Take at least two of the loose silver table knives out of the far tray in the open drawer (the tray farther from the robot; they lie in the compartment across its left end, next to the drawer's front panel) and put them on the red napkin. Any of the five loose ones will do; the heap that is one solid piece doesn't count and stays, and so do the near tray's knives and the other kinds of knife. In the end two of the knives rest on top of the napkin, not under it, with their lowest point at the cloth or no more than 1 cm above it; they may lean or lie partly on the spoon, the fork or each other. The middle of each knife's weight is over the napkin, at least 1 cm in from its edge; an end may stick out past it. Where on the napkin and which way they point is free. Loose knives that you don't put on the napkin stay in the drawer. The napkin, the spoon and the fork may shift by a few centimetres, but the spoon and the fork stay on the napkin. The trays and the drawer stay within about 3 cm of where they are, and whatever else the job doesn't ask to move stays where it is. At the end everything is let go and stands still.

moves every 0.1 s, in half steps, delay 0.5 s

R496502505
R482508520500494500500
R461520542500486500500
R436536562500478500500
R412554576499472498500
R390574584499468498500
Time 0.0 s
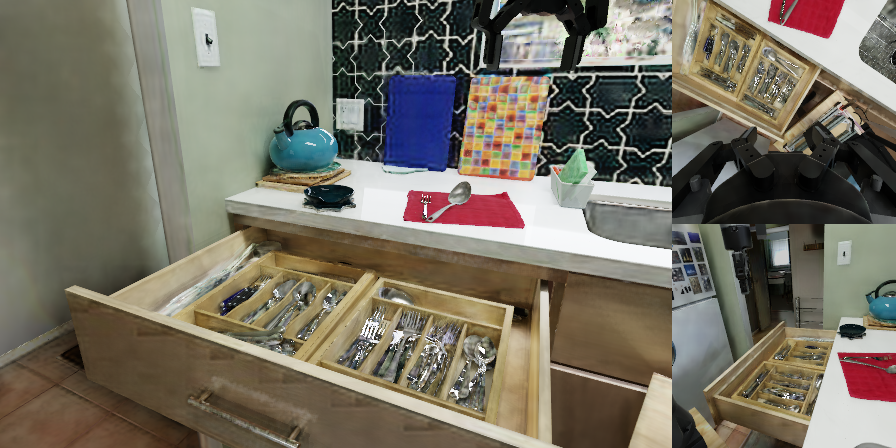C520 R557498377498600500600502503085

R371596585499462498500
R355620579500460500500
R342644566500458500500
R333666548499456498500
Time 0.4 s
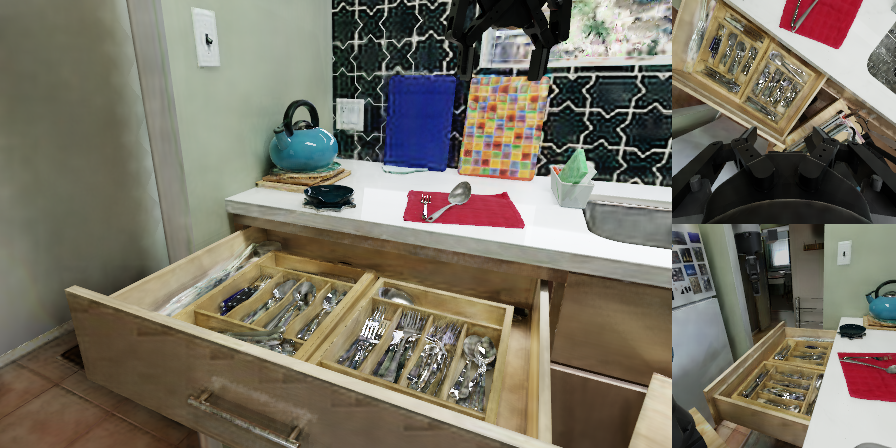C520 R549502385498600501599502512085

R333684526499454498500
R339698503499456498500
R351706482499458498500
R367704463499460498500
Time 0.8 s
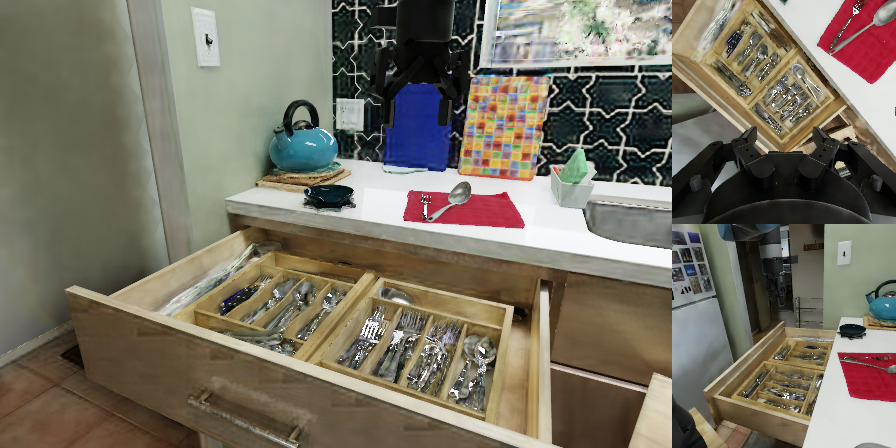C520 R522523402499600500593501537085

R390694450500464497500
R412676444502468499500
R434650444499474498500
R455616453499480498500
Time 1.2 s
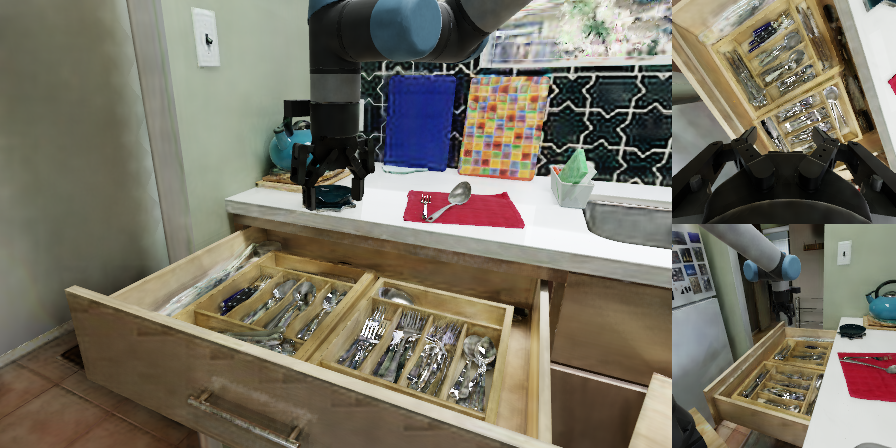C520 R495553406499600500581501559085

R474572469499488498500
R490534485
R498510494
R501504494
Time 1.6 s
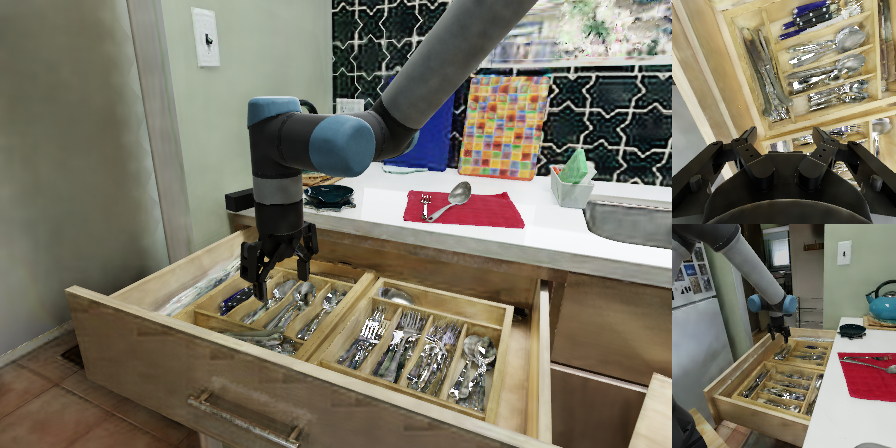C520 R475587397500600500566500575085

R501504494
R502504496
R503504498
hold
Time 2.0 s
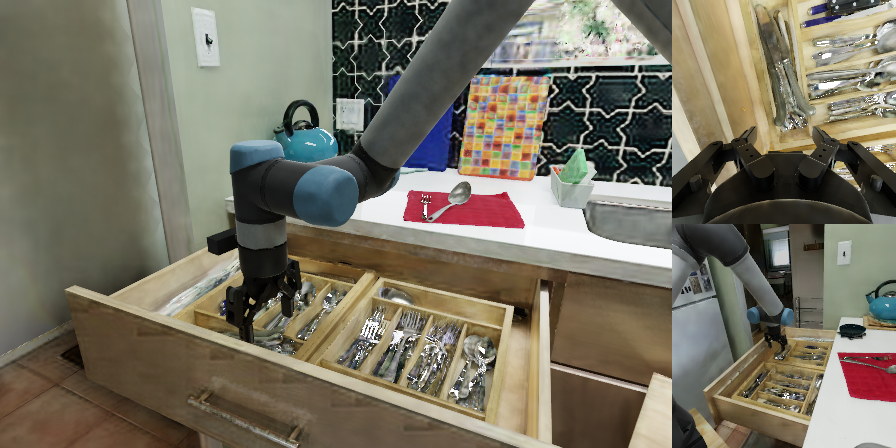C520 R471598393500600500561500579085

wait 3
R496502501495512496460
R491506501492524491460
R487506502488534489460
R487506502488534489461
R487504502488534489476
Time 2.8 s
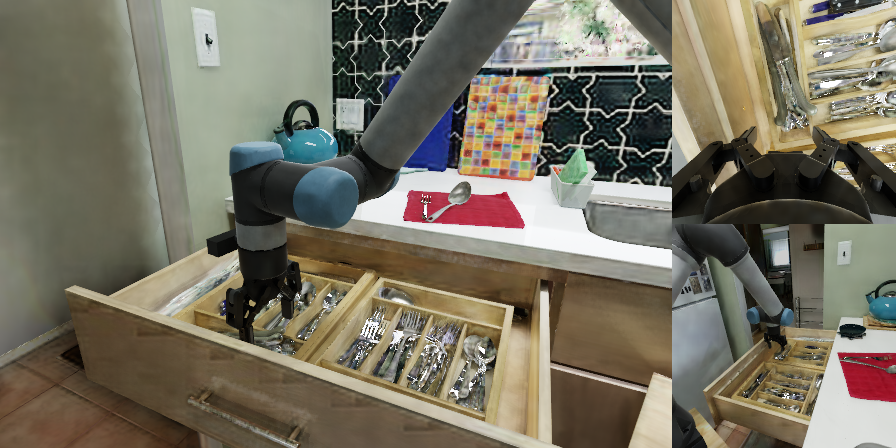C520 R471599392500600500561500580085

R488506504488532489488
R493504505492522491500
R496504505495514496500
R497502507499508498500
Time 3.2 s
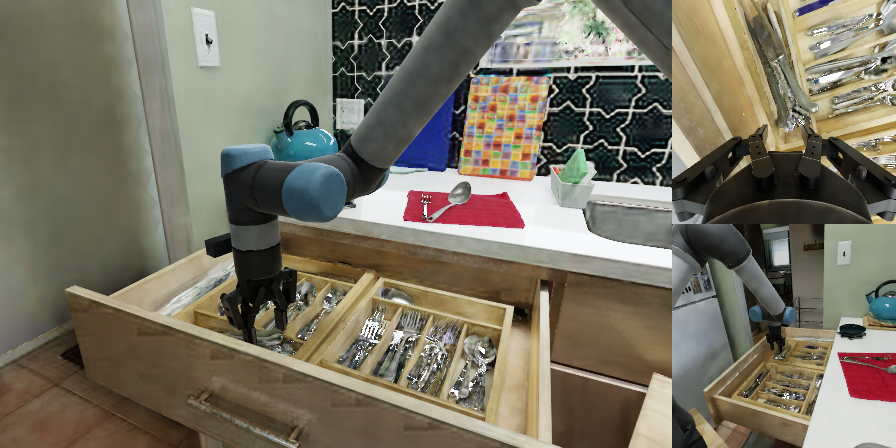C520 R469600392505600494571501570046

R496506505499506498500
R499506506
R501508504
R500506503
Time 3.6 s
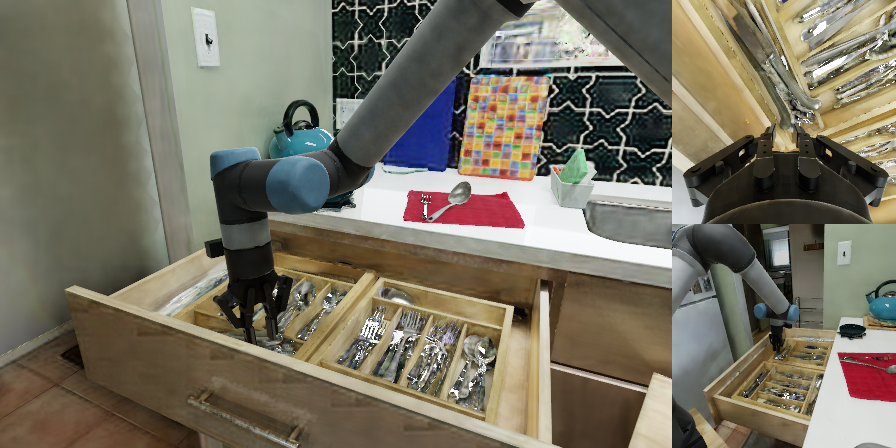C520 R468601392509599486582500557028

R500504503
R499502506
R499504506
R498504504
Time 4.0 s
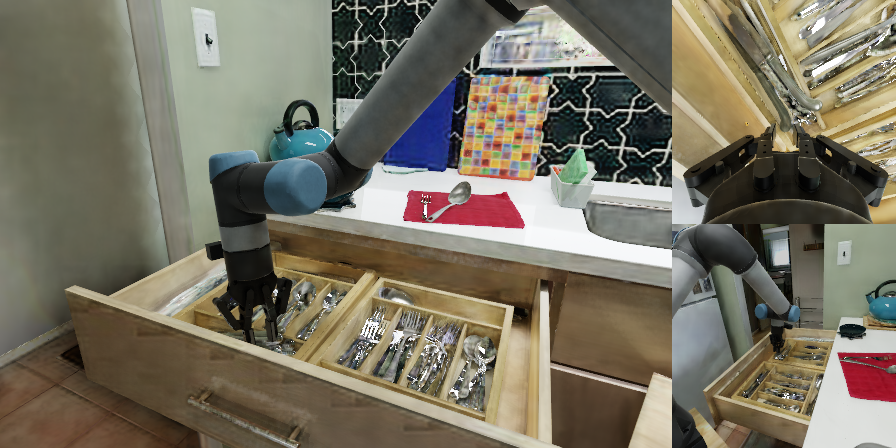C520 R467602392510598485584500555028

R498504504
R498504504
R498502504
R498502504
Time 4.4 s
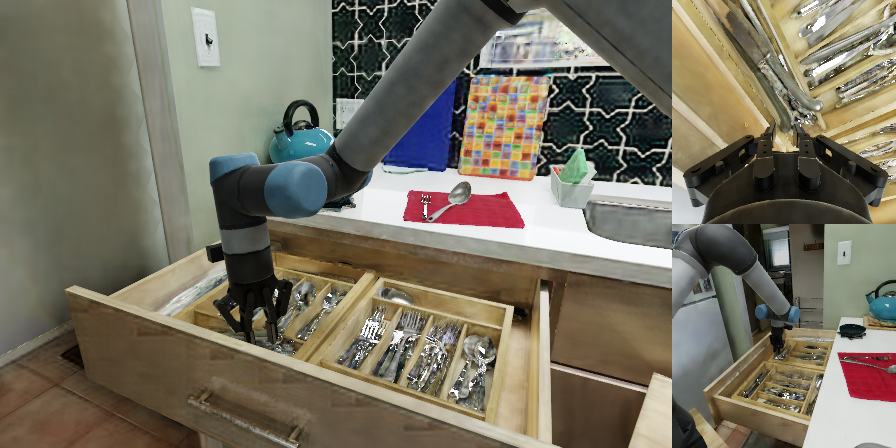C520 R467603392510598485584500555028

R498502504
R498504504
R498502504
R498502504
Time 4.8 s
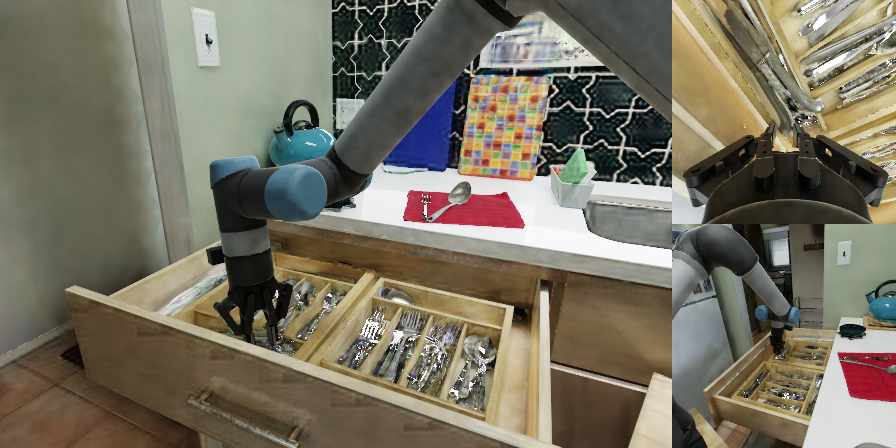C520 R468605392510598485584500555028

R498502504
R498500504
R498500504
R498498504
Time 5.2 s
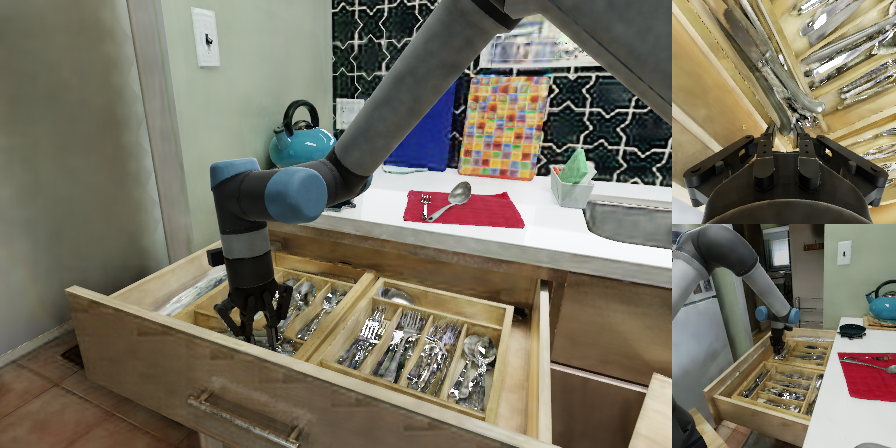C520 R468605392510598485584500555028

R499498506
R499498506
R498498504
R498498504
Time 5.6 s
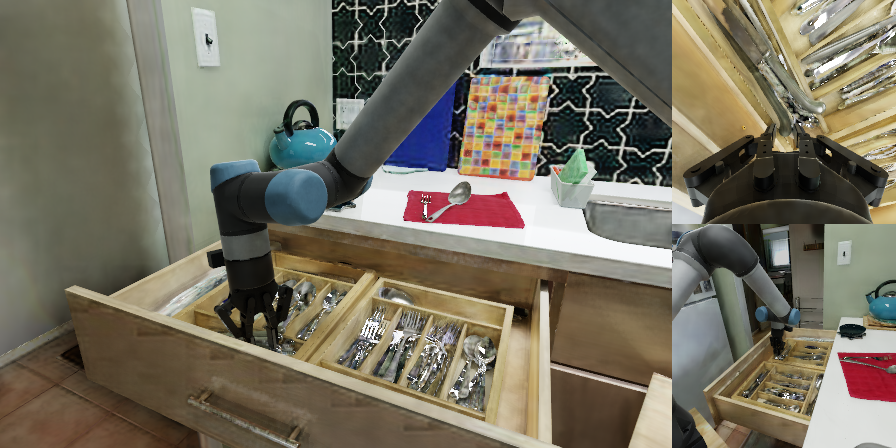C520 R468606392510598485584500555028

R499498506
R499498506
R498498504
R498498504
R499498506
R499498506
R498498504
R498498504
R499498506501500502472
R499498506501500502472
R499498506501500502474
R500496503500502500480
R500496503500502500480
R500494500500500500480
R500494503
R500494503
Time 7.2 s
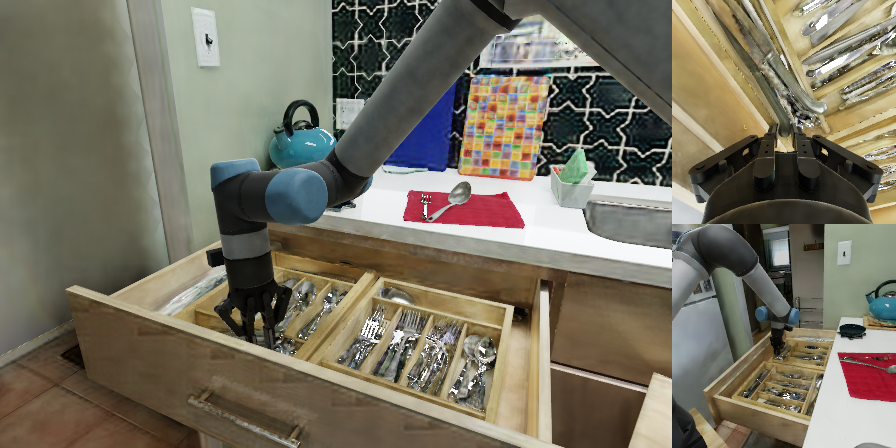C520 R467605392509598485584500555020

R498494504
R498494504
R501490502499502498490
R504486499
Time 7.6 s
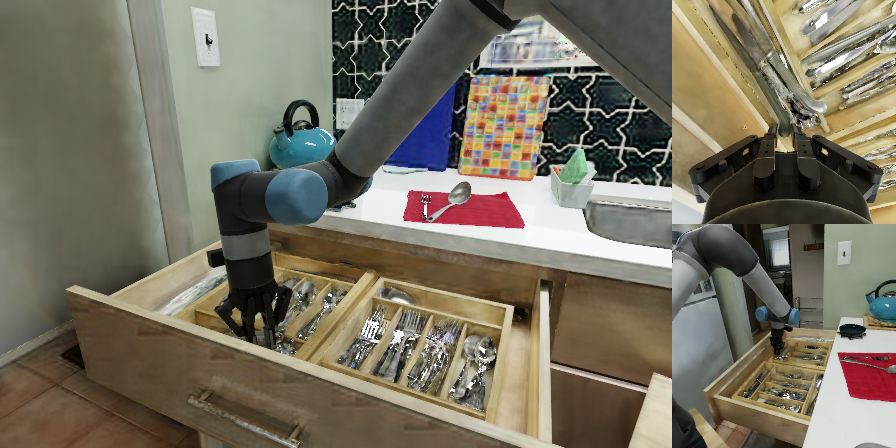C520 R467606392510598485584500555020

R510480498499500496490
R517474496499500496490
R515478497
R515480494498500497490
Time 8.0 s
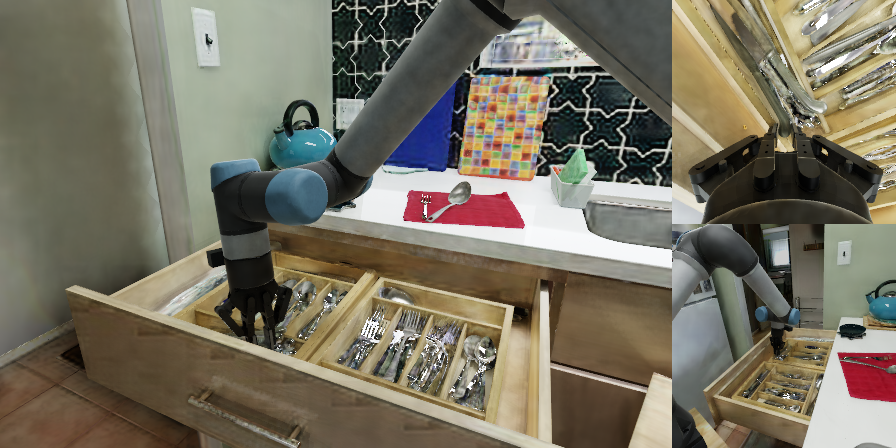C520 R467605392510598485584500555020

R517480493
R523476491
R518482495499502498490
R519484496500500500490
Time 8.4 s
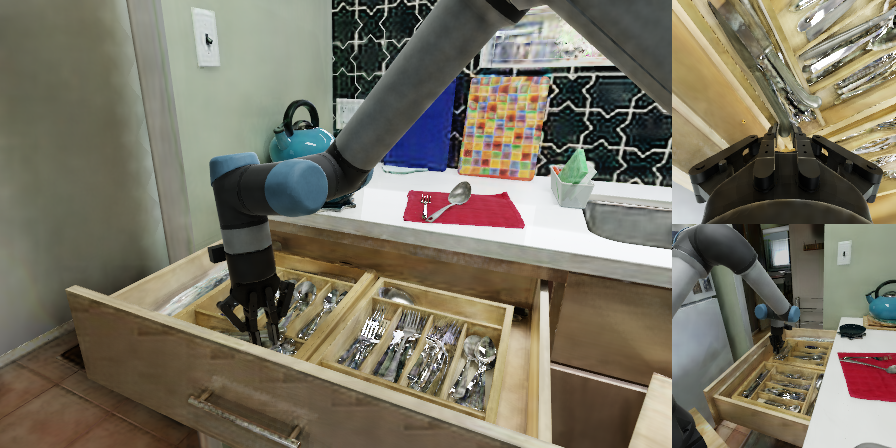C520 R469602391512598484584498555020

R521482495502500503490
R524478493503500505490
R521480495503502505490
R521482495504502509490
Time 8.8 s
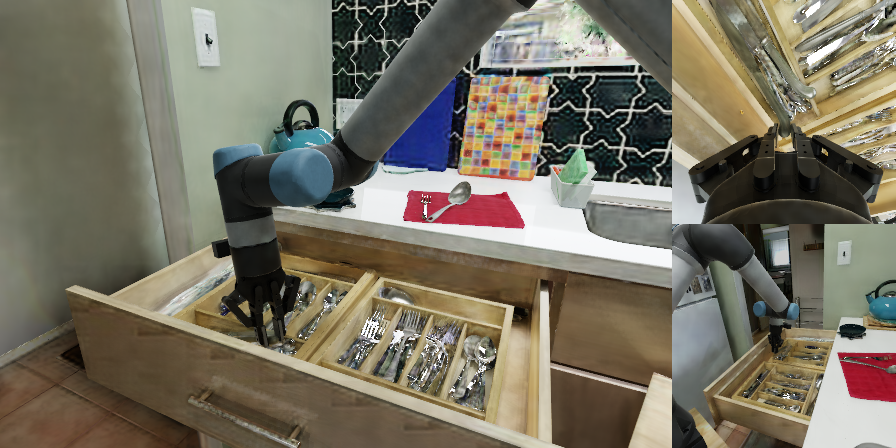C520 R473599389514598483584498555020

R523482494506500513490
R524480493507500517490
R518484495505500511490
R509490499502500506490
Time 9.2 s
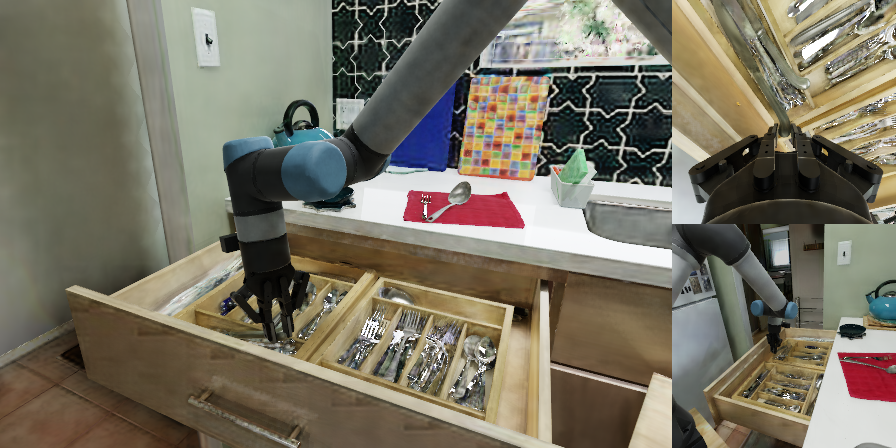C520 R476596388512598484584498555020

R501496502
hold
hold
hold
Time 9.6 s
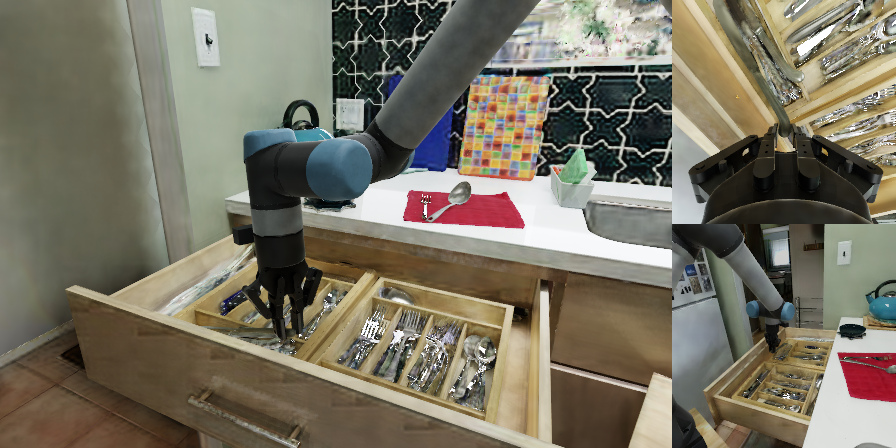C520 R480593386505599488584503555020

hold
hold
hold
hold
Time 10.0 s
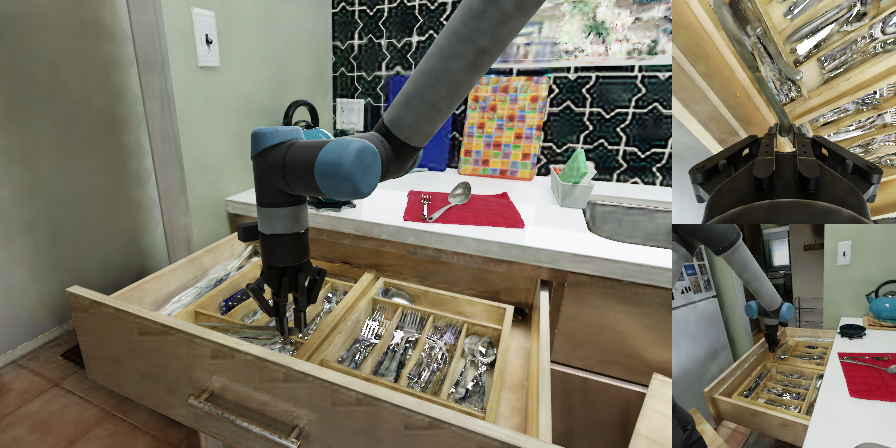C520 R481593386504599488583504555020

R509484513501506502490
R534446545503520505490
R570394583506538508490
R610352609510552510490
R640334610511560512490
R655338597511564512490
R651358573510560510490
R629390549508550509490
R586432525506532505490
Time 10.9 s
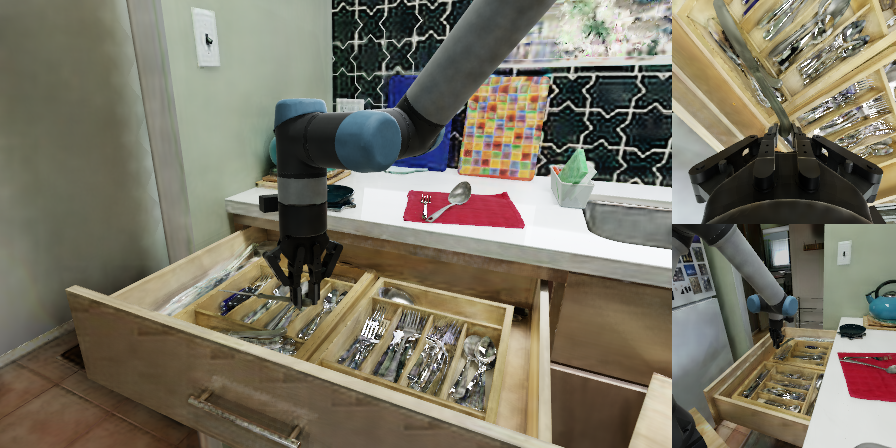C520 R489580396498600490591506542020

R538472510502514503490
R509496499
R500504497
R500504497
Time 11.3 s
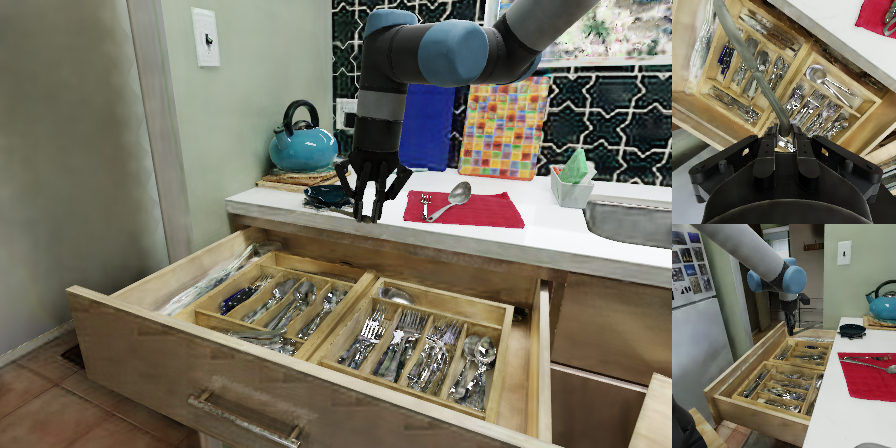C520 R515552413489599500599511506020

hold
hold
R520508522500510500490
R578520580504536499490
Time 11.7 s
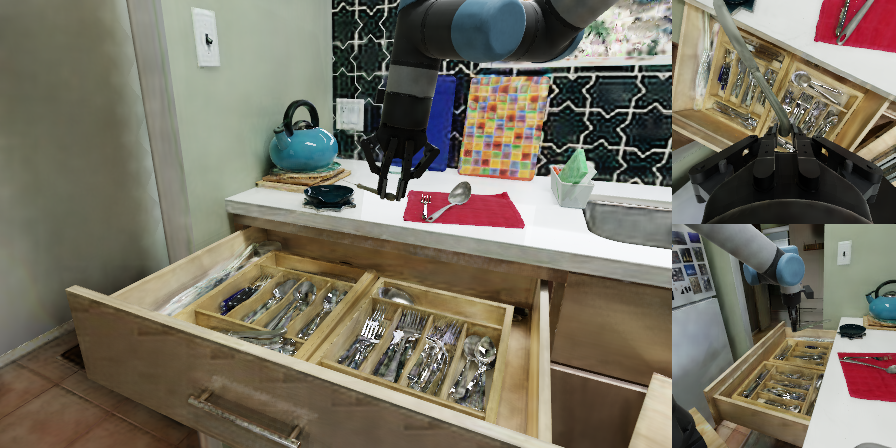C520 R523546415487599503599513496020

R659534648510568500490
R732544682514592502490
R666532619508564501490
R676530599510562500490
R675528580509560499490
R686528578510562500490
R588516531503528500490
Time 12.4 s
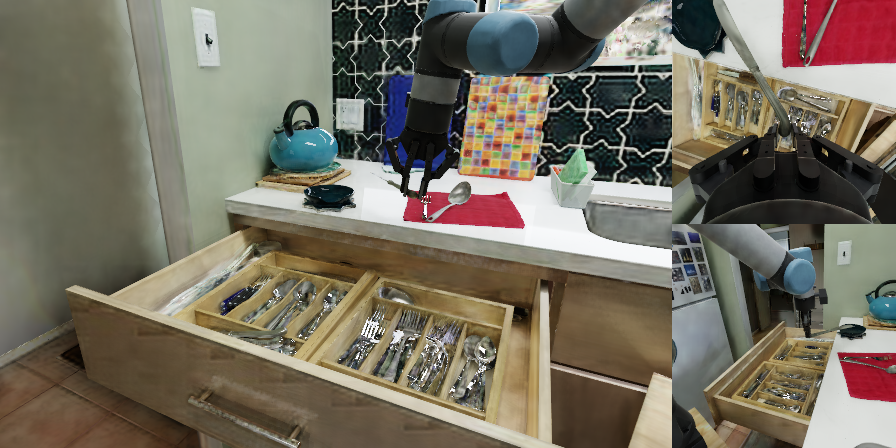C520 R547550437489599513592515463020

R523506506500506500490
hold
hold
hold
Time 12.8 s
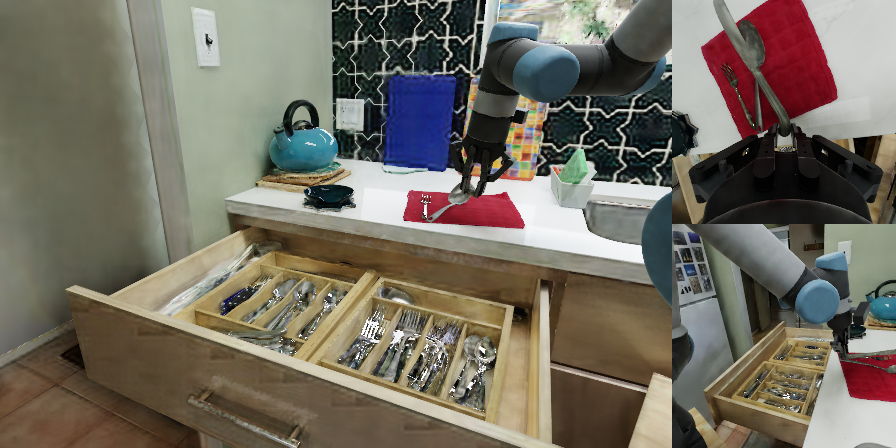C520 R575555452495598521574518435020

R500512500
R500520500496500501490
R500526500494500502490
R501524502492500503490
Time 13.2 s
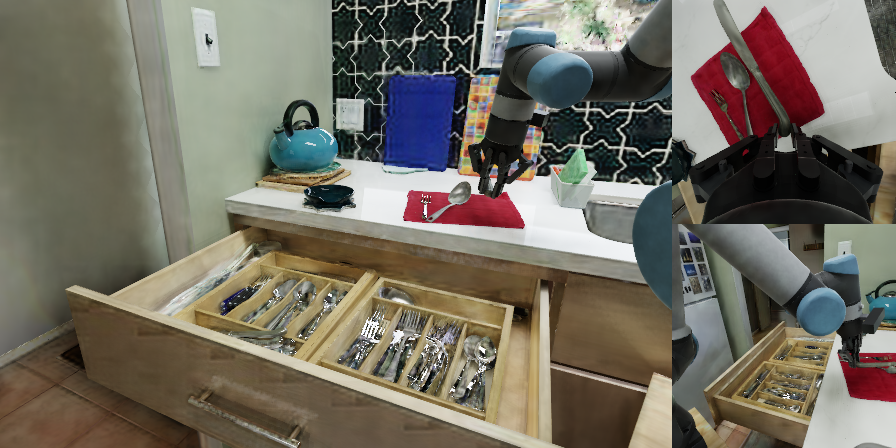C520 R582556454496597522569519430020

R501520502
R500518503496500501490
R500514503496500501490
R500516503
R500514503496500501490
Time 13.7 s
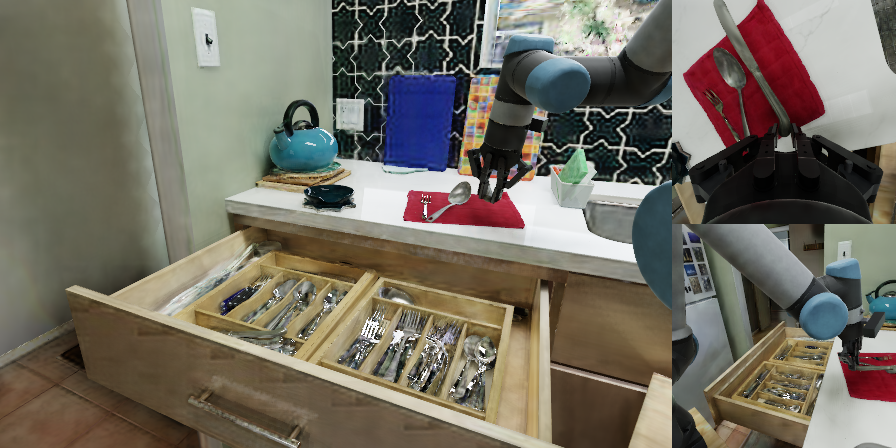C520 R582559454495598520569517429020

R500512503
R500510500
R500510500498500501490
R500510500
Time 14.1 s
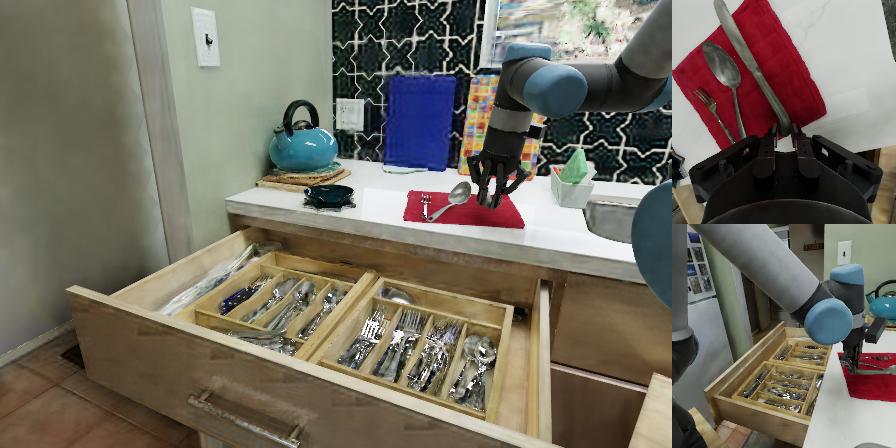C520 R582562454495598517568516429020

R498508501
R501506502498500501490
R501506502
R501508502
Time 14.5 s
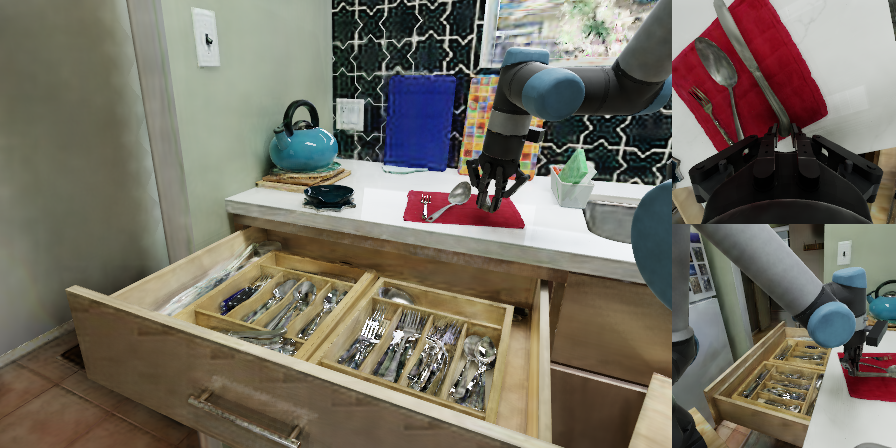C520 R582564454495599515568515428020

R498506501497500500490
R498506501
R498506501
R498508501
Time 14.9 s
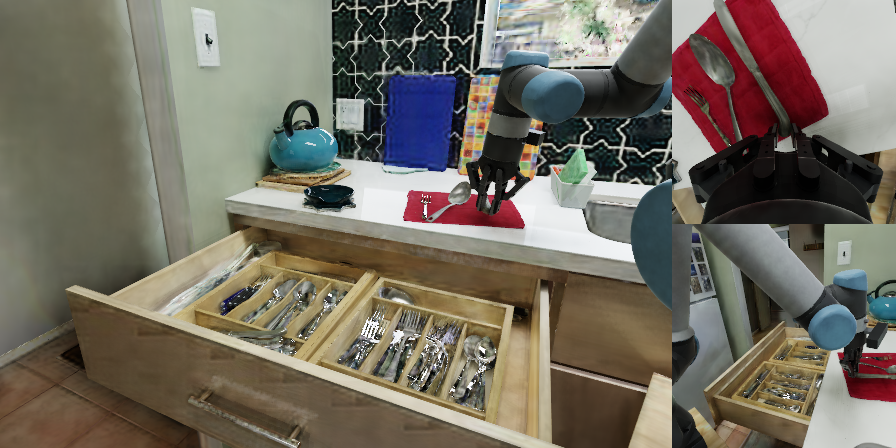C520 R583565454494599514568514428020

R498508501498500501490
R500506500
R500504500
R500504500
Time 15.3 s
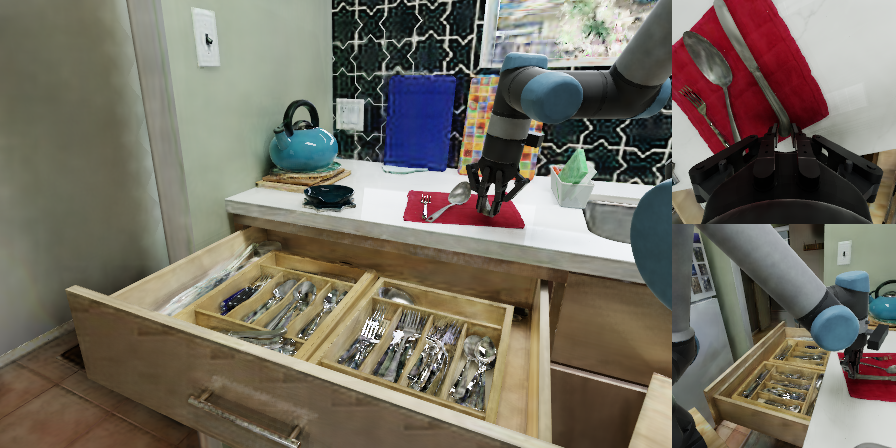C520 R583566454494599513568513428020

R498506501498500501490
R498508501
R500506500
hold
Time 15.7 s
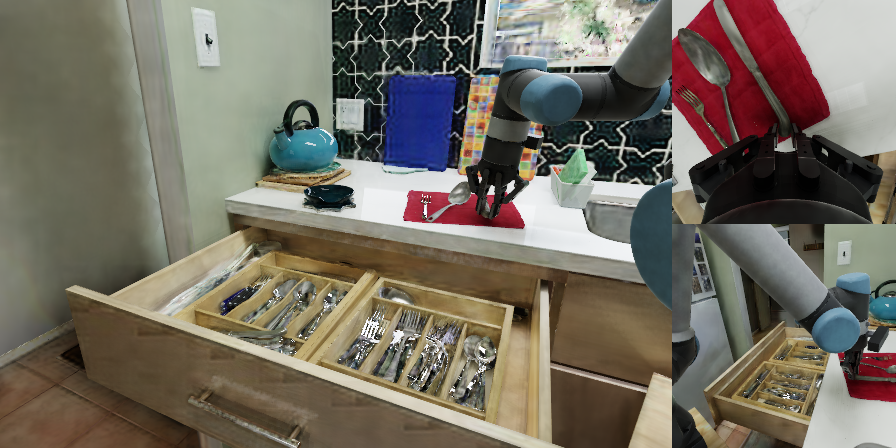C520 R583567454493599512568513428020

hold
hold
hold
R500500500500500500514
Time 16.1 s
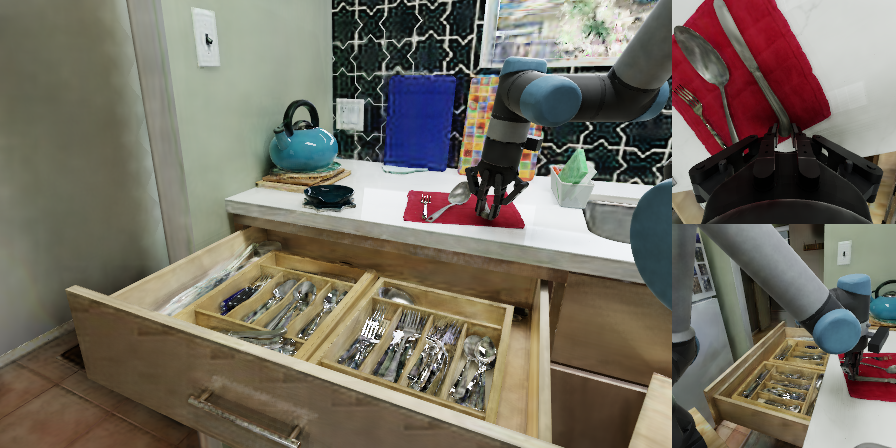C520 R582568454493599511568513428020

R500500500500500500509
R500500500500500500509
hold
hold
hold
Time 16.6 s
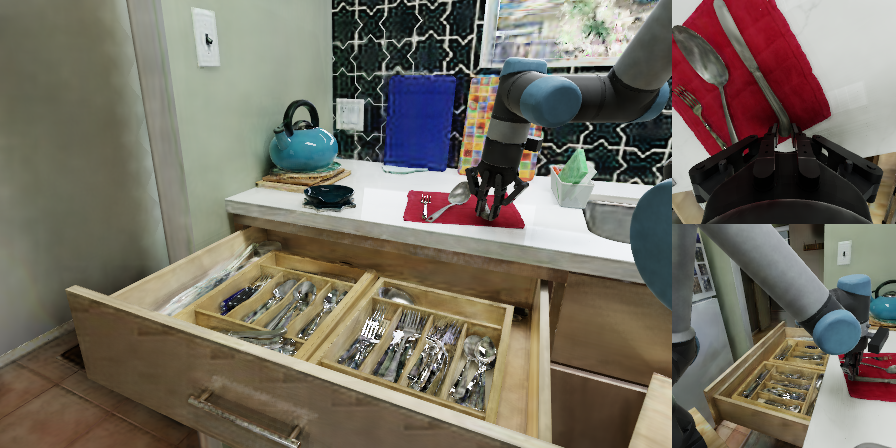C520 R582568454493599511568513428020

hold
hold
hold
hold
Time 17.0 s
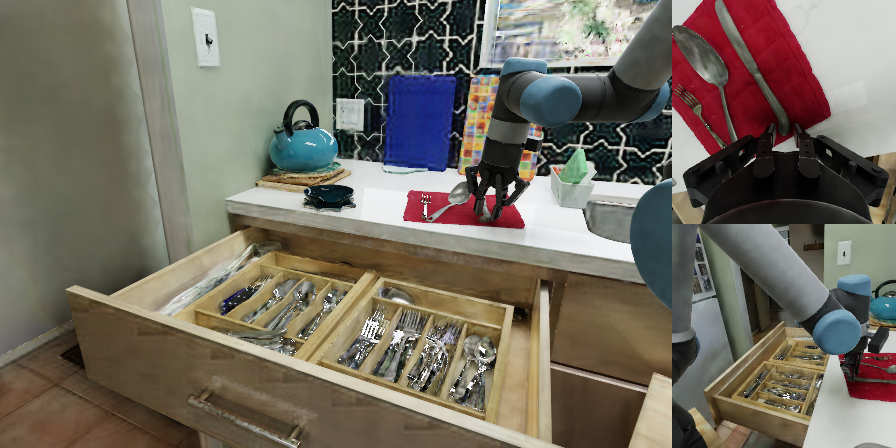C520 R582568454493599511568513428029

hold
R500490500
R500480500
R500470500
R500466503
R500474503
R500474503500500500531
R500470503500500500531
R500460503500500500529
R500460503502500499517
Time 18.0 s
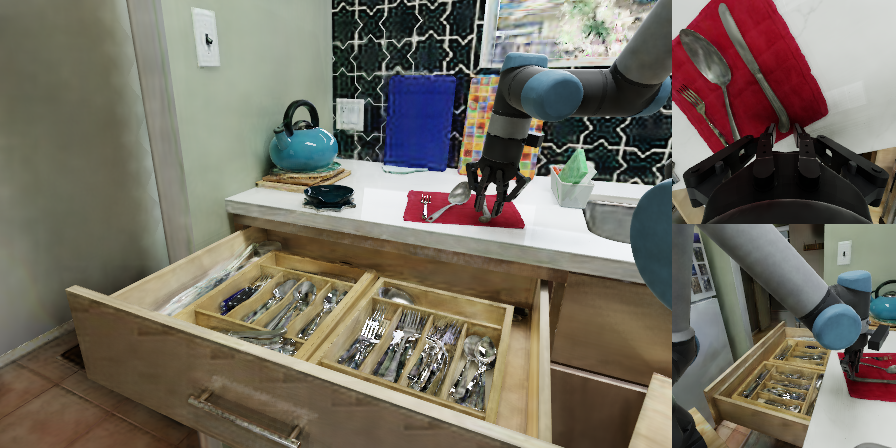C520 R582566454493599511568513428029

R500460503502500499505
R500460503
R500468503
R500468503
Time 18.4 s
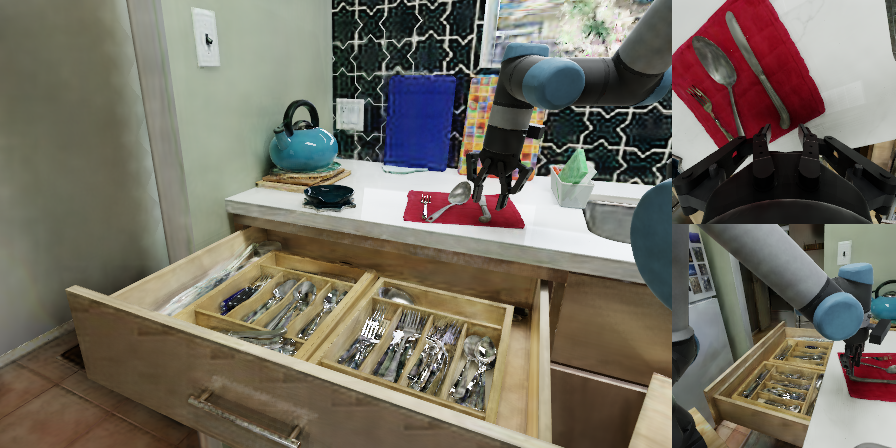C520 R582561454493599510568512427049

R500468503
R500460503
R498460501
R498460501
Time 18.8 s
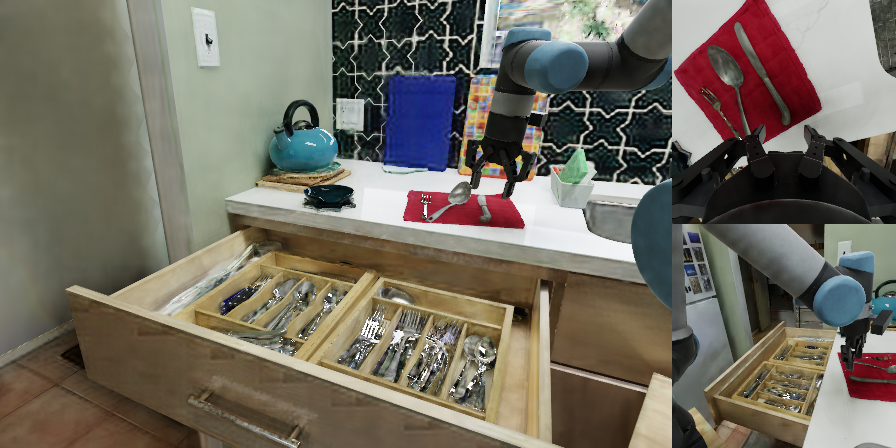C520 R583555454493599510568512427060

R500460503
R500468503
R500468503
R498466501
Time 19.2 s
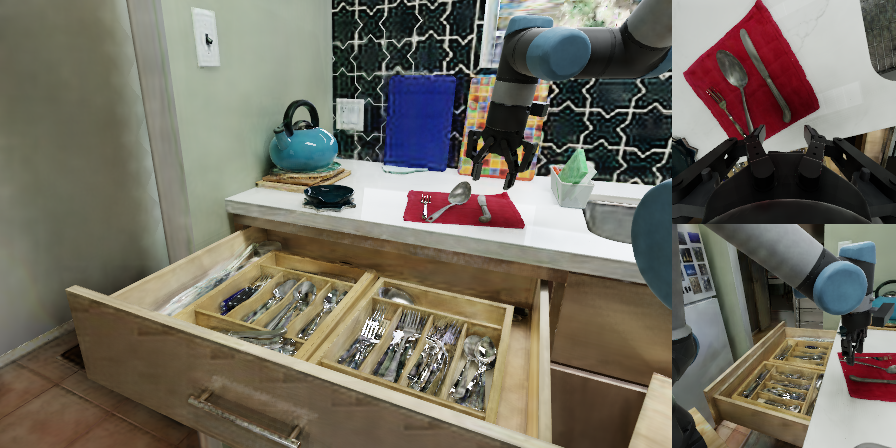C520 R583550454493599510568512427060

R498460501
R498460501
R500460503
R500460503
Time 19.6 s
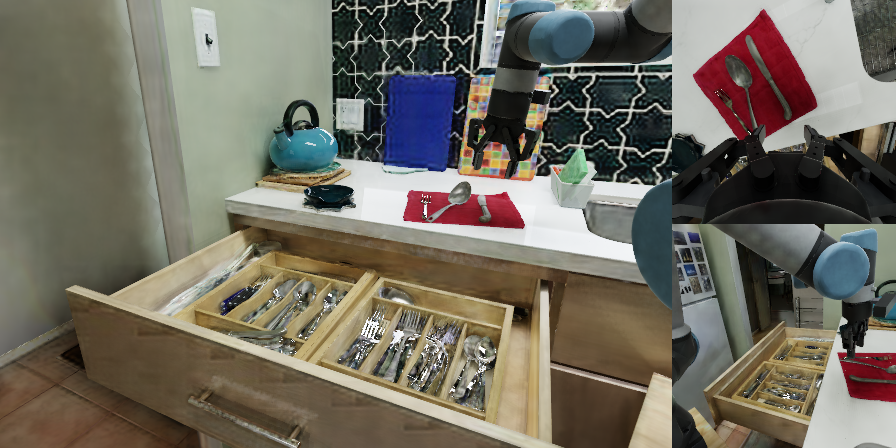C520 R583545454493599510568512427060

R498468501
R498480501
R498490501
R498492501
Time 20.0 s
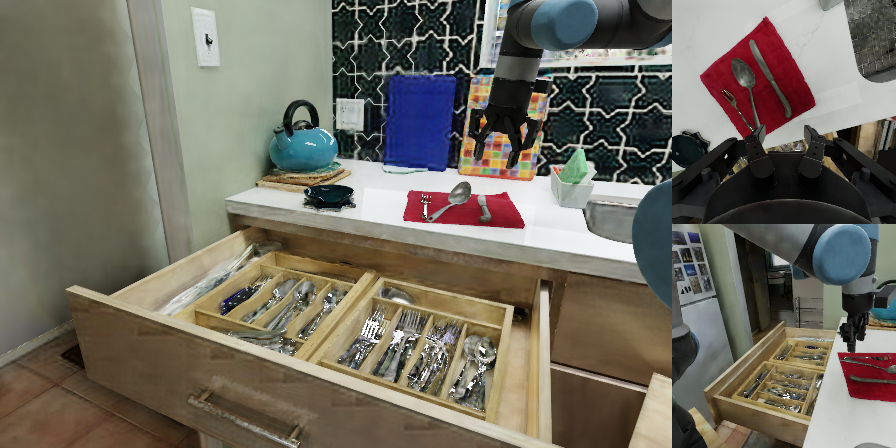C520 R583539454493599510568512427060

R498494501
R498496501
hold
hold
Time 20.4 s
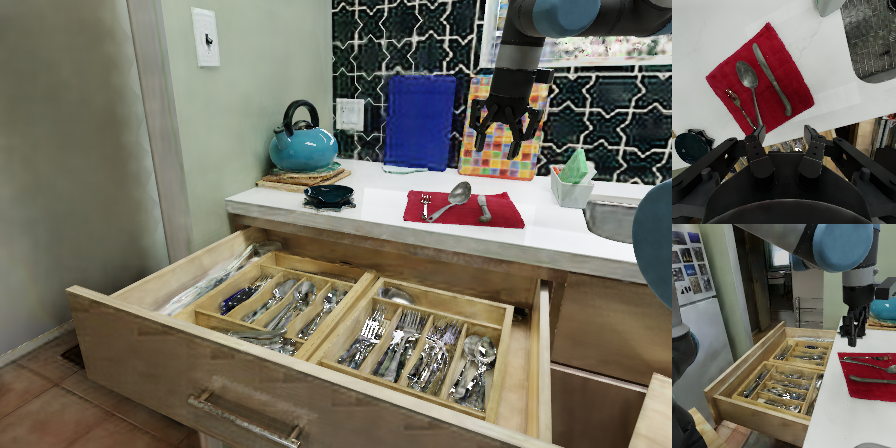C520 R583536454493599511568512427060

hold
hold
R497500500500498500500
R488504501500492500500
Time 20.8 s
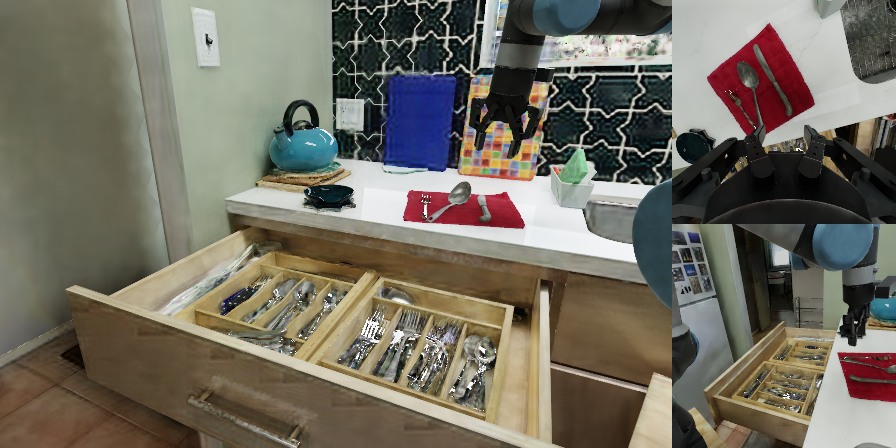C520 R582535454493599511568512428060

R475510503500482500500
R462518505500472497500
R450526505500462497500
R437532505499454496500
R425538504499446496500
R413544502501440494500
R406550497501432494500
R397556492501428494500
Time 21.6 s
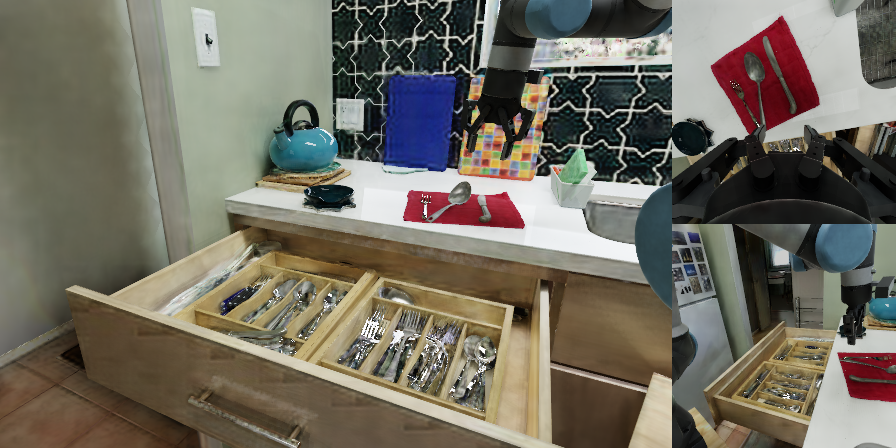C520 R576537455493599510578512439060

R389560487500422493500
R384564481500420493500
R380568474500416493500
R377572466501414494500
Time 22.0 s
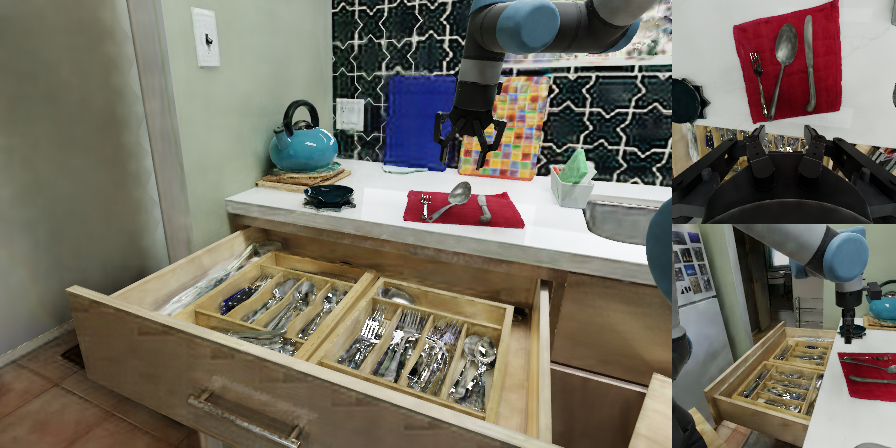C520 R564543455493599508594509466060

R374574459501412494500
R375576450501412494500
R377578442501412494500
R381578437501414494500
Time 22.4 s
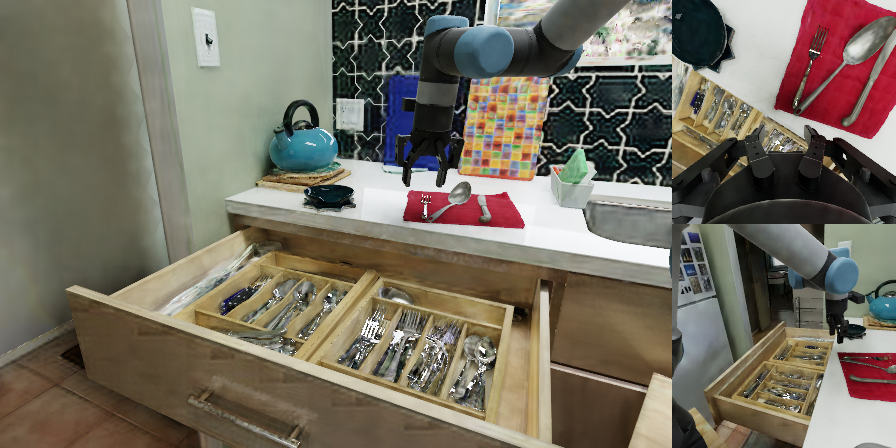C520 R543553452494600505599505515060

R384578432501414494500
R391578427499418496500
R399576424499420496500
R407574423499424496500
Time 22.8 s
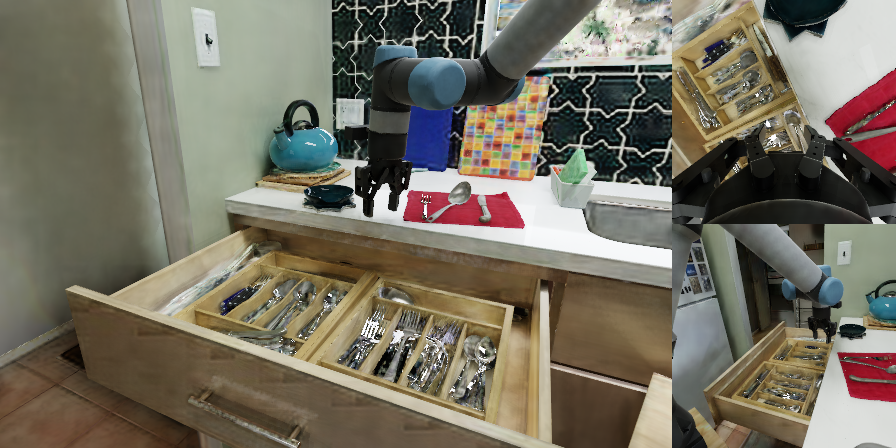C520 R520565444495600503576502565060

R415570423499428496500
R426568425500434497500
R434562429500440497500
R445556436499448498500
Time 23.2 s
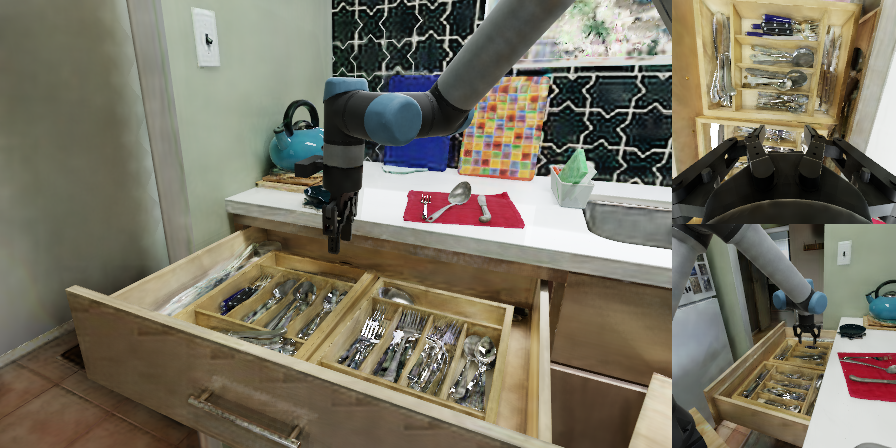C520 R500578432497600501532500595060

R456548443498456497500
R467540452499464498500
R475530464500474497500
R485522479499484498500
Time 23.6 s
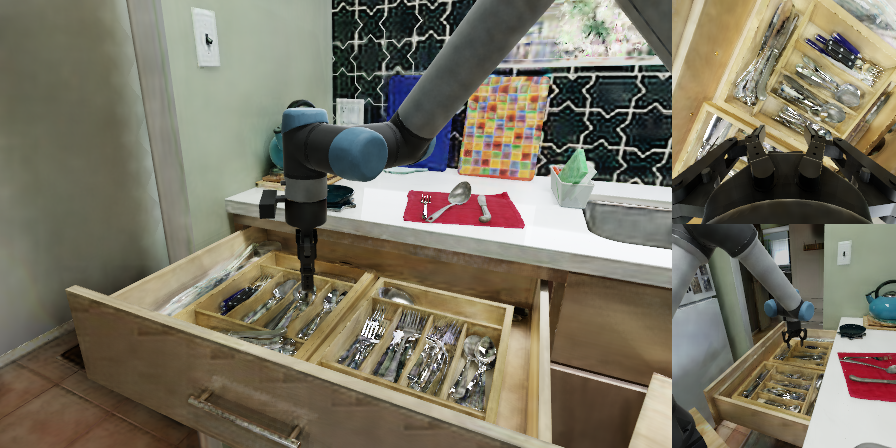C520 R483591416499600501483499599060

R496514491499494498500
R502510496
R503508498
R503506498
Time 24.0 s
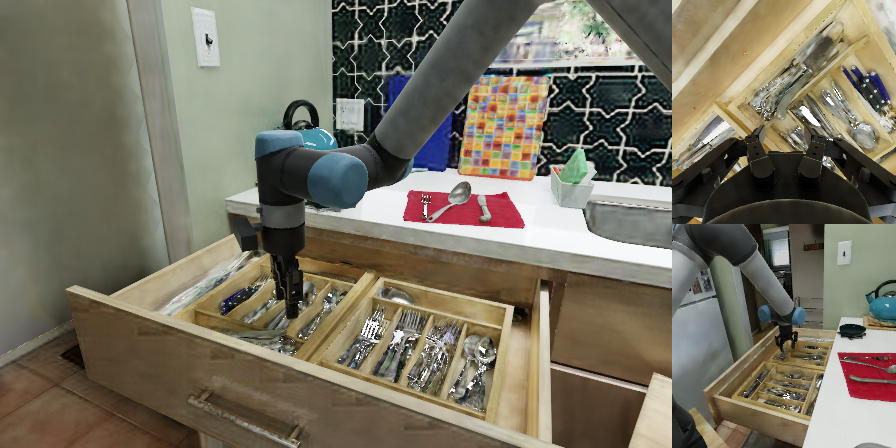C520 R476597408500600500462500593060

R503506498
R502506499
R502504499
hold
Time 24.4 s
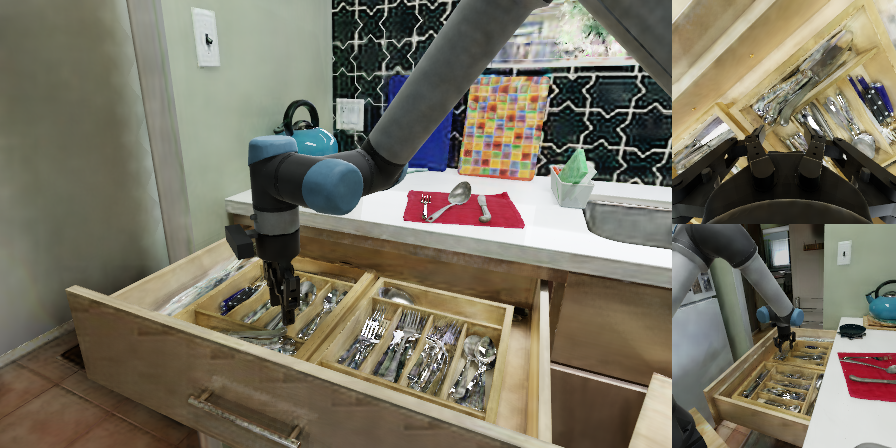C520 R475599406500600500458500591060

hold
hold
hold
R500506503493494497469
R498510504485490493469
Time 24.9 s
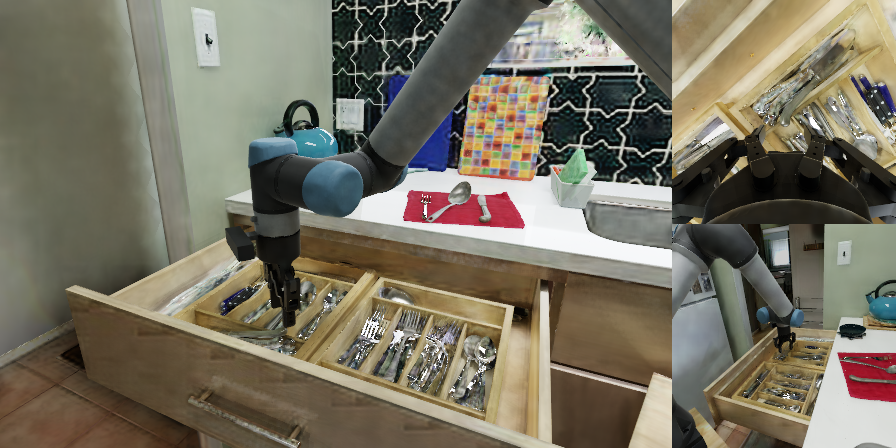C520 R475599406500600500458500591060

R499512506484488491472
R499512506488492494487
R501512504491494494500
R499512506491494497500
R501508504493496497500
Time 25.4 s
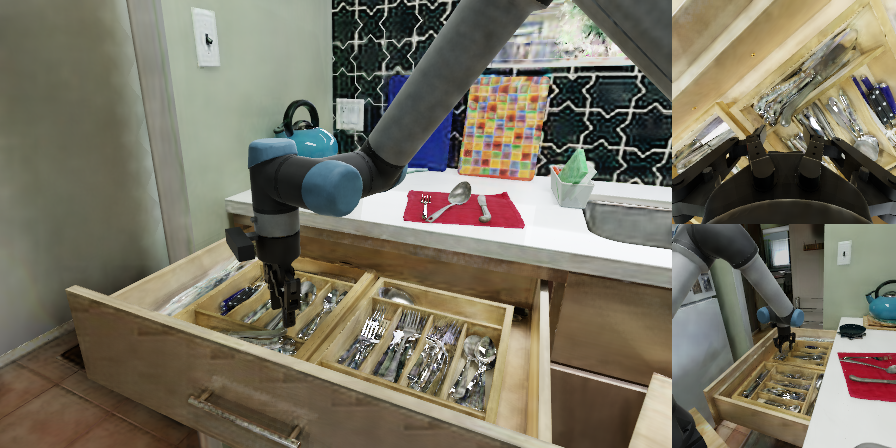C520 R475600406501600498456503590050

R501508504
R502508503
R500508503
R500508503
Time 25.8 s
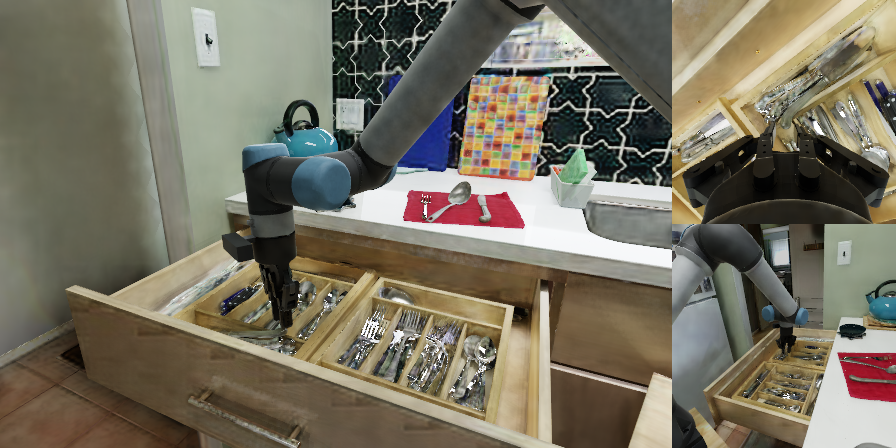C520 R475602407506599490451512587029

R500506503
R501506502
R501506502
R500508503
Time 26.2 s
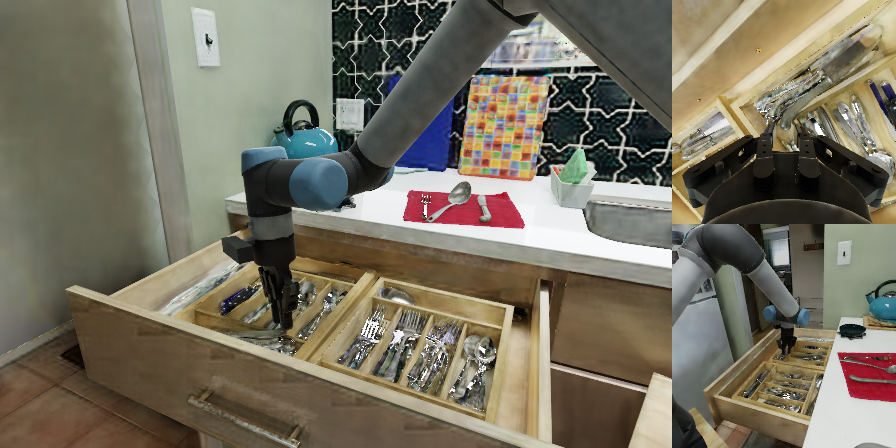C520 R475603407507599488450514586029

R501508502
R501506502
R501504502
R501506502
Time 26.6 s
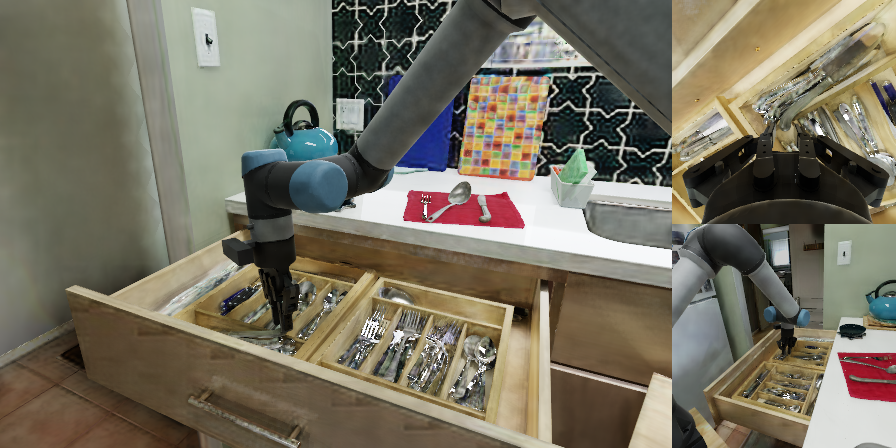C520 R475604407507599488450514586029

R501508502
R500506503
R500504503
R500504503
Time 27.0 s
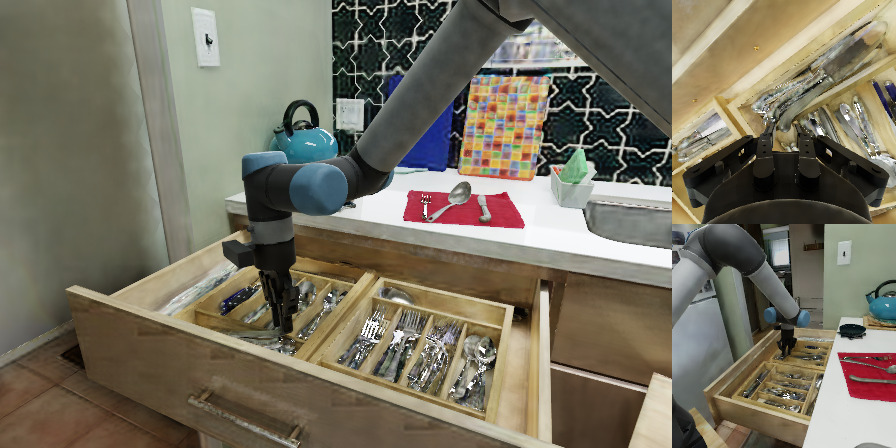C520 R475605407507599488450514586029

R500504503
R500502503
R500502503
hold
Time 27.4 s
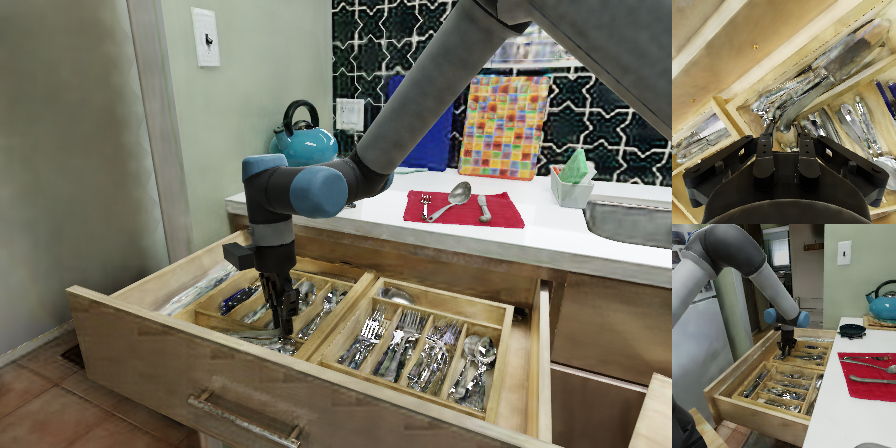C520 R475606407507599488450514586029

hold
hold
hold
hold
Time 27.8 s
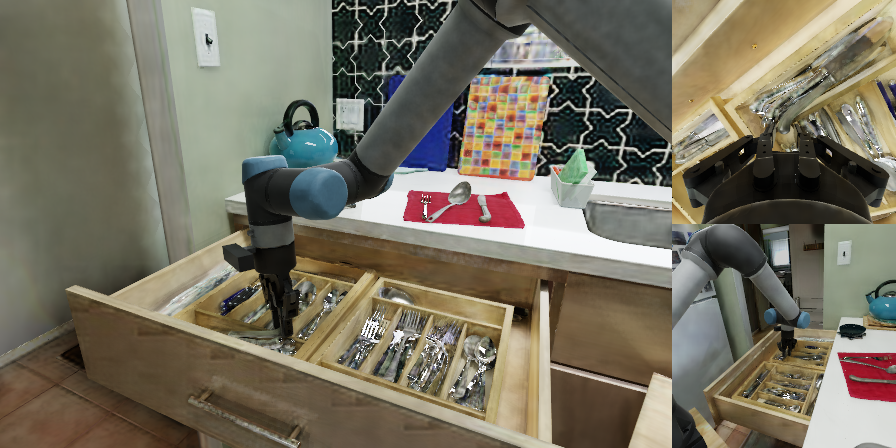C520 R475607407507599488450514586029

R501500502500500500471
R501500502500500500471
R500500500500500500474
R500500500500500500480
R500500500500500500480
R500500500500500500480
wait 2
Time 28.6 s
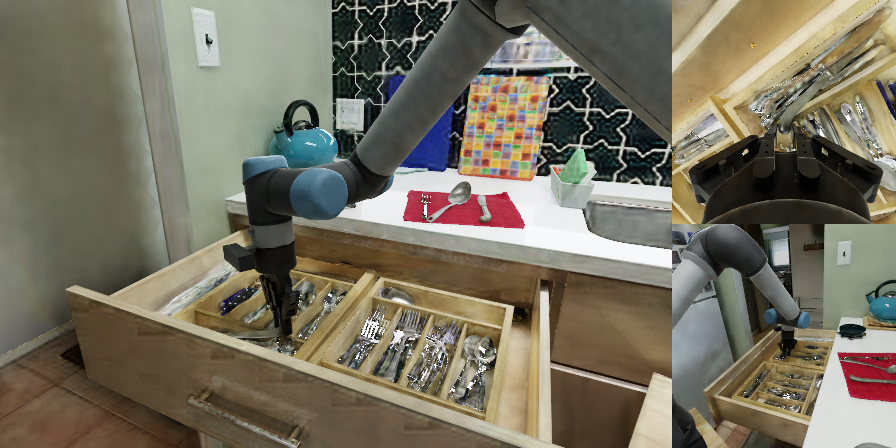C520 R475607407507599488450514586020

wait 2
R503494498499500498490
R505490497
R514482495499500496490
R518474495498500494490
R517476496
R515476494
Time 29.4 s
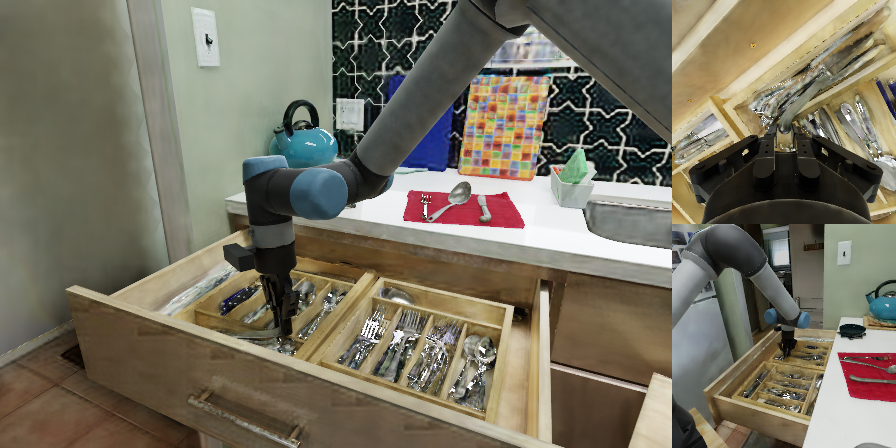C520 R475607407507599488450514586020

R518476495500500497490
R524472493
R518478495
R520480493
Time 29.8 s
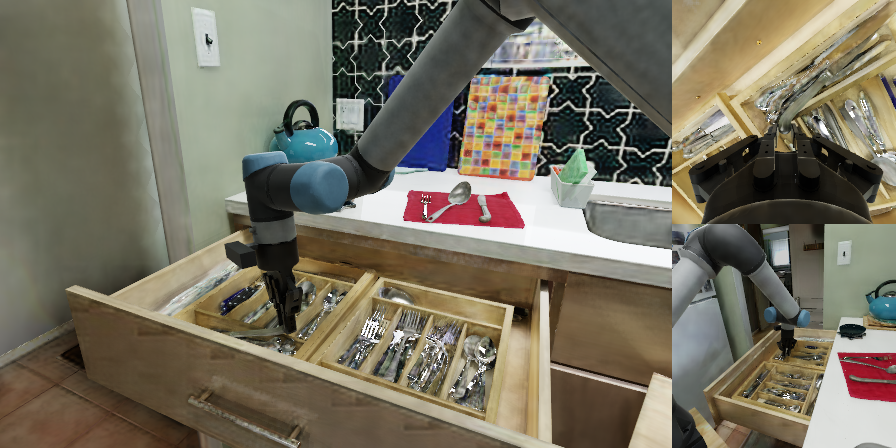C520 R477605406510599487451516586020

R520478493501500504490
R526474492502500506490
R523476494502500506490
R523478494504500509490
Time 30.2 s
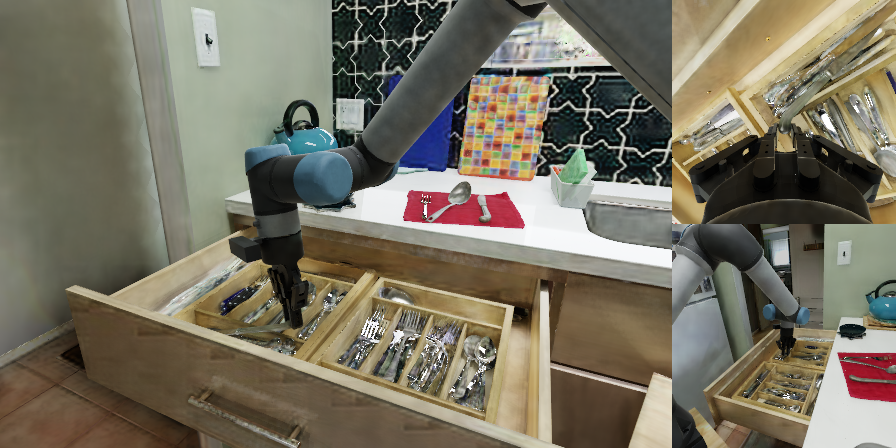C520 R481601405512598486451518585020

R521478492505500514490
R525476490507500517490
R517480493504500512490
R510488498502500506490
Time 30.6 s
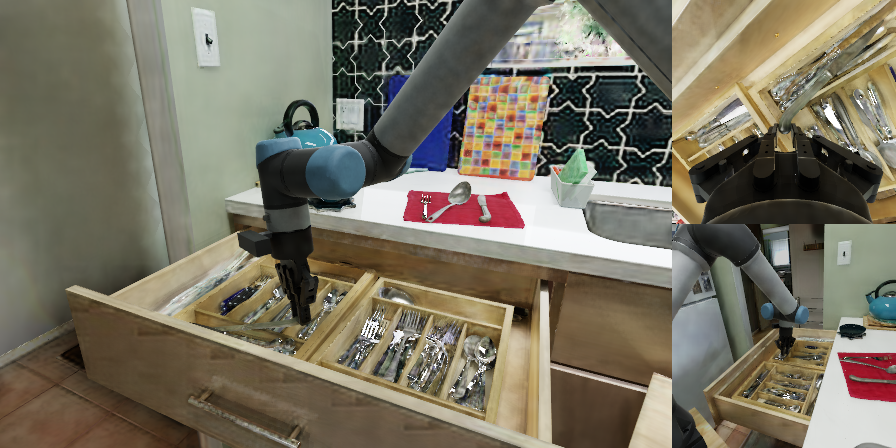C520 R484599404510599487451516586020

R501492502
R500494500
R500494500
R500494500
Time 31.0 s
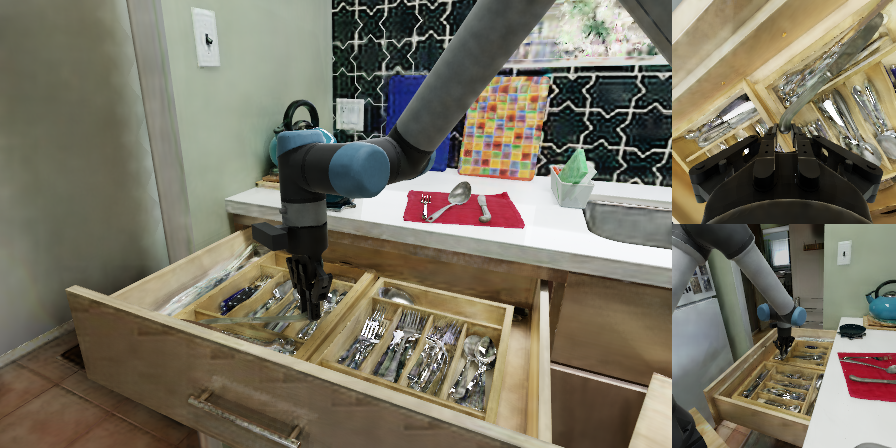C520 R489595402502599490450509586020

R500496500
hold
hold
hold
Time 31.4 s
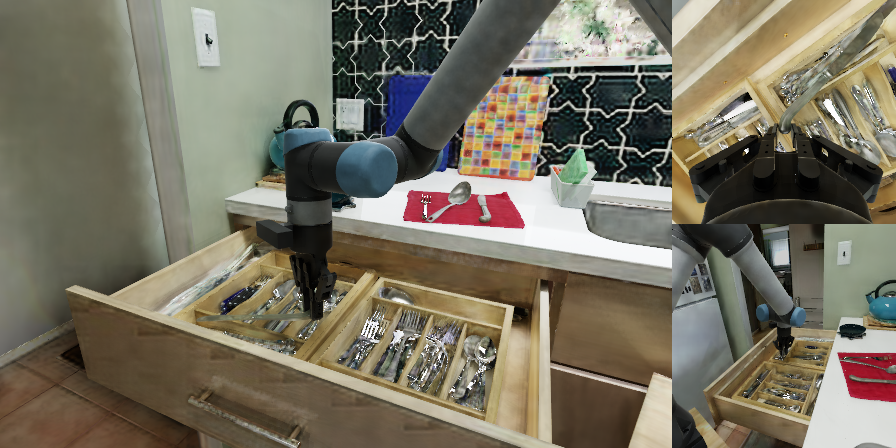C520 R489595402501599490450509586020

R510484510501506502490
R540442536503520505490
R581388568506540508490
R624346587510556510490
R652330585510568510490
R663334567511570512490
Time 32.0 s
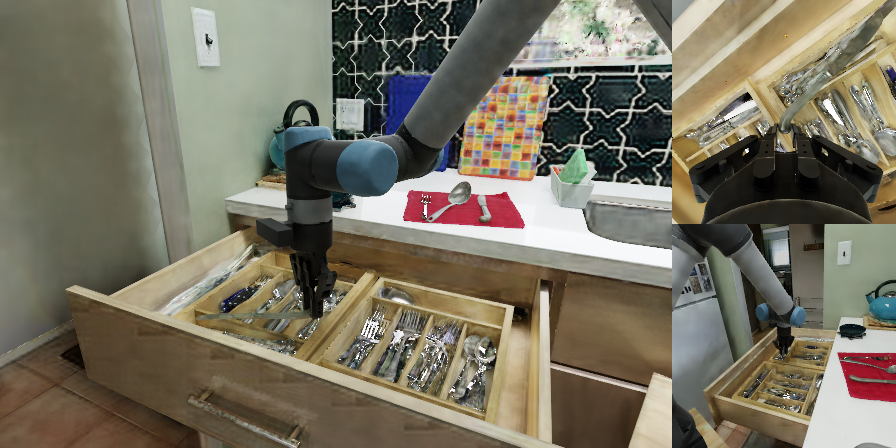C520 R489594402501599490450509586020

R657354544508566511490
R631388523507554510490
R585432509505536507490
R538472503502516503490
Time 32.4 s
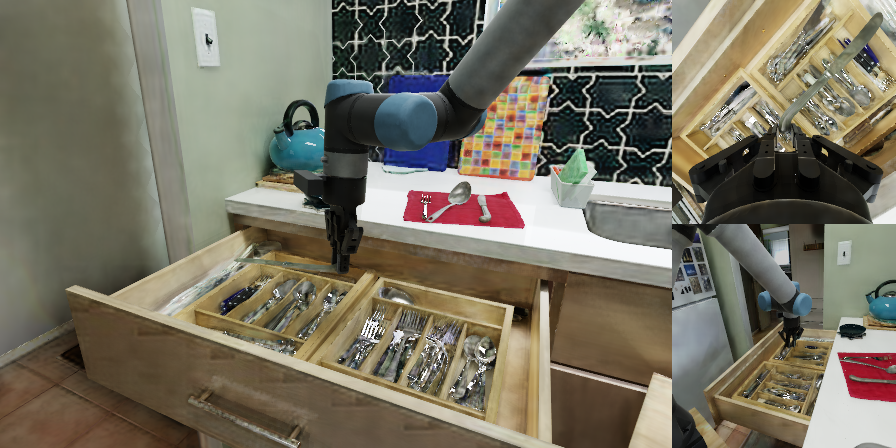C520 R505574414494600495473503596020

R509496499
hold
hold
hold
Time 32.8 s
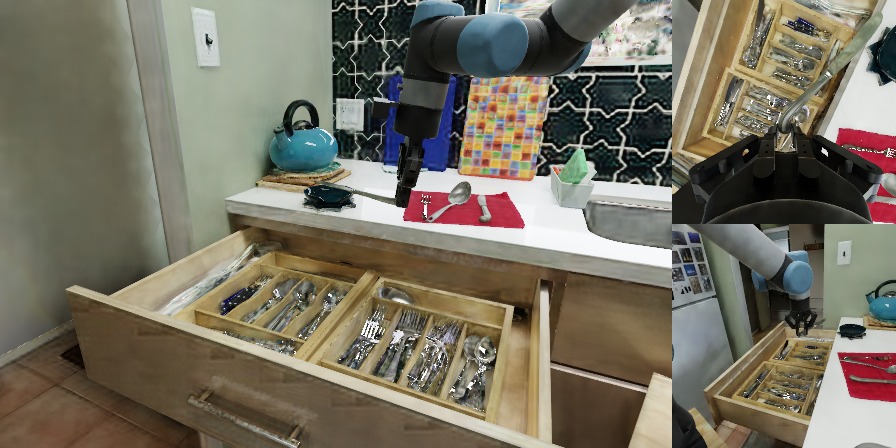C520 R531549422487599505512497599020

R525508519500512500490
R590524566504540499490
R677544618508574501490
R751558637514600502490
R680540587508570501490
R688538564510568500490
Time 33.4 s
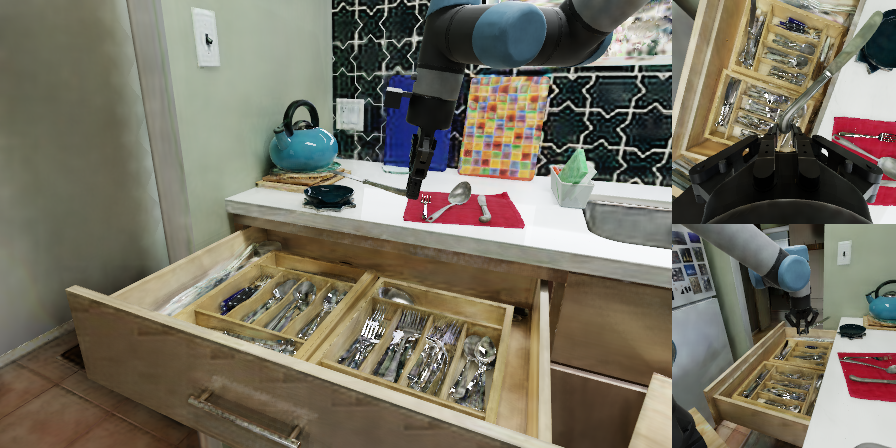C520 R534547423486599506516496599020

R683534546510564500490
R689534541510568500490
R588516514503532500490
R522506504500508500490
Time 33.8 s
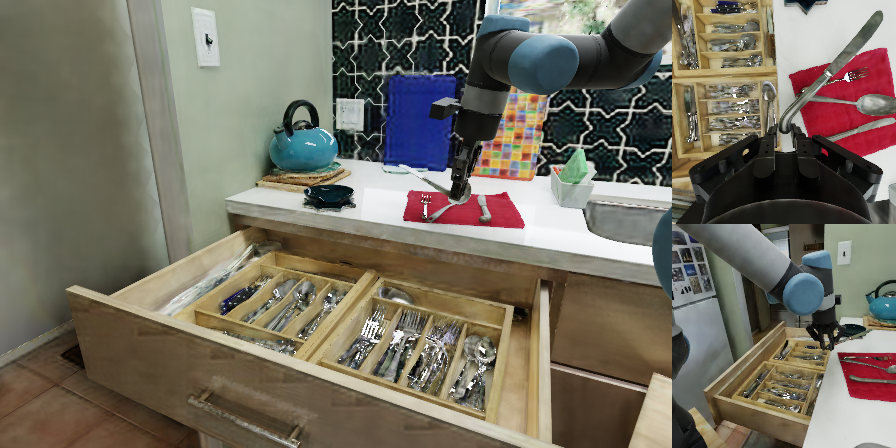C520 R566554442490598518557491581020

R500504500
hold
R502504499
R502504499
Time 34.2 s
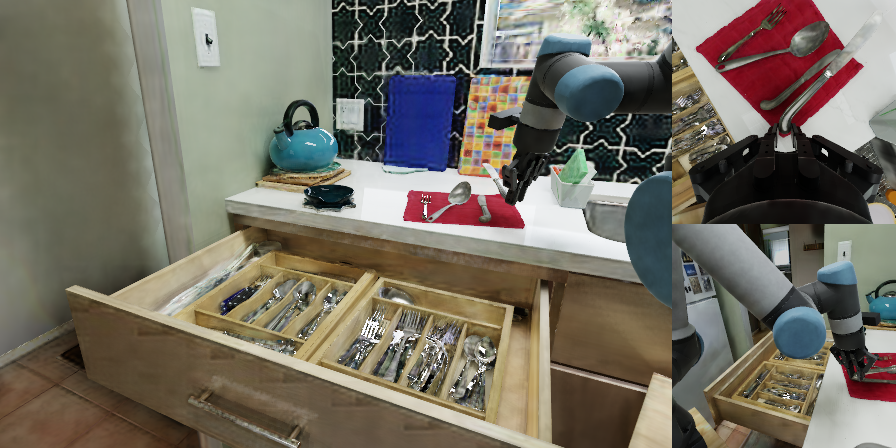C520 R597559450498597526585488552020

hold
hold
hold
hold
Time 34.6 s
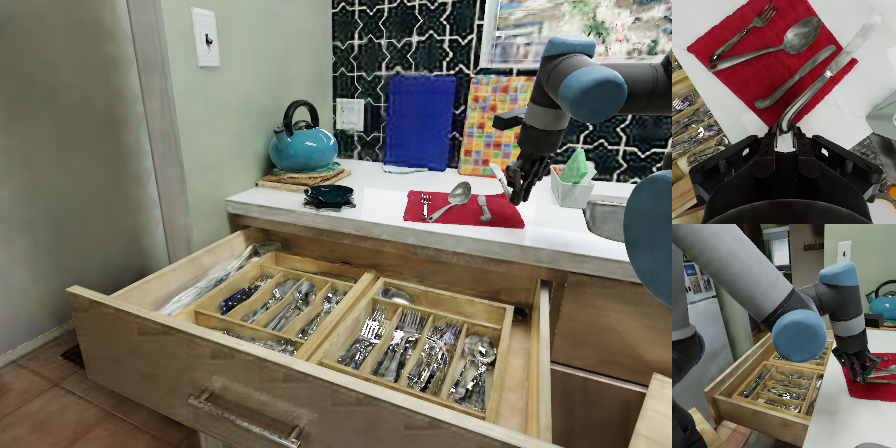C520 R597559450498597526584488552020

R500508500498500501490
R501516502494500502490
R501520502492500503490
R500516503494500502490
R500512503
R500512503496500501490
R501510504
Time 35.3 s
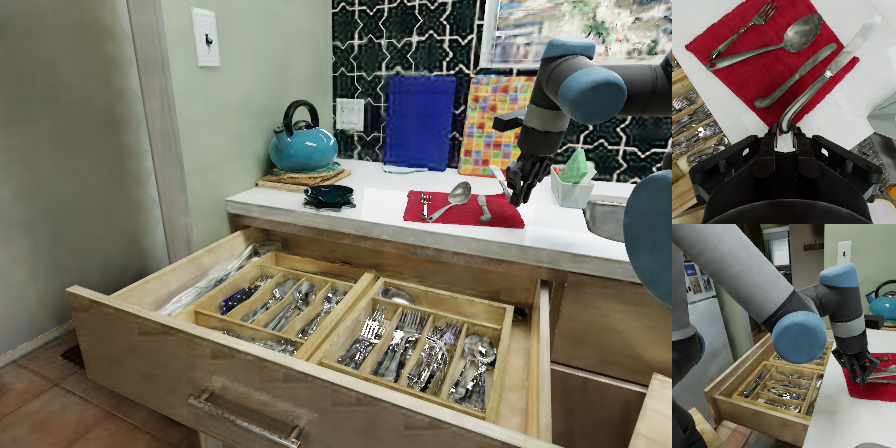C520 R597560450498597525584488552020

R501510504496500501490
R500508503
R500508503497500502490
R500506503
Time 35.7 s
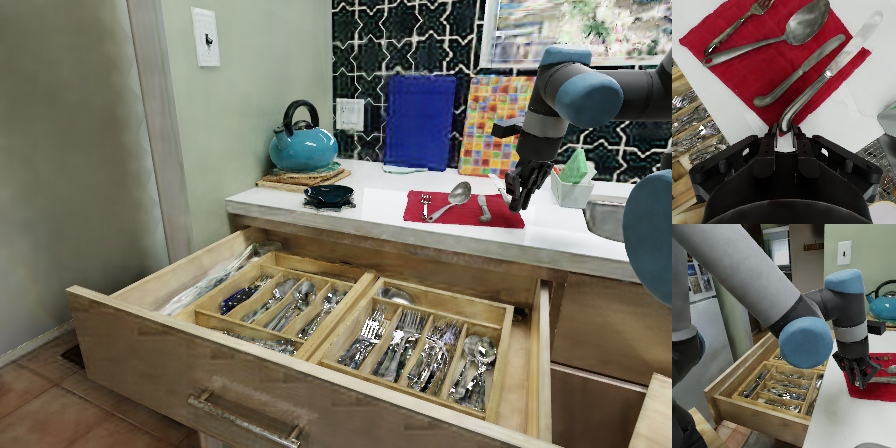C520 R597563450497598521585491553020

R500506503497500502490
R500504503
R500502503
R502502503497500500490
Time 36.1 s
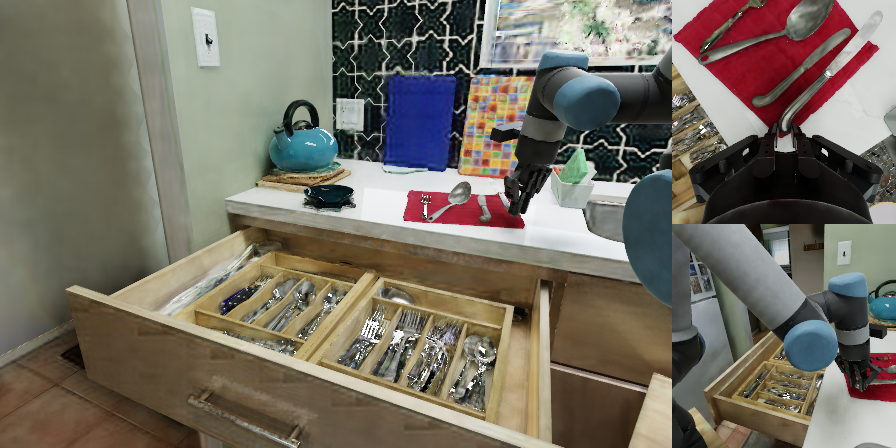C520 R597566450497598519585493553020

R501502504
R500504503
R498504501
R500504503498500501490
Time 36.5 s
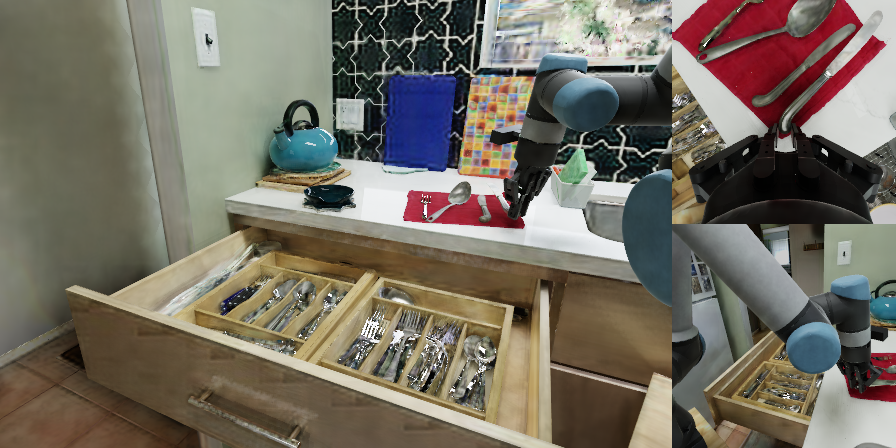C520 R597567450496598517585494553020

R500504503
R498504501
R498504501
R498504501498500501490
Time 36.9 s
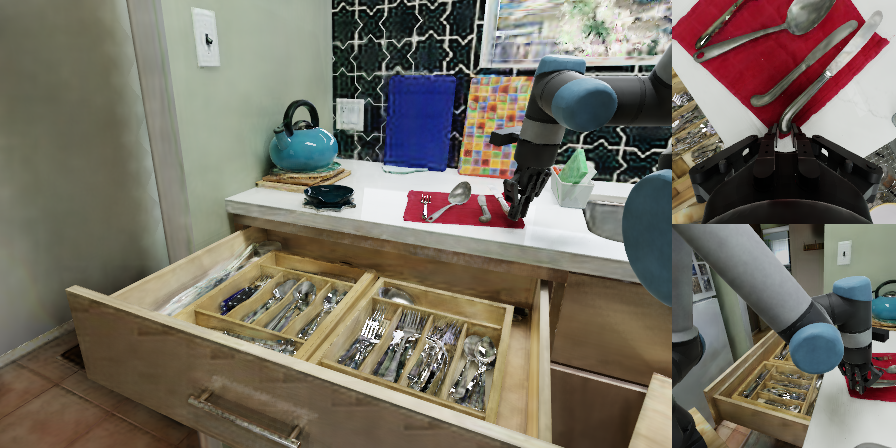C520 R598568450496599516585495553020

R498504501
R498502501
hold
hold
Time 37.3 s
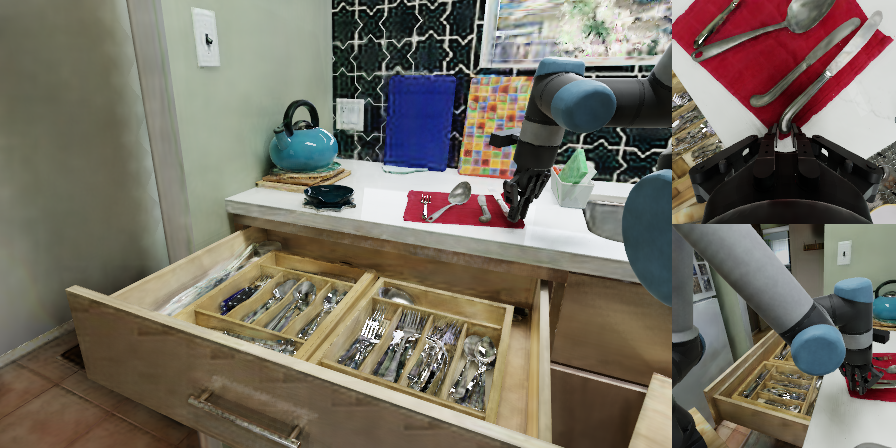C520 R597568450496599515585495553020

hold
hold
R501500502498500501514
R501500502498500501509
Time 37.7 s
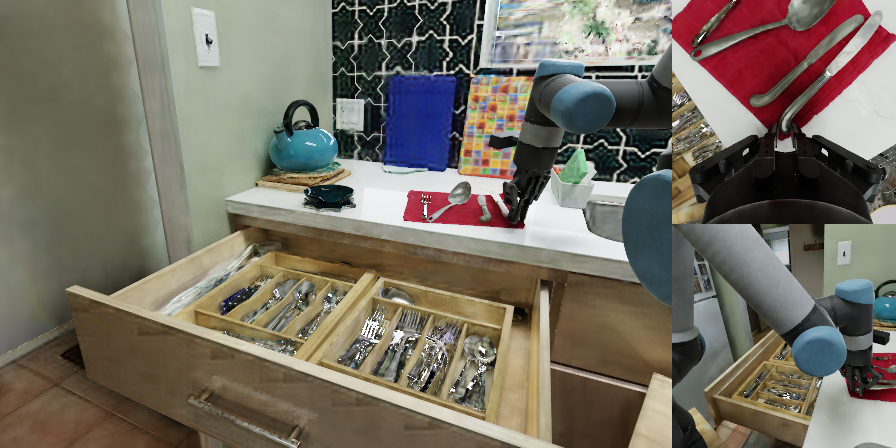C520 R597569450495599515585496553020

R501500502500500500509
hold
hold
hold
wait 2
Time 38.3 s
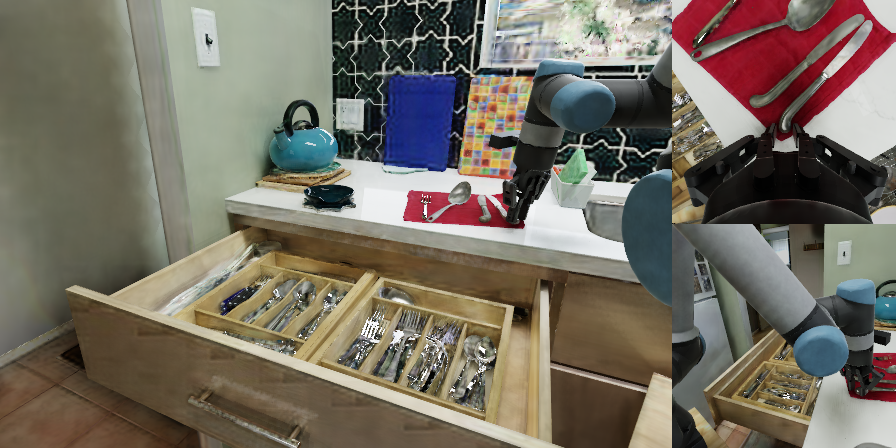C520 R597569450495599514585497553028

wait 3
R499490498
R499480498
R500470500
R500466503
R500474503
R500474503500500500512
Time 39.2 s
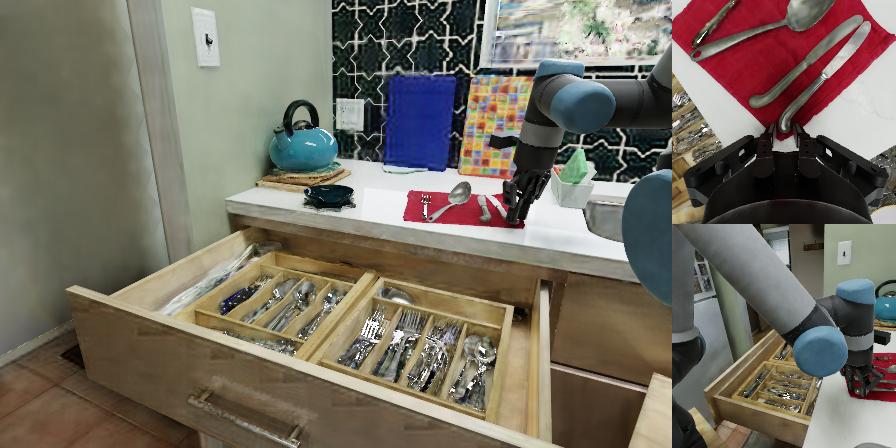C520 R597569450495599514585497553028

R501470502500500500512
R500462503500500500511
R500462503
R500462503
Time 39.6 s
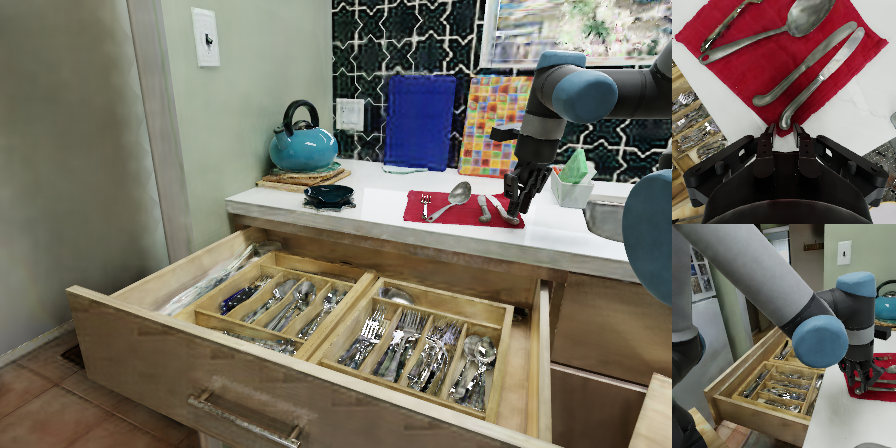C520 R597565450495599514585497553028

R501460502
R501464502
R502476503
R502488503
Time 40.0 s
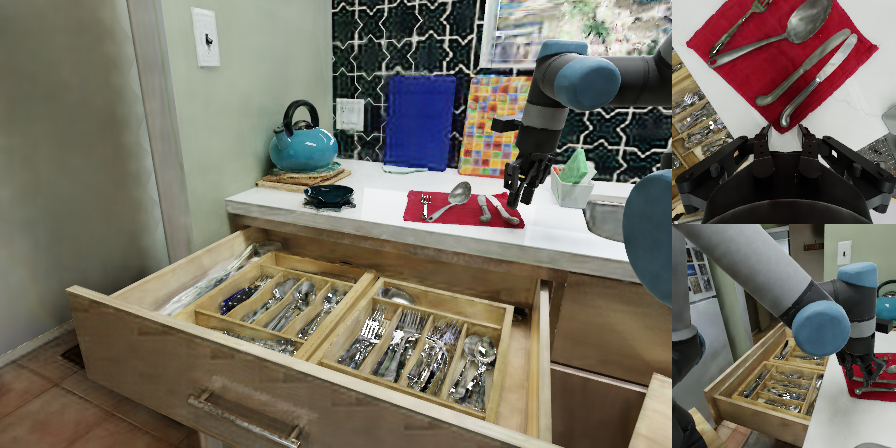C520 R597560450495599513585497553041

R502494503
R501494502
R501494502
R501496502
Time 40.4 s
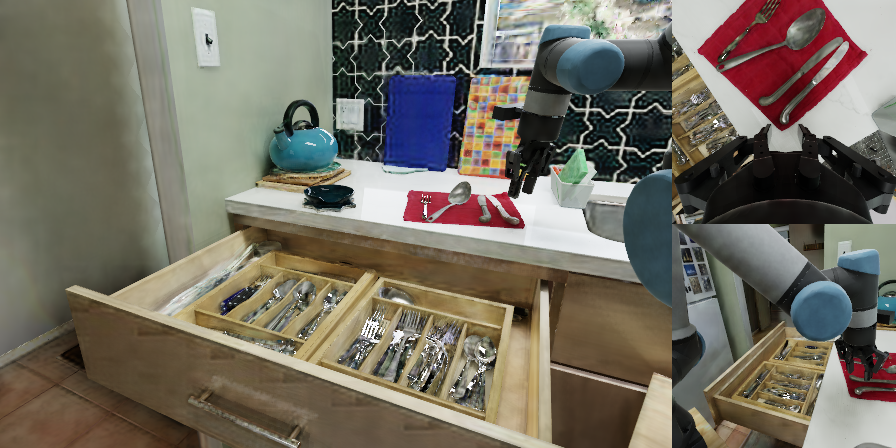C520 R597555450495599513585497553041

hold
hold
hold
hold
hold
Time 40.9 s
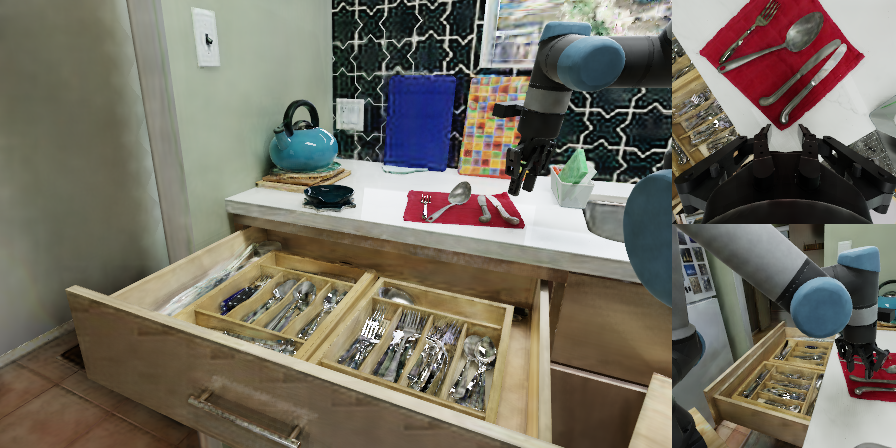C520 R597554450495599514585497553041

hold
hold
hold
hold
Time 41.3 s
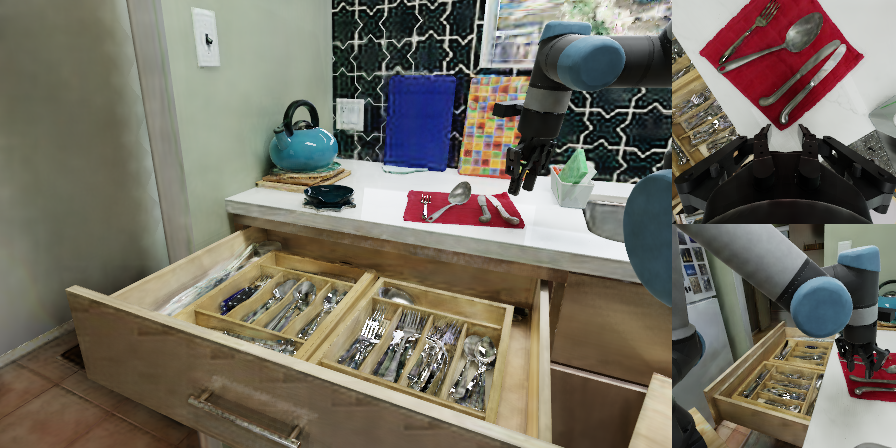C520 R597554450495599514585497553041

hold
hold
hold
hold
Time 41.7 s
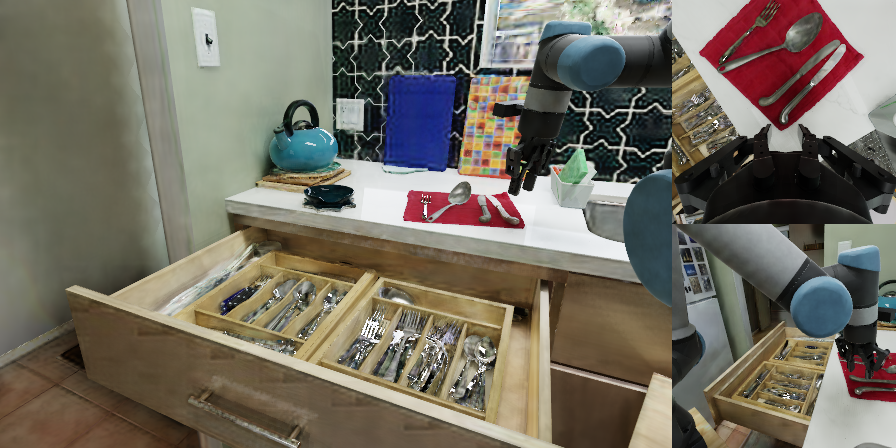C520 R597554450495599514585497553041

done
